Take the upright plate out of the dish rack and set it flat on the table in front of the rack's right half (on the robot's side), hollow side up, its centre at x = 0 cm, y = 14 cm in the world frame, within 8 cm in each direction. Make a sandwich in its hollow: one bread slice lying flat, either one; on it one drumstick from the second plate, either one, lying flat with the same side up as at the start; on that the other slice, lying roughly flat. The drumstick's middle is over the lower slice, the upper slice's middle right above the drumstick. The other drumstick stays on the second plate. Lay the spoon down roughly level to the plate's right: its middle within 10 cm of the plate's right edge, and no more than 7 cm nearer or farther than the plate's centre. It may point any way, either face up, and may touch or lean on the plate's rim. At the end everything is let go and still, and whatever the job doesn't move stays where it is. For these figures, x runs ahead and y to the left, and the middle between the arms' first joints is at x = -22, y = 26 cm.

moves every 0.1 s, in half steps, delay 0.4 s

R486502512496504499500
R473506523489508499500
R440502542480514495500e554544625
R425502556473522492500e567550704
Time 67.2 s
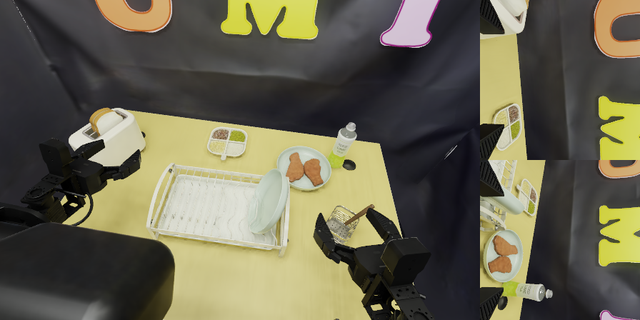C552 R563636323488528595599500513108e539653193 L427639372529527592595501470108e396668248

R417498556468524487493e652486707
R442496539474518486493e638466649
R430516534457526484494e688410661
R428524524444536481490e744322685
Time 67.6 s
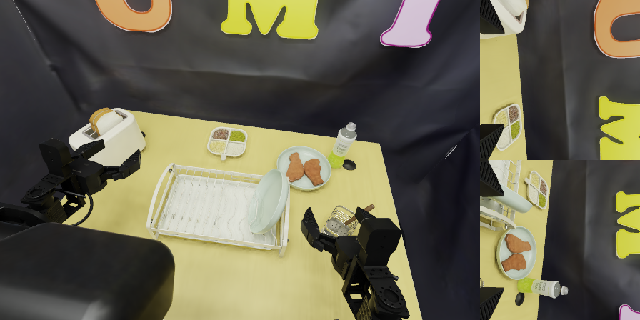C552 R558640327497539592600502502108e545657204 L427639372529527592595501470108e396668248

R433542511427546479492e800138722
R465574484423546480494e752154687
R542630446402568471487e700076683
R615654432403582464489e639098638
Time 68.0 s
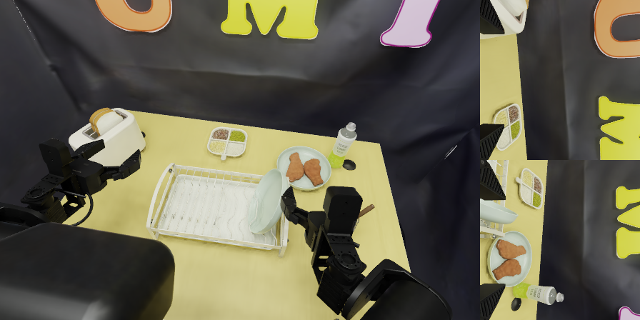C552 R547635338503540592600502496101e560654223 L427639372529527592595501470108e396668248

R667662428397604458491e571058645
R707662428391622451486e509042642
R735654433385636444489e456052637
R768644444392642438488e436088609
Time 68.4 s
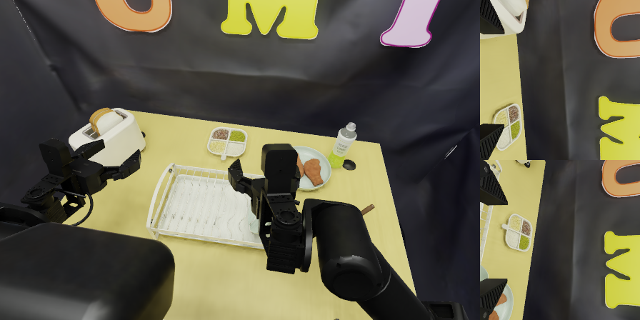C552 R513624345486543589599505513090e583633250 L427639372529527592595501470108e396668248

R788622457403644431493e420128584
R800594471421636431500e428186549
R800558487444624432500e440248517
R766522500467602442500e455318495
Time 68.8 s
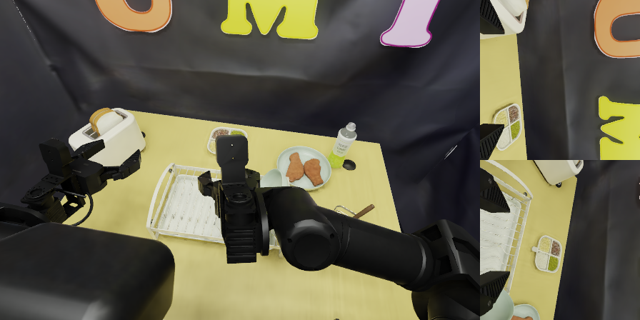C552 R497632339485563576599506515075e586606270 L427639372529527592595501470108e396668248

R673488507489564464500e476394485
R556482509503518487500
R504498501
hold
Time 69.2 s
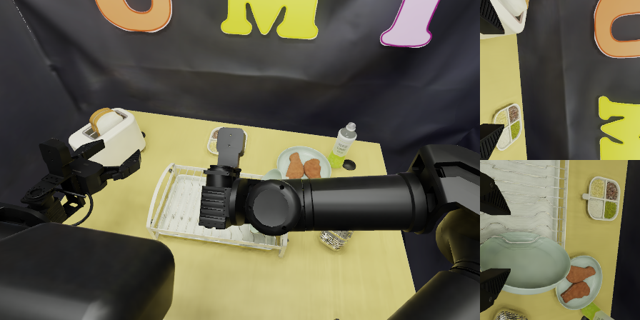C552 R527648334536584540591476467071e579574281 L427639372529527592595501470108e396668248

hold
hold
R506520507500500500486
R512542514500500500486
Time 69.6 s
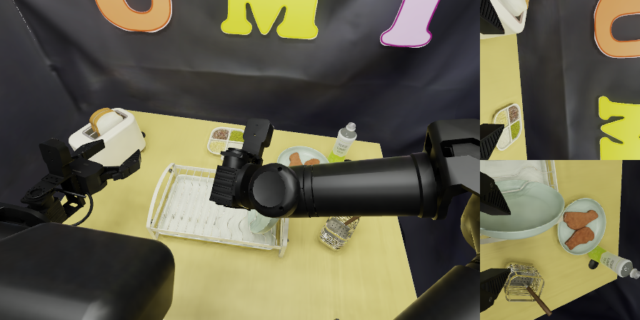C552 R534646335544582537587472459071e577564279 L427639372529527592595501470108e396668248

R516560517498500500474
R517564520498500500481e485498514
R517554518498500500478e479486515
R520538516500500498485
R513520509500502500460
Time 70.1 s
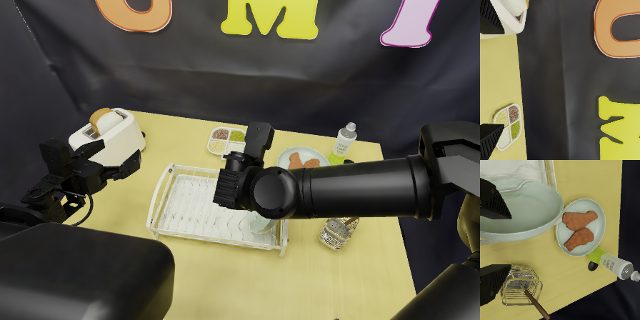C552 R535651337544581538587472460058e576565280 L427639372529527592595501470108e396668248

R505510503498502500464e483480506
R500502500500500500477e483476504
R500498502500498500486
R500500500500500500486
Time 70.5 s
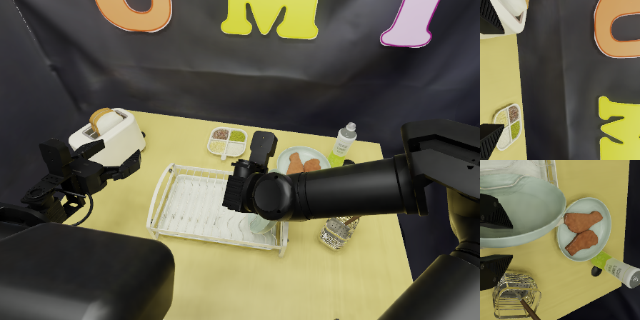C552 R538661341543582538587472460024e574565283 L427639372529527592595501470108e396668248

R500500502500502500486
hold
hold
R492486502500500490490
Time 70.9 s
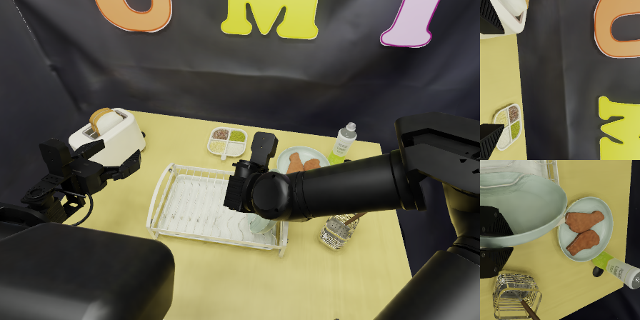C552 R538661341543582538587472460015e572563283 L427639372529527592595501470108e396668248

R484472502497500480490
R481462505496498474490e422454534
R481460507496498474490e413448530
R492454508500498475490
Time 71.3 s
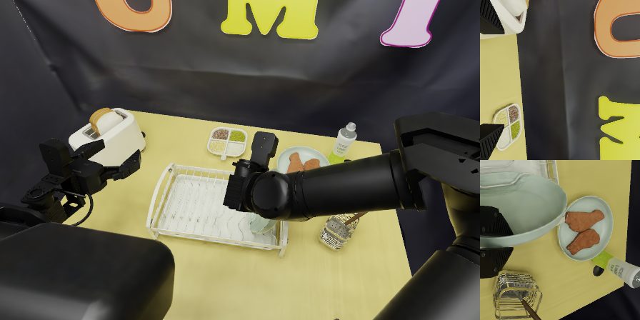C552 R538661341545581537587471460015e570562284 L427639372529527592595501470108e396668248

R501458504499500478490
R506454500499500488490
R509446504e493452471
R513444501504500507490e514448455
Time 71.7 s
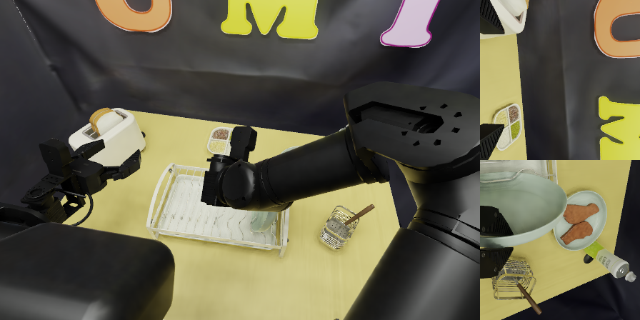C552 R535654341558574535581455461015e558555289 L427639372529527592595501470108e396668248

R517442502505500511490
R512466499502502508490
R504488501
hold
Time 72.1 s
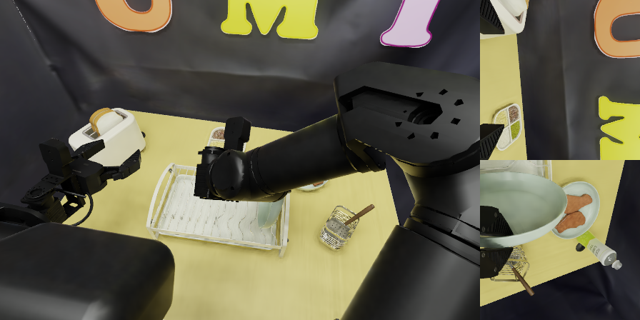C552 R536645341562571534578450462014e554549287 L427639372529527592595501470108e396668248

hold
hold
R495500487501498512490 L480502511496502501492
R491500473501498522490 L462506520493506504492
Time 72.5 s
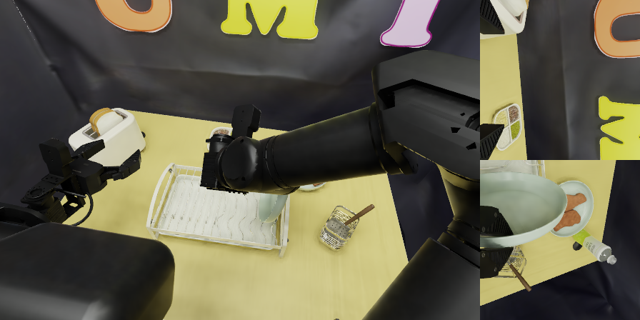C552 R538639341559573535580454461014e559545281 L427639372529527592595501470108e395668249

R485498454501496539490 L421508540489510507475
R479500441502494551490 L394512555483512508478
R479504431503496555490 L366512568482510509464e377440576
R479512425503496555490 L367510570482514509474e367420564
R478526419503494555490e617650366 L359516570480514511463
R477534415504496557490e597710350 L366518568478514510474
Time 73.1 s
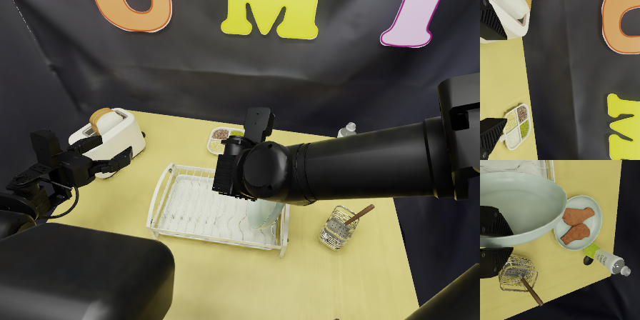C552 R535640334542583537589472464014e571548271 L418642377535535587593501462093e386665257

R475550407500496558490 L395530574479512507469
R472556406502496559490 L421542579483510506480
R472566402503496561490e406742288 L467544560489506505487
R475578393501498564490e362664277 L498534542496500501495
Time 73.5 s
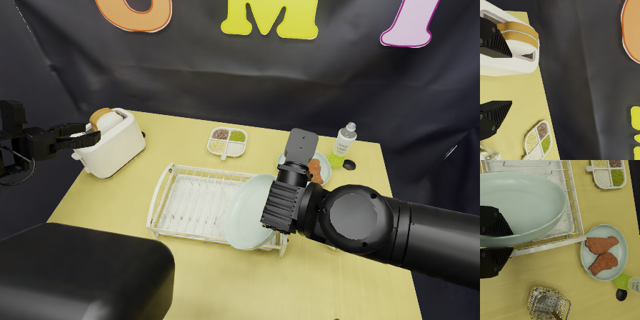C552 R531644319505592540594508468014e593571244 L393644390542549576587502451053e362649270

R493602399497504552490 L511518520
R494612417497504544490 L504506507
R494626444497502528490e406532430 L499498502
R496634468498502515490e433530469
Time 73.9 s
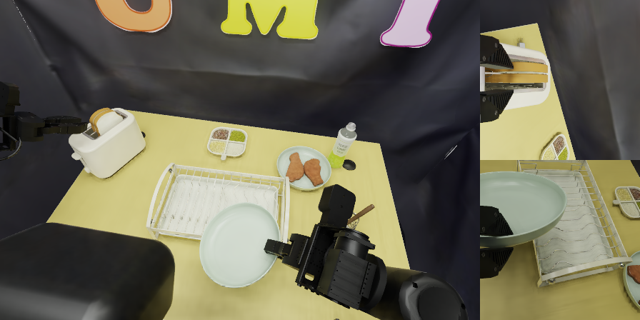C552 R525657297461583540583551475014e585621206 L381652405545557569584500445027e353636280

R495626479496500507490
R492612492
R492576502
R493550504e498500499
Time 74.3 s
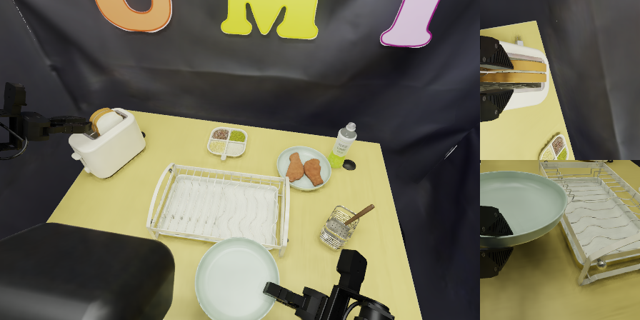C552 R524679286446574541571565475014e564633185 L381652405545557569584500445027e354636282

R495522505e517484494
R496508493
R495498497
hold
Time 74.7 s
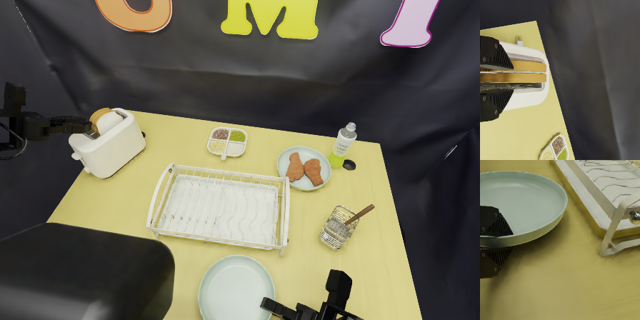C552 R524700284445573540570567474014e554641185 L381652405545557569584500446027e354636282

hold
R503490495500500500515
R510484489500500500515
R524468480500500500524
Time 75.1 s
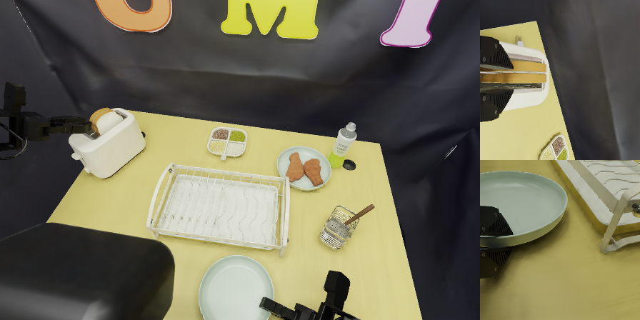C552 R524702284445573540570567474014e556639184 L381652406545557569584500446027e354636282

R533456473500500500517e533444473
R544442469500500498518e541426467
R550436461499498496511
R542450469499500496509
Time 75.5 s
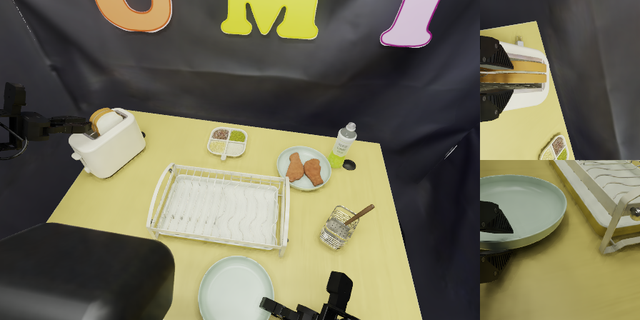C552 R525699283444573540569567474026e557637183 L381652406545557569584500446027e354636282

R532468478499500496505e516450482
R516486488e514466490
R509498494
hold
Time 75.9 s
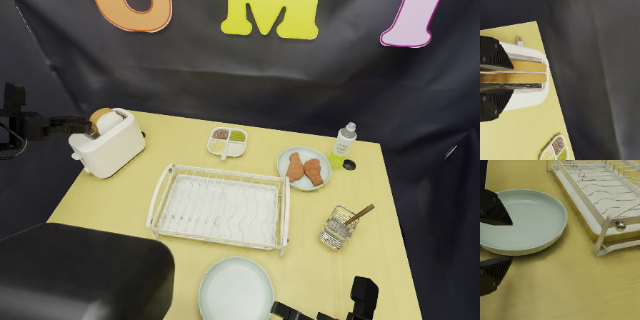C552 R532687277444572540569568474045e563626178 L381652406545557569584500446027e354636282

hold
hold
hold
L504512509
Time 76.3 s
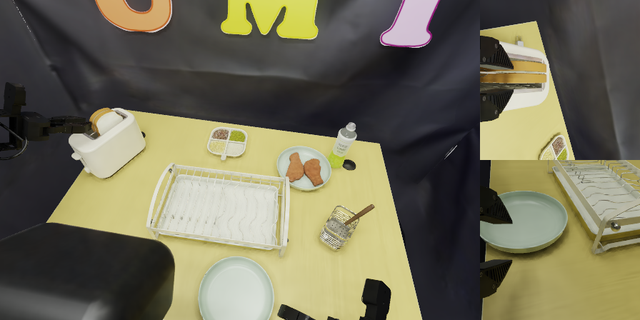C552 R535684275444573540570567475049e565620176 L381652406545557569584500446027e354636282

L511522520
L518522524
L519512526
L516504523
L515500521
L509498512
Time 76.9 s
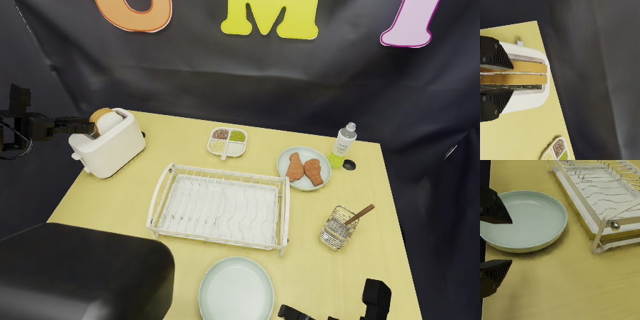C552 R535684275445573540570567474049e565620176 L382655408544557569584500446027e356636284

L505498505
hold
L502504500
L502504500
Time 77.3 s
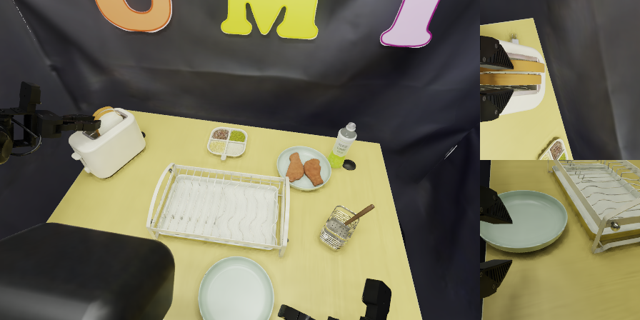C552 R535684275445573540570567474049e565620176 L385656412544557569584500446027e358636287

L504504499
L503504497
L501502498
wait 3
L499502496
L498502492
L505500488
L513496486
L515496501
L512496516
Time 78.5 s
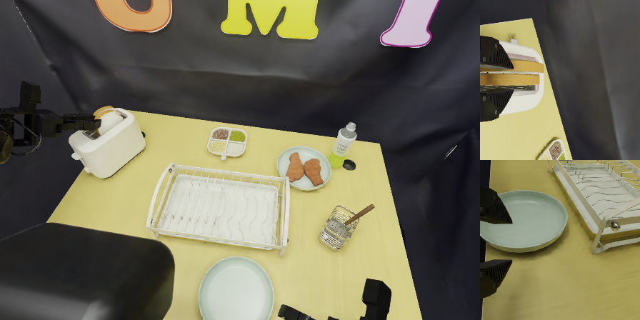C552 R535684275445573540570567474049e565620176 L385656412545557569584500446027e358636287

L508502523
L500500525
L496496516502498501473
L496492509502500501473
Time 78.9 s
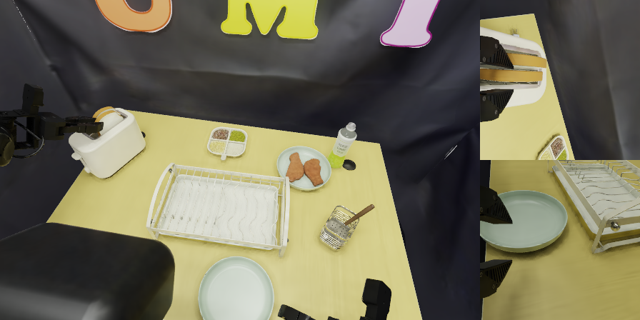C552 R535684275445573540570567474049e565620176 L388657411545558568584499445027e359638287

L495490505502500501482
L495492503500500500486
L493490504502498501486
L493490504502498501486
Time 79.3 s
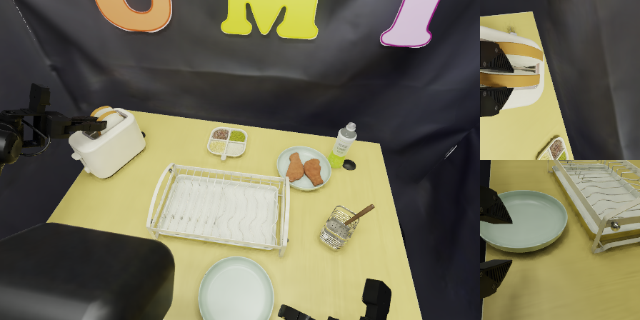C552 R535684275445573540570567474049e565620176 L389659414545558568584499445016e360637289

L497492503
L499494502
hold
hold
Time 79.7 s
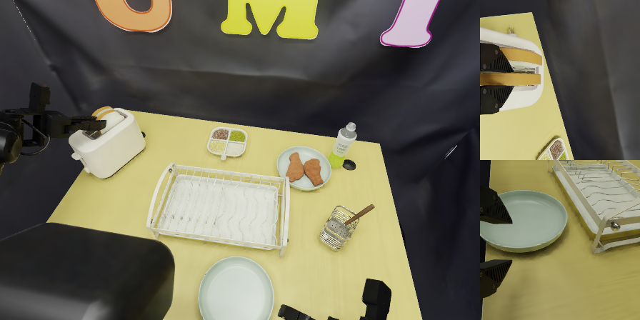C552 R535684275445573540570567474049e565620176 L389659414545558568584500446014e360637289

hold
L500478500
L500456500
L502416501
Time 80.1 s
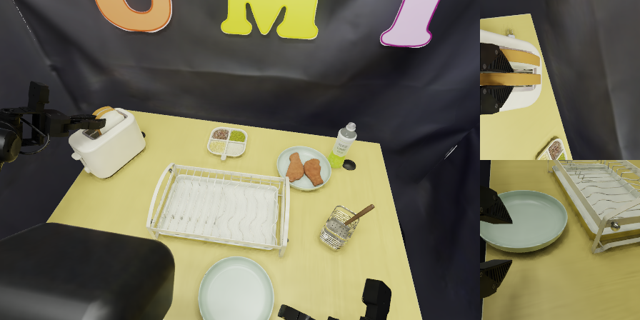C552 R535684275445573540570567474049e565620176 L389658415544557569584500446014e360636290

L504396501
L505408503
L507434502
L506470500
L504486499
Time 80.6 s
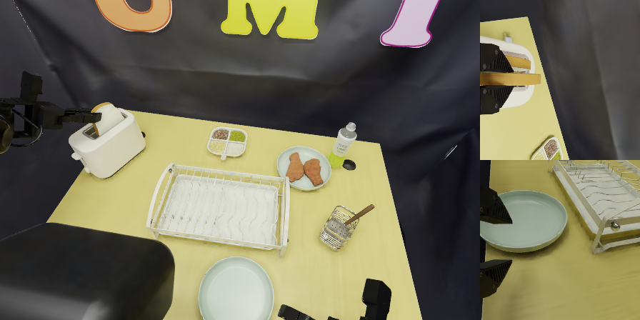C552 R535684275445573540570567474049e565620176 L388648414544558568584500446014e359633292

L504500499
L504500499
L504500499
hold
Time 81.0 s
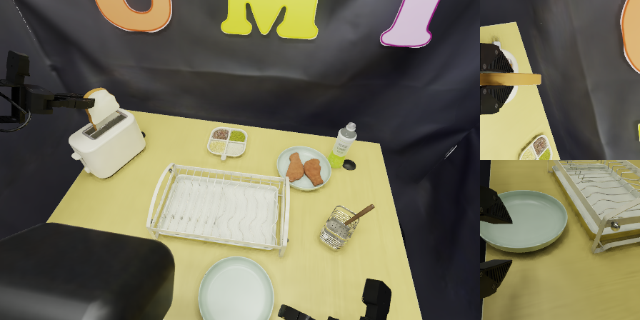C552 R535684275445573540570567474049e565620175 L388637415544558569584500446014e358628295

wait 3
R513486509500508494500 L515500484495500495490
R525472518503516487500 L527502467490500492490
R543448531507526478500 L547500441484500487490
R560432543509534469500 L565500420479498481490
R569430553512536464500 L578498407474498478490
R570436559512538464500e494486491 L580496400474498478490
R571448571512538464500e520502514 L575498389469498477490
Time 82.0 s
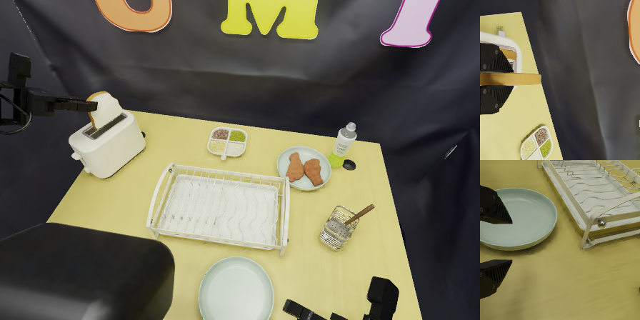C552 R540680278454576545572562469049e564618174 L393637409547560565584493446014e358629295

R571462577510536465500 L591502368462498472490e458488455
R567476595513534468500 L605500348455496468490e444484433
R568488607513532468500 L613498332450496463490e436482415
R564500610511532470500e598534630 L619504316443494461490e437488402
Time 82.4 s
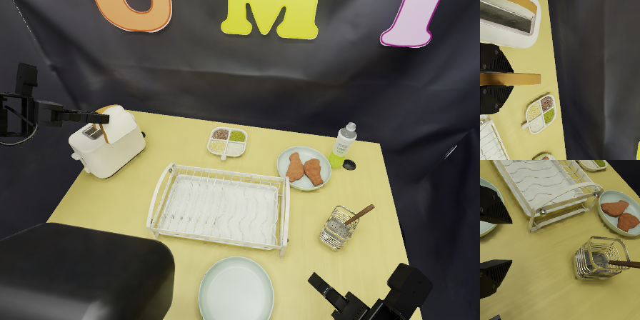C552 R556667290490580559574545451049e562616172 L407638394555562556582474448014e358631293

R565508614511530470500e597518649 L625514308437494462490e450502399
R559516603508526473500 L624532311437496464490e469522401
R559514597506526474500 L619544324443498471490e491542407
R541506572505518480500 L598554362463500482490
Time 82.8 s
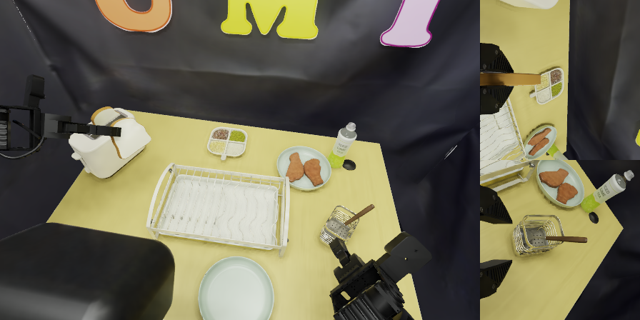C552 R575663308529573562567530433049e574623187 L421637379564560548576457452014e353630285

R524498554505510488500 L587540392475500483490
R511498526503506495500e454568515 L586542398480502484490
R500500510e459552500 L587548400482502486490
R499498502 L585550403482500486490
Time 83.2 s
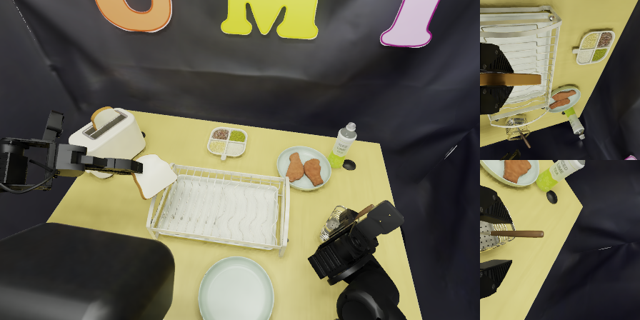C552 R589665327556561556557521421049e586629213 L444641347576558530564428474014e349636269

R500496502 L587550400482500486490
R500496502e472530495 L587550400480500486490
Re462538495 L588546400480502484490e553528417
L588546400482502484490
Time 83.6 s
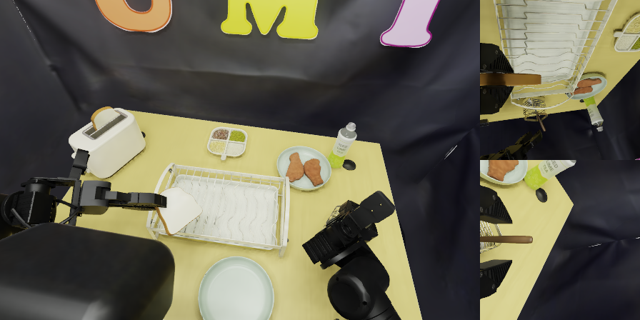C552 R591666332560558555555520419049e580639218 L461650328582552522556418485014e357648255

L587550400482500486490
Re462534497 L580568414483500488490
Re450544498 L571586429485502489490
L550606459491502496490
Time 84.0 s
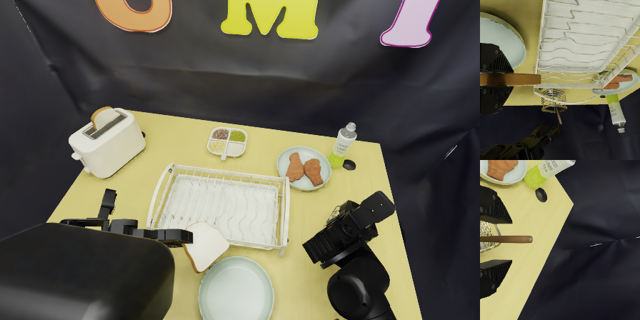C552 R591665332560558555555520419049e576643217 L479660309587546517547412496014e368656238

L534610479
Re463528501 L517584494
Re455534501 L507556496e491502513
L502528500e487500514
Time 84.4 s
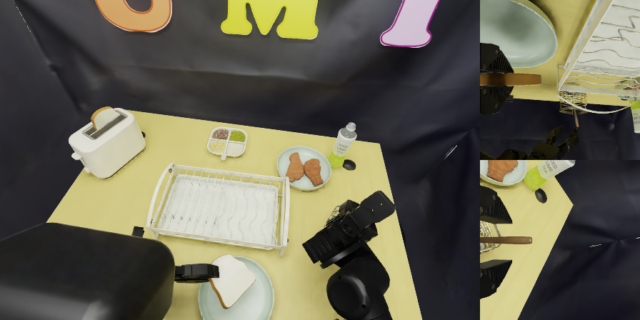C552 R591665332560558555555520419049e571647217 L494675294591540513540408504014e379658223

L500514498
hold
hold
hold
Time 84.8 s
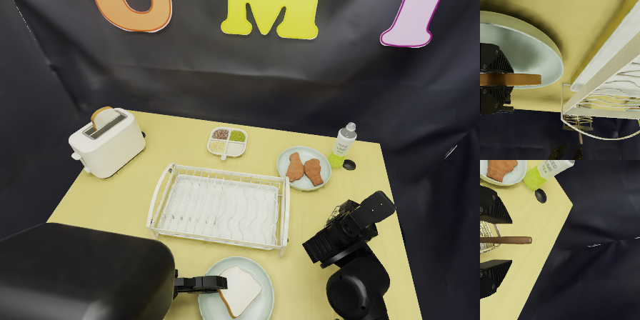C552 R591665332560558555555521419049e568650217 L498690292591540512540409505014e381658223

hold
hold
L500496500499500502514
L500492500499500504512
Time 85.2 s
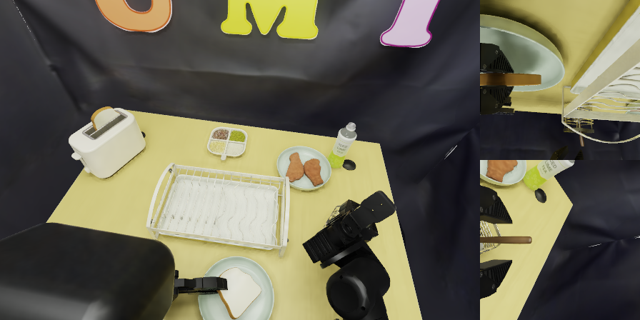C552 R591665332560558555555520419049e567651217 L498690292591540512540408505014e381658224

L494492500498500515515
L487500499497500528509
L477498498498500533510
L470496495497500538507e497506519
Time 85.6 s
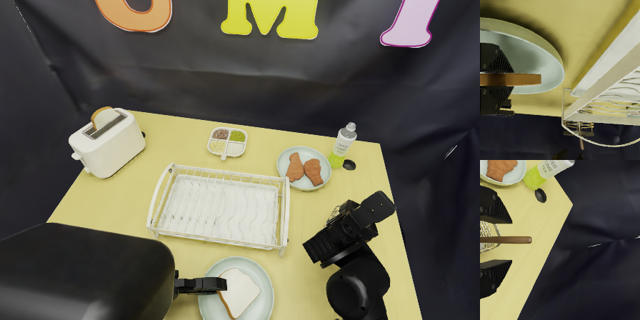C552 R591665332560558555555520419049e566651217 L497691292590542512542409506018e381659224

L449466494498500525508e470492512
L432438490500502508505
L424436492501500504507
L430436493502498501506
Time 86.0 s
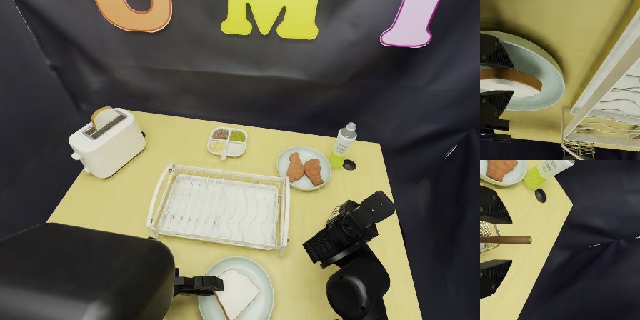C552 R591665332560558555555520419049e566651217 L492693292578562510562422509032e381659224

L450450496502498500505
L465468498
L483486498
L496496499
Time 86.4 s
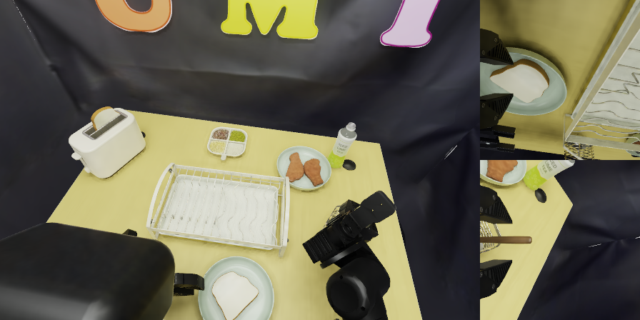C552 R591665332560558555555520419049e566651217 L478680289573568509567426509041e371654225

hold
hold
hold
R511512512500500500495
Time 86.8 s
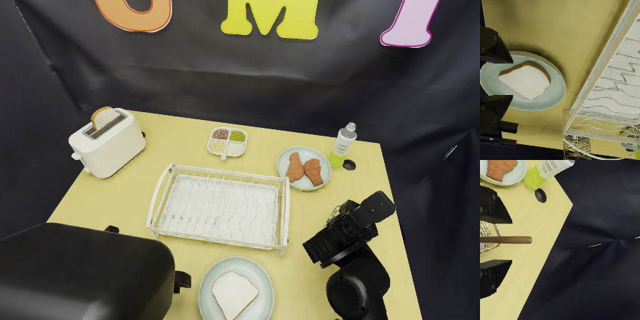C552 R591665332560558555555520419049e566651218 L474676289573568510567426509044e366650224

R523524525500500500495
R532536531498502500487
R538540536500502500489e471524532
R534534531500502500485e466526527
R526530522499504504490
R516514513500502502465
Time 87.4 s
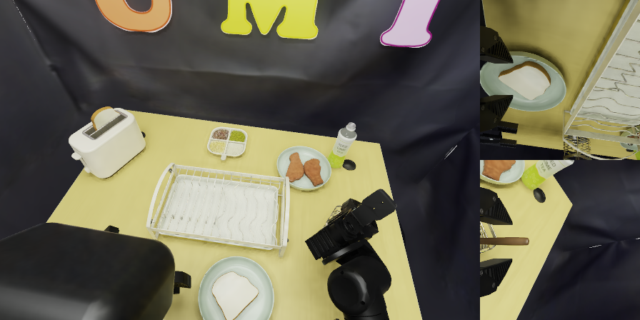C552 R594668335560558555555521419044e566652219 L474676289573568510567427509044e366650223

R507506504500500500469
R500504500500500500480e483510504
R501506498498500500487e483510504
R500506498498500500487
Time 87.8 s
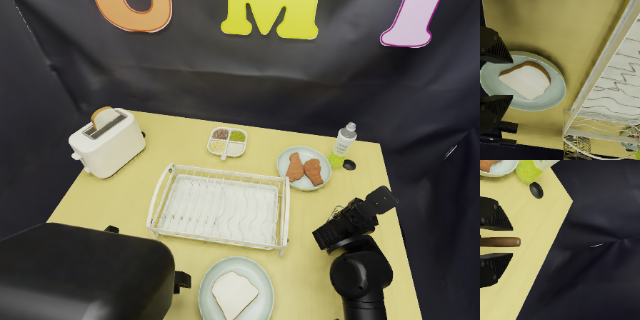C552 R600674341560558555554521418025e562655224 L474676289573568510567427509044e366650223

R500504498500500500487
R500504498
R500504498
R500504498
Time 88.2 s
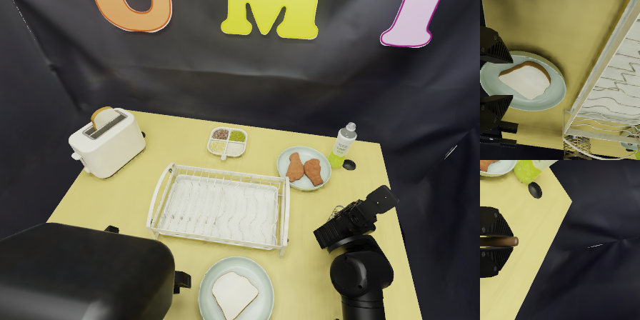C552 R601674342560558555554521419013e560656225 L474676289573568510567427509044e366650223

R500504498
hold
hold
hold
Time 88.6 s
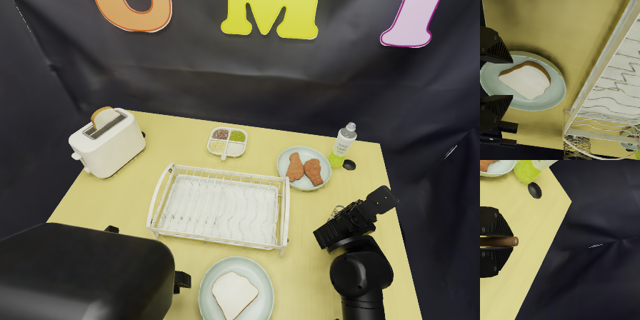C552 R601674342560558555554521419013e560656225 L474676289573568510567427509044e366650223

hold
R509484502
R518464506
R528426512
R532400515
R526378514505502497490
R521370509
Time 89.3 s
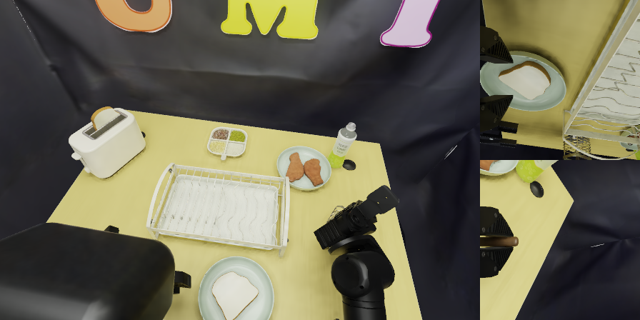C552 R601674341560559554554520418013e561655225 L474676289573568510567427509044e366650223

R513394509505498497490
R509428504503498495490
R503464503e537454499
R501480504e520474499
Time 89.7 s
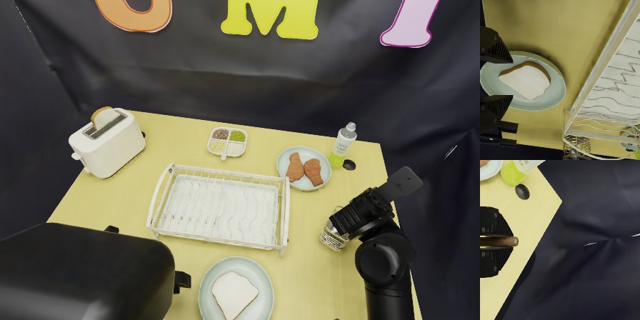C552 R606654342559560553553521418013e573647231 L474676289573568510567427509044e366650223

R497492503
R497492503
R499490504
R499490504
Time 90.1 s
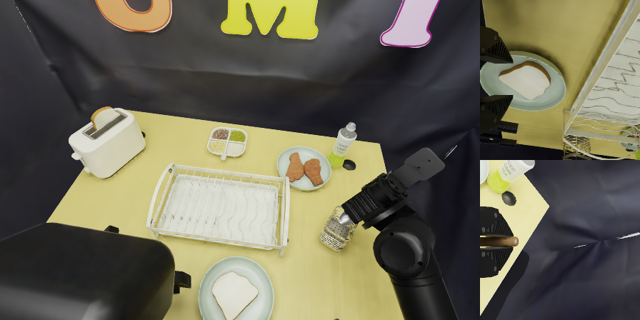C552 R607646343560559554553521418013e584636231 L474676289573568510567427509044e366650223

R499492502
R499494502
R500496502
hold
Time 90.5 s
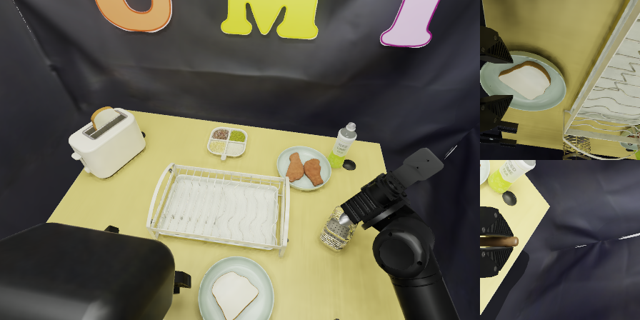C552 R607646343560559554554520418013e585635231 L474676289573568510567427509044e366650223

hold
hold
R485506489495492505490 L491488513502502501500
R468514479488484511490 L482476527505502503500
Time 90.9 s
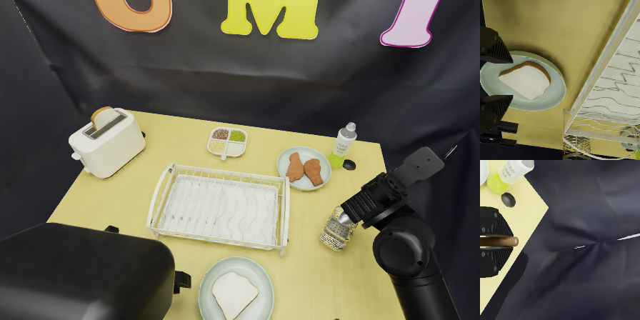C552 R607645343560558555554521418013e585634230 L474676289573568510567427509044e366650224

R450524463481476515490e533444457 L467452558512502507500
R435532452476468520490e539428449 L457434577516502508500
R428536444472464521490 L449422595521502509500
R430536441472464521490 L445420600521504509500
R429534446473464523490e519446470 L438424606523504511500
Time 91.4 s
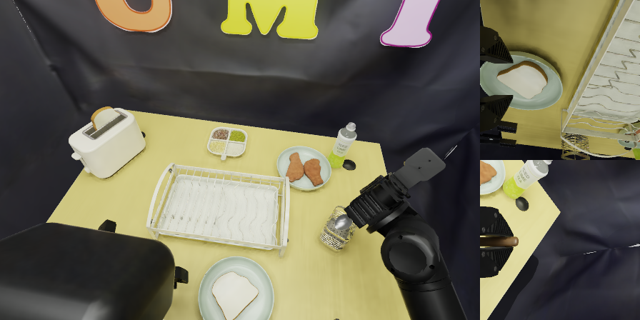C552 R601647340551565556559520422013e586632228 L471673292572569510569428507044e364650229

R429534448473466523490e523434478 L430432610524502513500
R432538443472466521490 L422444608526502512500
R430538443473464523490 L412456609528502512500e452430549
R431538445473464525490e517448510 L405470606528502512500e461436532
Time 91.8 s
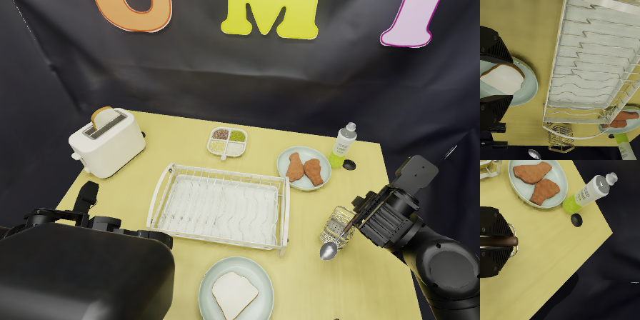C552 R585654330523582552575519437013e591622220 L461657309568571516573431496044e356647248

R429540446473464523490e519438520 L397484602527502516500
R435568444474468519490 L395490600526502514500
R435590446476472518490 L395490600526504514500
R452614454482484511490 L395492598526502514500
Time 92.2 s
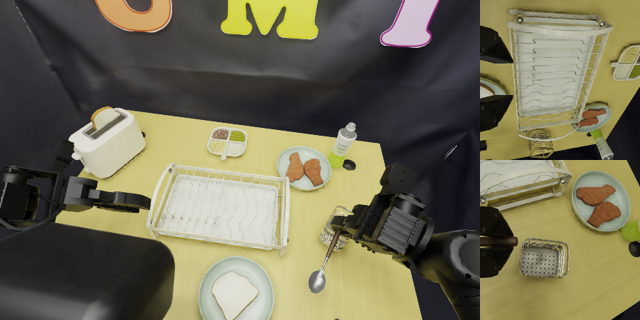C552 R568661319494592538586524455013e595612219 L445647330563573527578440481044e347636262

R469626466490494502490 L396488596528502512500
R474622469494496501490e506466525 L398488595527504510500
R479610472e508454539 L400484597527504510500e512498540
R487584474 L402480596527504510500e491476515
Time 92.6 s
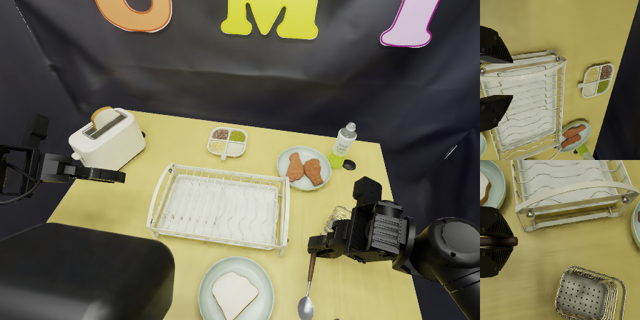C552 R554675310474594520590531471013e598603224 L424646349556573539583454467044e345631268

R494560475 L390482597531506515500
R499530488 L380484604533508517500
R502512491 L367484611536510520500e449418467
R501502498 L365496614535512524500e456418482
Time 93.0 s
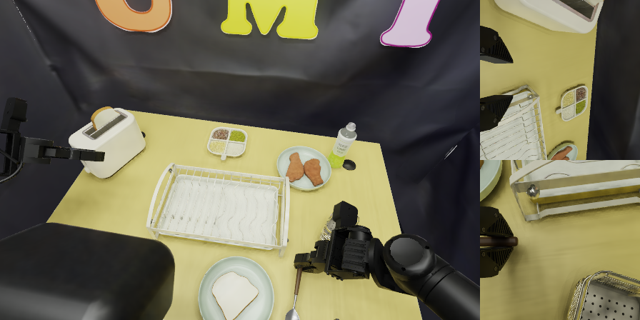C552 R550698307472594518590532472013e599597229 L405645368551570550585468458044e348632275

L380516606529512524500e477436508
L438546592516504513500
L481556589510500506500
L503544563
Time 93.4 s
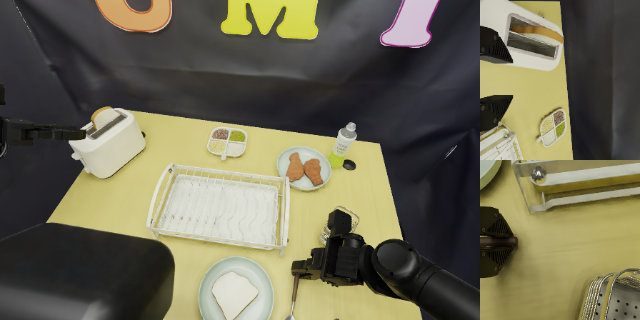C552 R549703305473595517591531472013e599594233 L382640391547560565585490448044e343623274

L514530540
L511510520
L503502505
L496498501
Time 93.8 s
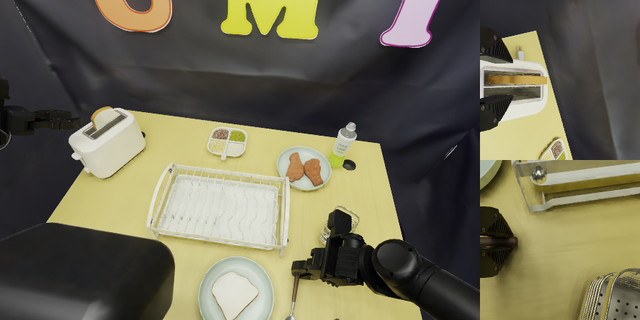C552 R549703305473595516591531472013e599594233 L374650408544557569584500446044e343618279

hold
hold
hold
hold
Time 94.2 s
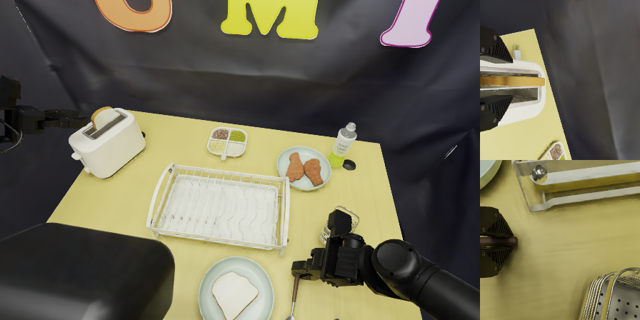C552 R549703304473595516591531472013e599594233 L376651410544557569584500446044e345619283

hold
R500496500500500500517
R500490500500500500517
R502456501502502500514
R503424503502500500506
R499424513
R503438514
R502468508
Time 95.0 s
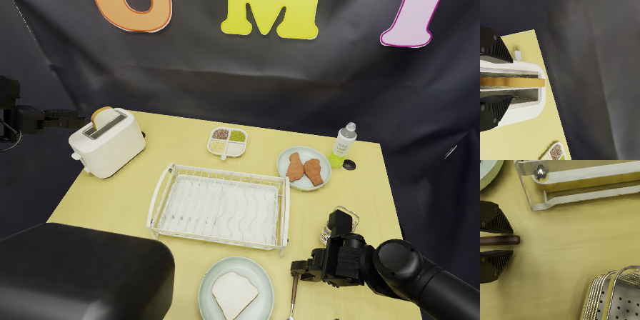C552 R550701303474595515591530471025e599595231 L376651410544557569584500446044e345619283

R500488508e501494498
hold
hold
hold
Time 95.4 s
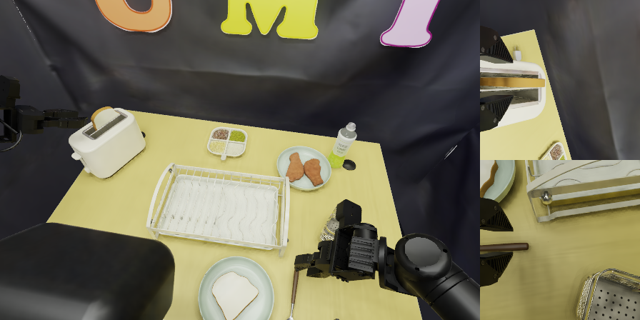C552 R550688304473595516591530472028e598601224 L376651410544557569584500446044e345619283

hold
hold
hold
hold
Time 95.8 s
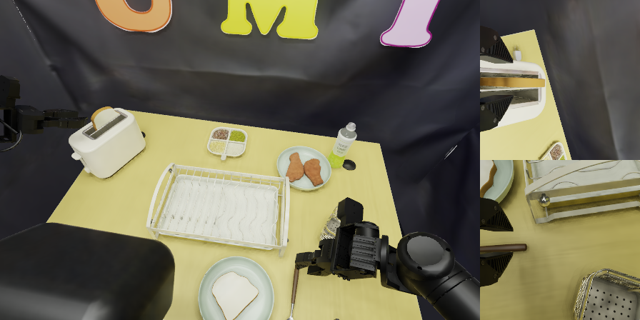C552 R550688304473595516591530472028e598600224 L376651410544557569584500446044e345619283

hold
R505486511503500497500
R510470524507500496500
R519442551514498490500
R528424571519496485500
R528426598522494482505
R528438615522494482505
R527466627520494483510
R523488632518496483508
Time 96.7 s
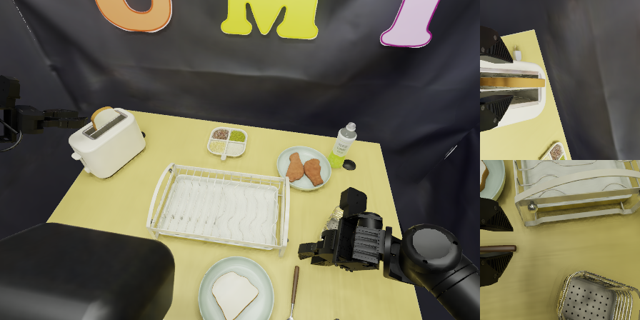C552 R553680311478595522593527475028e599598226 L376651410544557569584500446044e345619283

R521506627514496482511e479462600
R518512623515496484508e475486597
R512518625516496488512
R515512626515496486509
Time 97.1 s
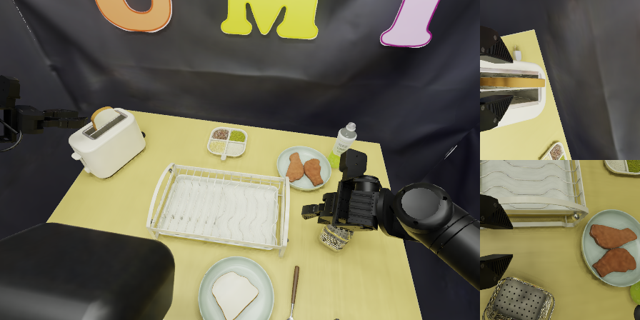C552 R558670336487592537596520482036e599586240 L376651410544557569584500446044e345619283

R513516629513496484510
R509524630513496486507e449524595
R503538627512498489507e443542593
R497552620508500492500
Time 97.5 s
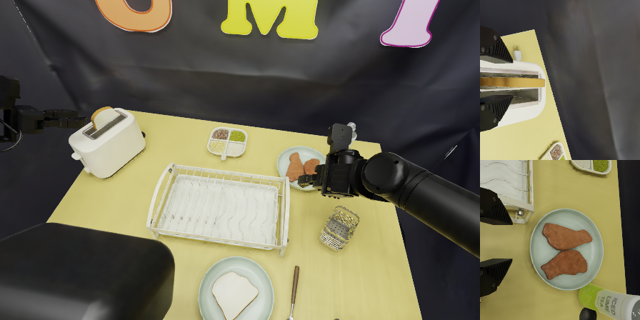C552 R561670363496587548599512487048e593580261 L376651410544557569584500446044e345619283

R490556608506498492500
R491554597506500492500
R496542567503500495500
R496530542
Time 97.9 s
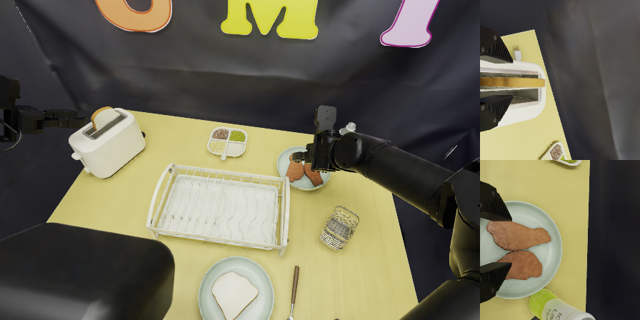C552 R563675390502582557599504491057e582583280 L376651410544557569584500446044e345619283

R505516519e481526513
R505508503e498516500
R504504499
R506500500
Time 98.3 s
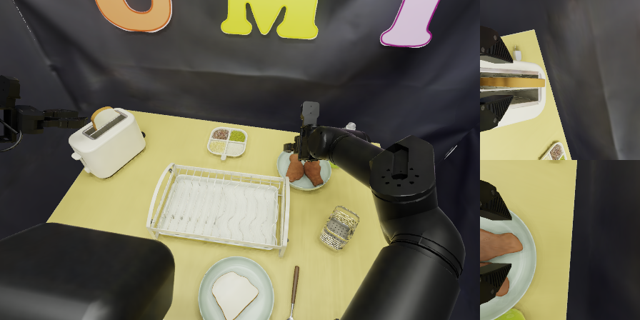C552 R560684409504580560600501492058e567591294 L376651410544557569584500446044e345619283

R504500499
hold
hold
hold
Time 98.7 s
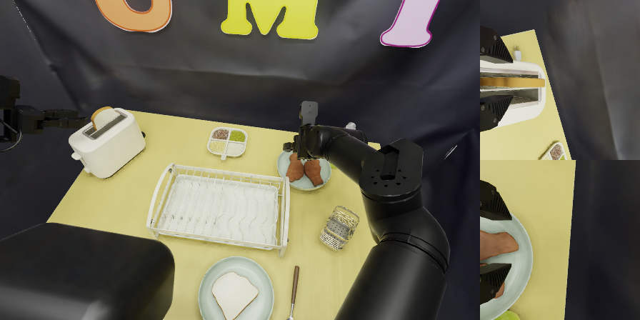C552 R560685409504580560600501492058e565594295 L376651410544557569584500446044e345619283

hold
R503516505
R502532510502502500500
R501548512
R501558512500502498500
R505554511
R501548506
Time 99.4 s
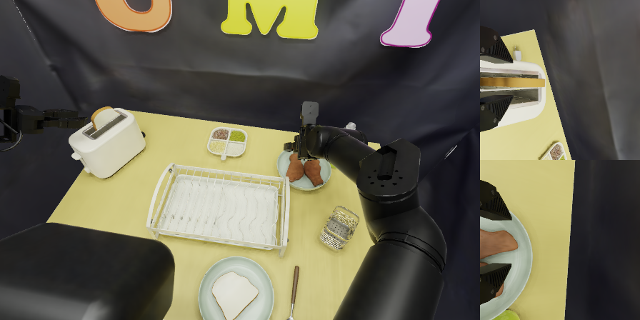C552 R561686410505580560600501491058e564595296 L376651410544557569584500446044e345619283

R502538501
R500530500
R500516500500500500460
R500506502500500500460
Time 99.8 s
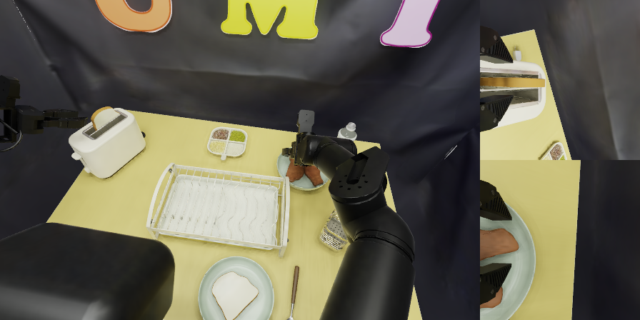C552 R561697413506580560600500490058e557603298 L376651410544557569584500446044e345619283

R500500502500500500460
R498500500500500500460
R498500500500500500460
R498500500500500500460
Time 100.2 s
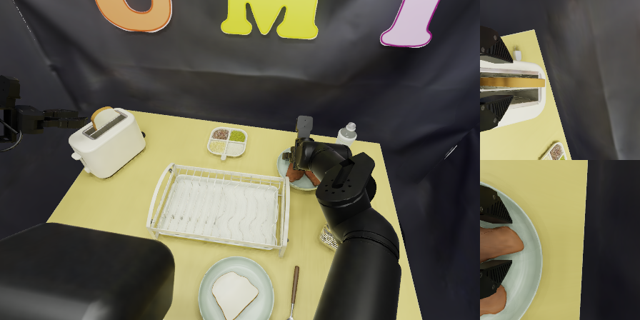C552 R561701413506580560599500490046e554607299 L376651410544557569584500446044e345619283

hold
hold
R500484502
R500468502
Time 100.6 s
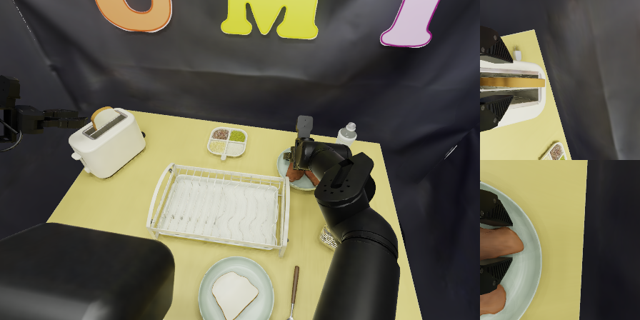C552 R561702413506580560599500490042e554606299 L376651410544557569584500446044e345619283

R503432503
R501406504
R500394506
R498400507
R499426504
R499448504e517484492
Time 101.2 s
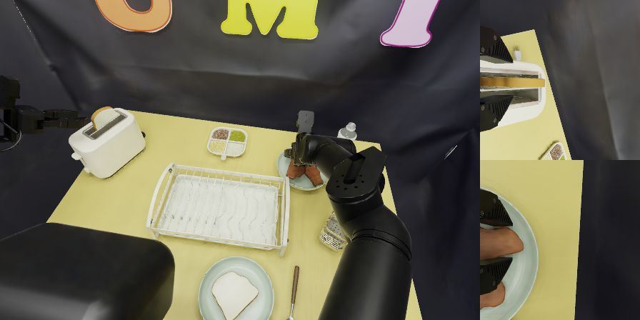C552 R561694412507580559599499490042e557601299 L376651410544557569584500446044e345619283

R500476500e511500493
R497492503
hold
hold
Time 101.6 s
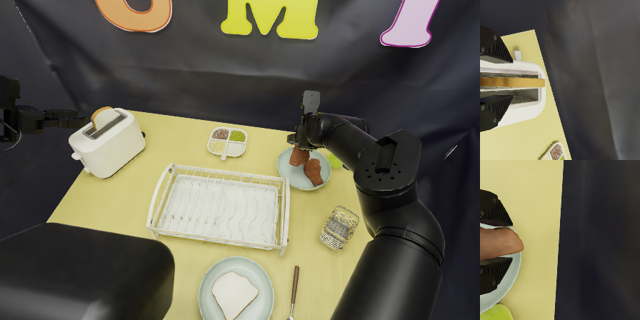C552 R561677413507580560599499490042e563591297 L376651410544557569584500446044e345619283

hold
hold
R503492481
R505486462
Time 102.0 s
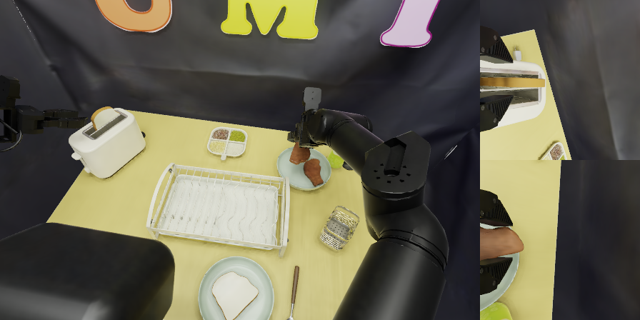C552 R561675413506580560599500490042e565591295 L376651410544557569584500446044e345619283

R511468429
R509456405
R504458384500494502490
R495464373502490501490e590502383
R488476367502486501490e577518378
R475490366501482504490
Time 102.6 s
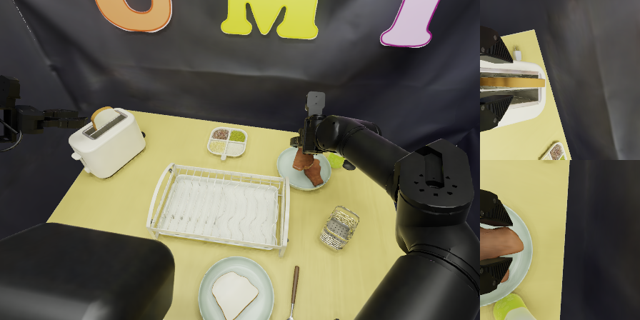C552 R563672402507580559599499489042e575588287 L376651410544557569584500446044e345619283

R471498365499480502490
R471498367500480500490
R471498367500480500490
R471500365500480502490
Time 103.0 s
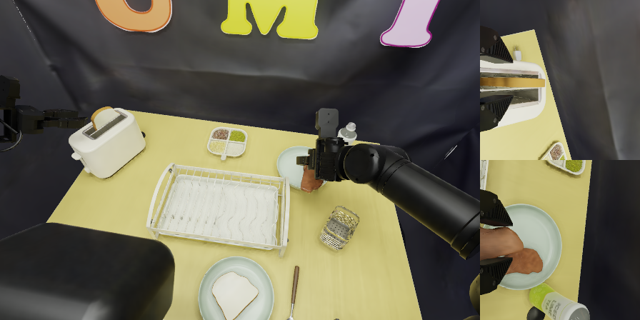C552 R562666376502580561600499498042e592588264 L376651410544557569584500446044e345619283

R471498367500480502490
R471498367500480502490
R466498370500482502490
R462500371500482500490e470482369
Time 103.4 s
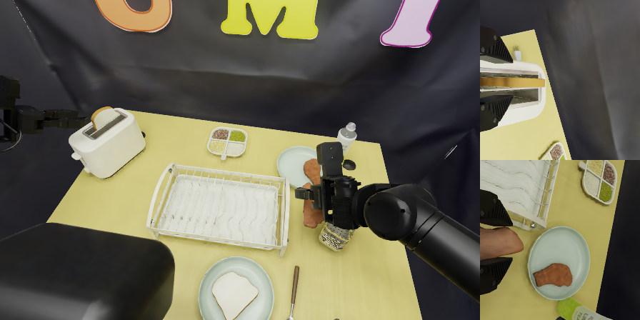C552 R556667349493580560599499513042e599591240 L376651410544557569584500446044e345619283

R440510383500480500490e470468396
R425526387498482499490
R394534415498484500490
R378538440499484502490
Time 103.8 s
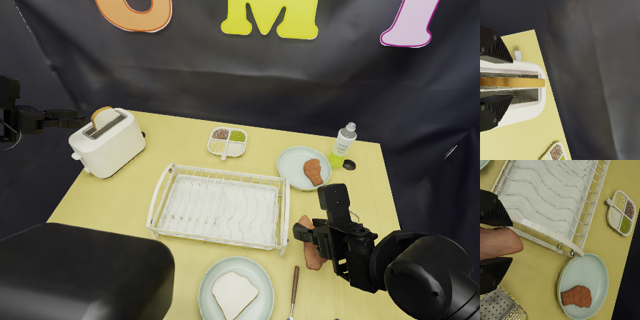C552 R549667322483580558596500527042e597594214 L376651410544557569584500446044e345619283

R363542462497484505490
R362546476497488503490e537534674
R361552481495486503490e516556704
R360560477495486503490
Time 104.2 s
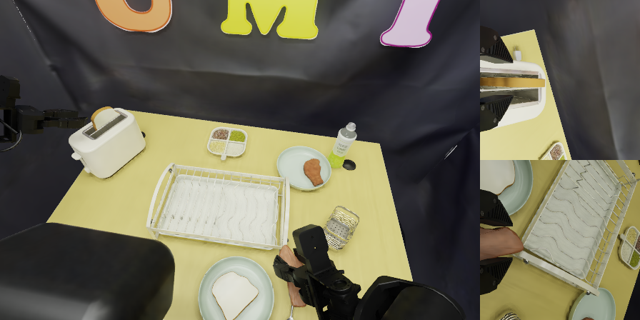C552 R533671304478579557592498538042e594592206 L376651410544557569584500446044e345619283

R403578485497492503490
R439596486495494503490
R479584489
R491556490
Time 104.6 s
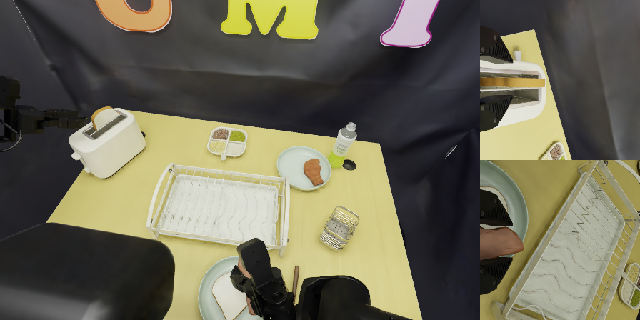C552 R507680301474579556589498545042e598599235 L376651410544557569584500446044e345619283

R497526495
R499510496
hold
hold
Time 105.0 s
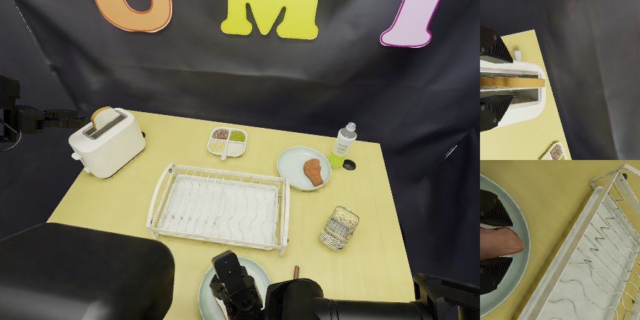C552 R496696300471579553588500548042e593612253 L376651410544557569584500446044e345619283

hold
R500500498500500500514
R500498500500500500514
R500474500500500500513
R500450500500500500507
R523422502
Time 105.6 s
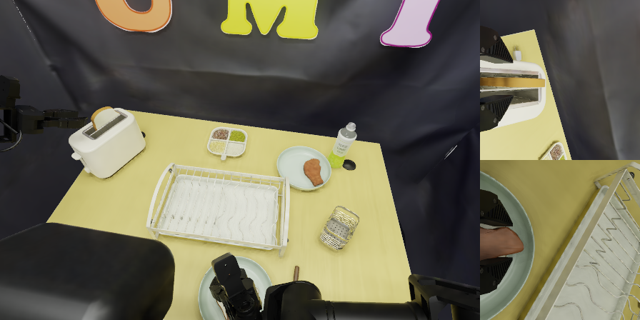C552 R496697300471580553588500548042e593613254 L376651410544557569584500446044e345619283

R550408502
R585414502
R607424500
R624432500503504497500
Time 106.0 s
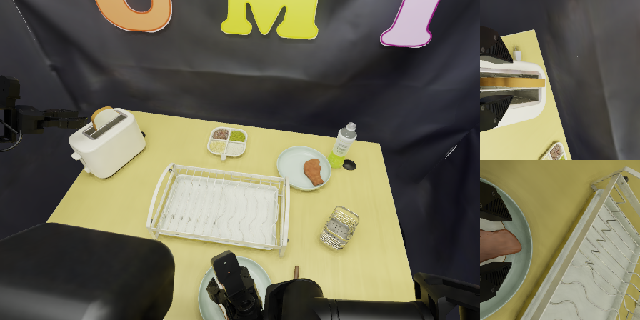C552 R497691299471580552588501548055e594609250 L376651410544557569584500446044e345619283

R624430502505506497500
R616436504505506497500e434426343
R608442502505504497500e432428383
R581466494501504496500
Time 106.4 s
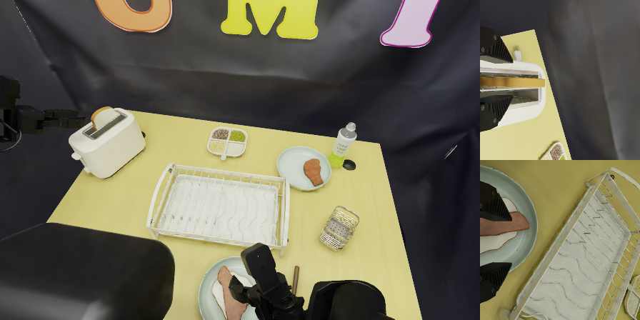C552 R513676296469581550587502550056e598593221 L376651410544557569584500446044e345619283

R557478498501504496500
R525488500
R513494503
hold
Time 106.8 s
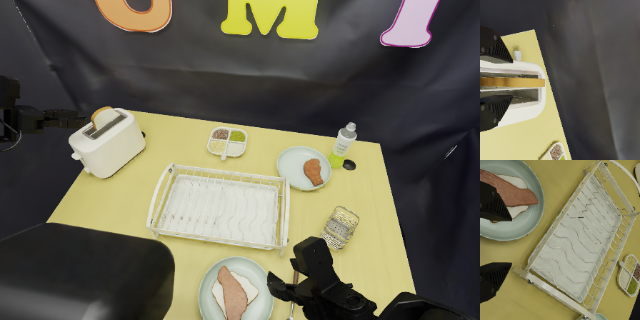C552 R533664295469580552587502549056e587581191 L376651410544557569584500446044e345619283

hold
hold
L511508512500504500500
L523516525
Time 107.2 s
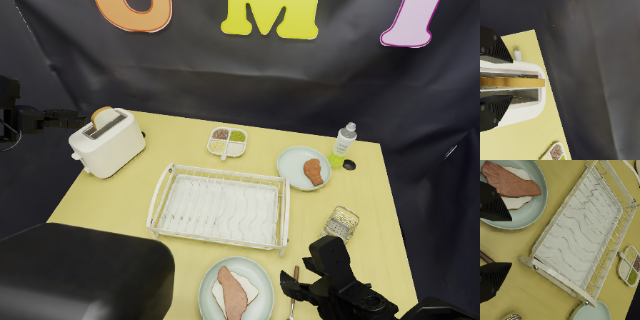C552 R538662295471580553588500548056e583579186 L376651410544557569584500446044e345620283

L533524533500504500500
L533526535
L527524533500502498492
L521522528500502498492
L510512516500500500460
L505504505500500500461
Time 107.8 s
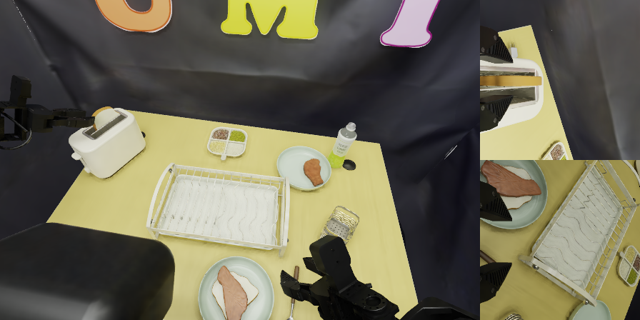C552 R539662295471580553588500548056e583579186 L380654416546557568583501444044e349622288

L500500502500500500473
L500502500500500500487
L502502500500500500486
L502502500500500500486
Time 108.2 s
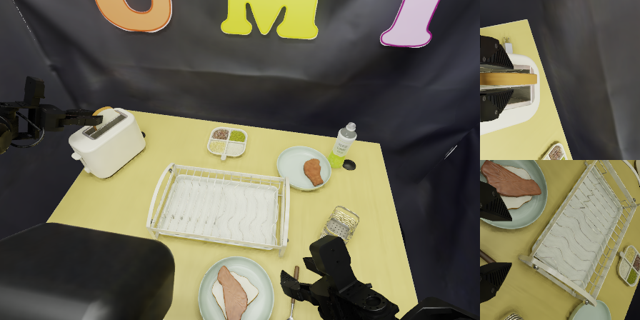C552 R539662295471580553588500548056e583579186 L383658420547557567582500443021e353624293

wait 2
L502478500
L502456500
L499416502
L499392502
L501406504
L502434501
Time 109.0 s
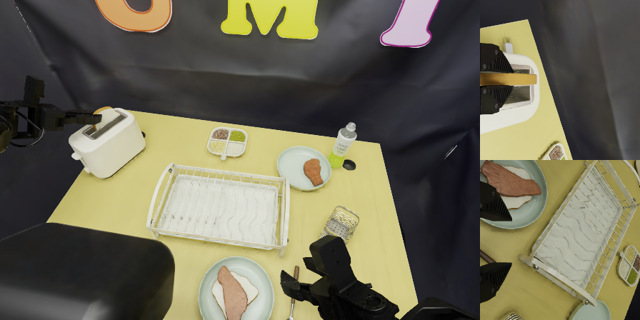C552 R539662295471580553588500548056e583579186 L383655420546558567582500443014e353622293

L502470500
L498486500
hold
hold
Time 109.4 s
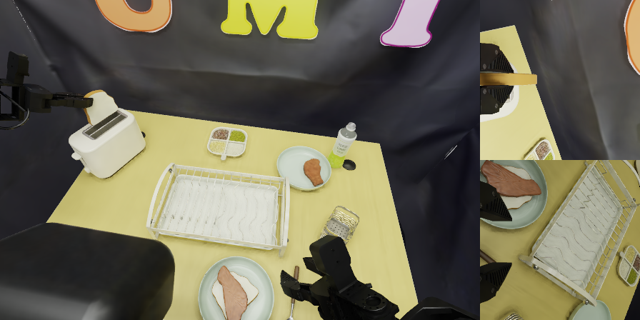C552 R539662295471580553588500548056e583579186 L383639420546557567582500443014e352617295

L512498483495500495490
L525500467490500492490
L549500438482500486490
L568500415476500479490
L578498400475502475490
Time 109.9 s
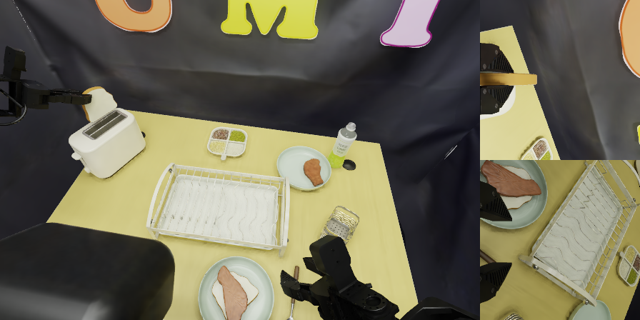C552 R539662295471580553588500548056e583579186 L384637419547558567582499443014e352616295

L581500395473502474490
L583500393471500474490
L583496395472500472490
L582492397474500469490e494526467
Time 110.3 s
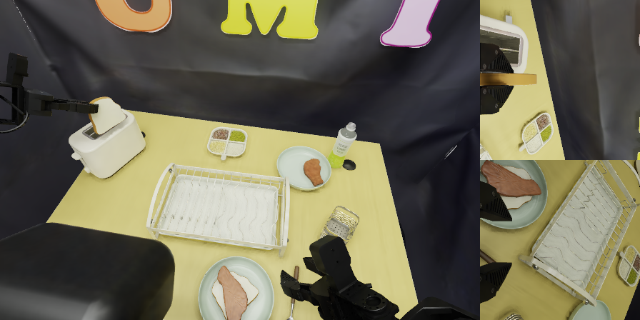C552 R539662295471580553588500548056e583579186 L398637402556561557580477445014e352621292

L578504390468498471490
L590512375461498468490e455506416
L598516362459498467490e453506402
L599532360458500473490e470520404
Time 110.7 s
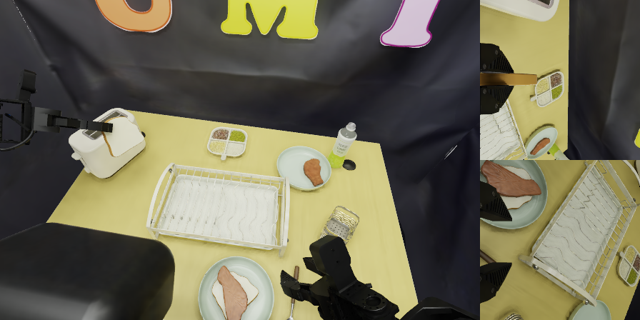C552 R539662295471580553588500548056e583579186 L413637384566560546574456450014e354629289

L590546375466502480490
L587536392474502480490
L587538394477502481490
L586542396479502483490
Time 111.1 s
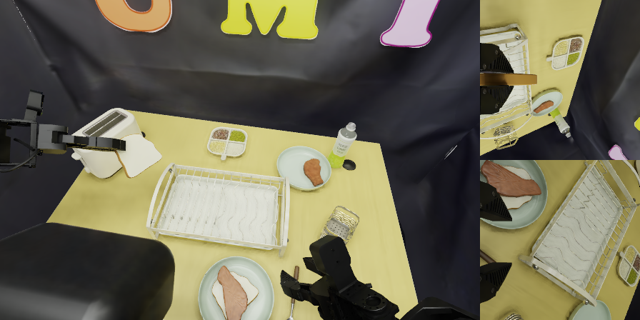C552 R539662295471580553588500548056e583579186 L431637362578553534563431463014e349632276

L587544396481502482490
L588548398482500484490
L588548398482500484490e552542411
L588546398482502484490e554532410
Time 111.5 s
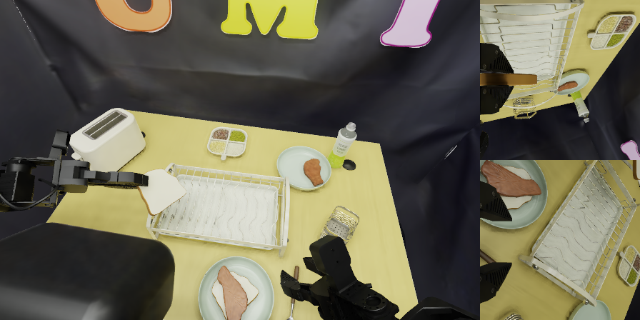C552 R539662295471580553588500548056e583579186 L449645340585546524552418477014e352643261

L587546396479502483490
L588544398479502483490
L588544398481502482490
L581562412484502485490
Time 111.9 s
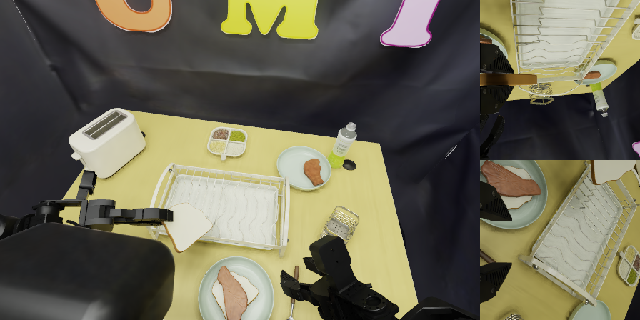C552 R539662295471580553588500548056e583579186 L466655320590539519542410487014e363653243

L574584426484502487490
L553602456488500493490e522498474
L536608479493500498490e499502504
L518586491
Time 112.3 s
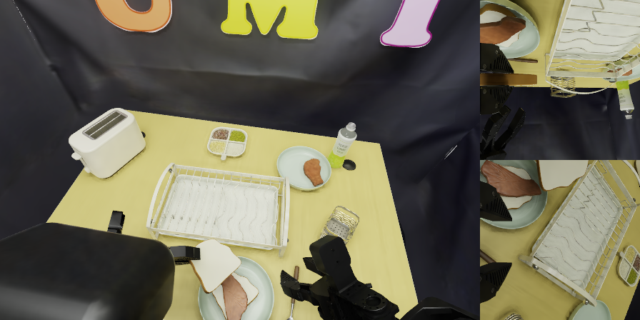C552 R539662295471580553588500548056e583579186 L484665301594531514531405498014e377657225

L509554496
L502526500
L502510500e489500507
Le489498507
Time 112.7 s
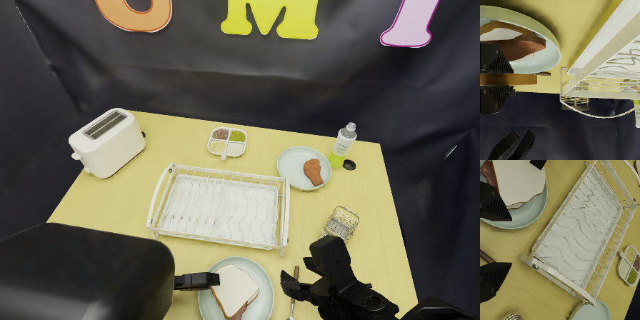C552 R539662295471580553588500548056e583579186 L494685293595528513528404503014e383657219

hold
hold
hold
hold
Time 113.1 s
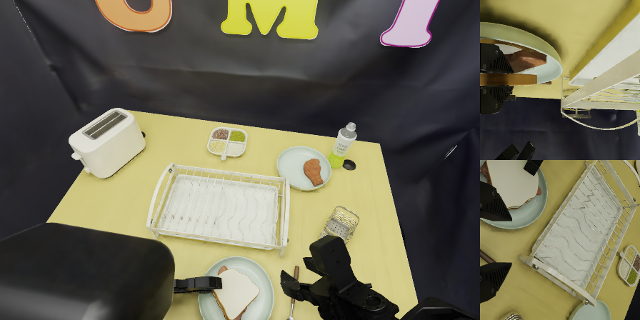C552 R539662295471580553588500548056e583579186 L495690293595528512528404503014e383658220

L499494502499500502514
L498490500499500504514
L490492500499500519517
L481500497496500532510e481494505
L468496496497500538511e473490507
L456498490497502544507
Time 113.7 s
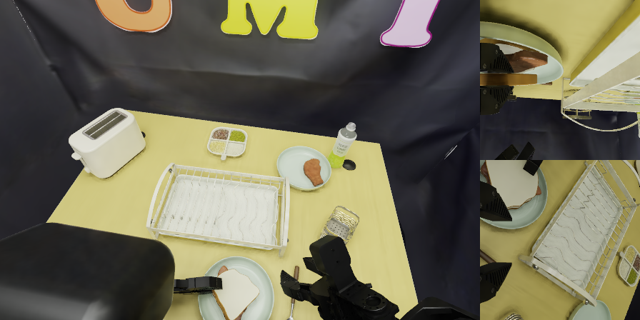C552 R539662295471580553588500548056e583579186 L495689293595529512529404504019e382658221

L431464488499502529507
L410434487501500512500
L401428490501498506506
L404422489501500504505
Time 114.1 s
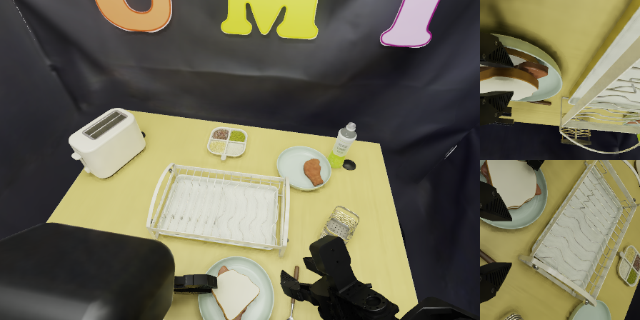C552 R539662295471580553588500548056e583579186 L487691292582556510555417508036e376655221

L428444493
L452468497
L479486497
L493496498
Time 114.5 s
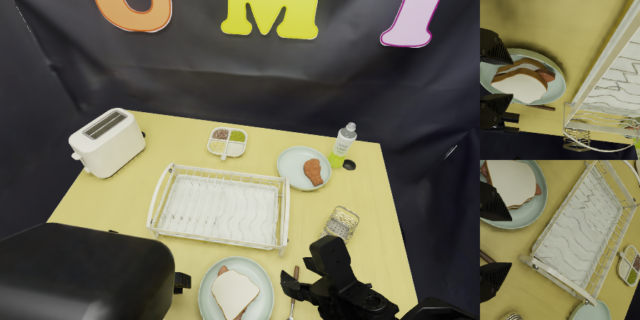C552 R539662295471580553588500548056e583579186 L470675289580559509558419509042e365646219

hold
hold
hold
hold
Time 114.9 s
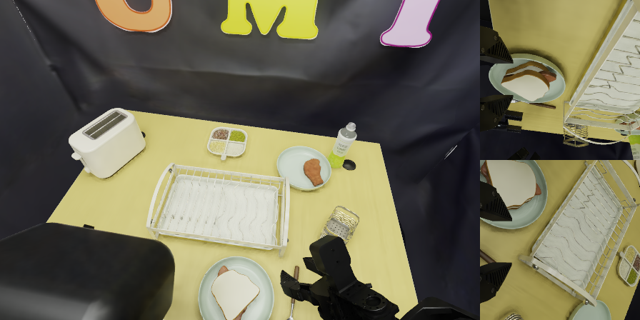C552 R539662295471580553588500548056e583579186 L464671289579560510560420508043e359640218

hold
hold
hold
hold
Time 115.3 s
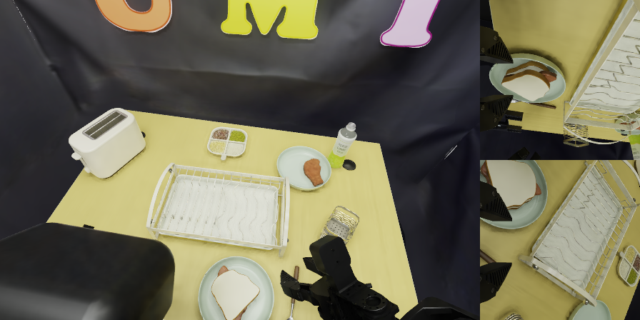C552 R539662295471580553588500548056e583579186 L464670289579560510560420508043e359640217

hold
hold
hold
hold
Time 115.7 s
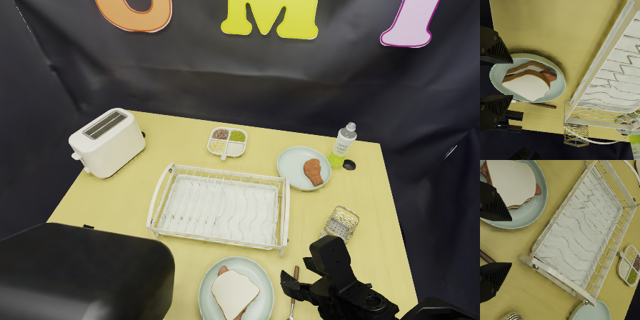C552 R539662295471580553588500548056e583579186 L464670288579560510560420508043e359640217

hold
hold
hold
hold
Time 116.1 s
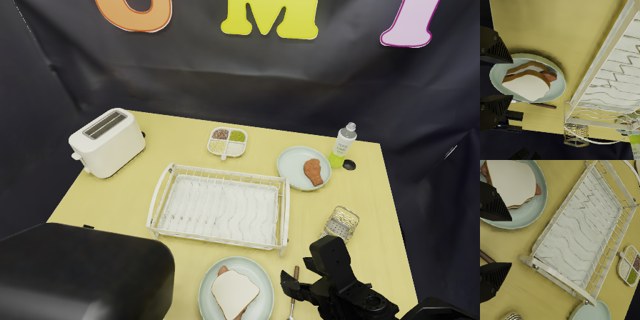C552 R539662295471580553588500548056e583579186 L464670288579560510560420508043e359640217

done
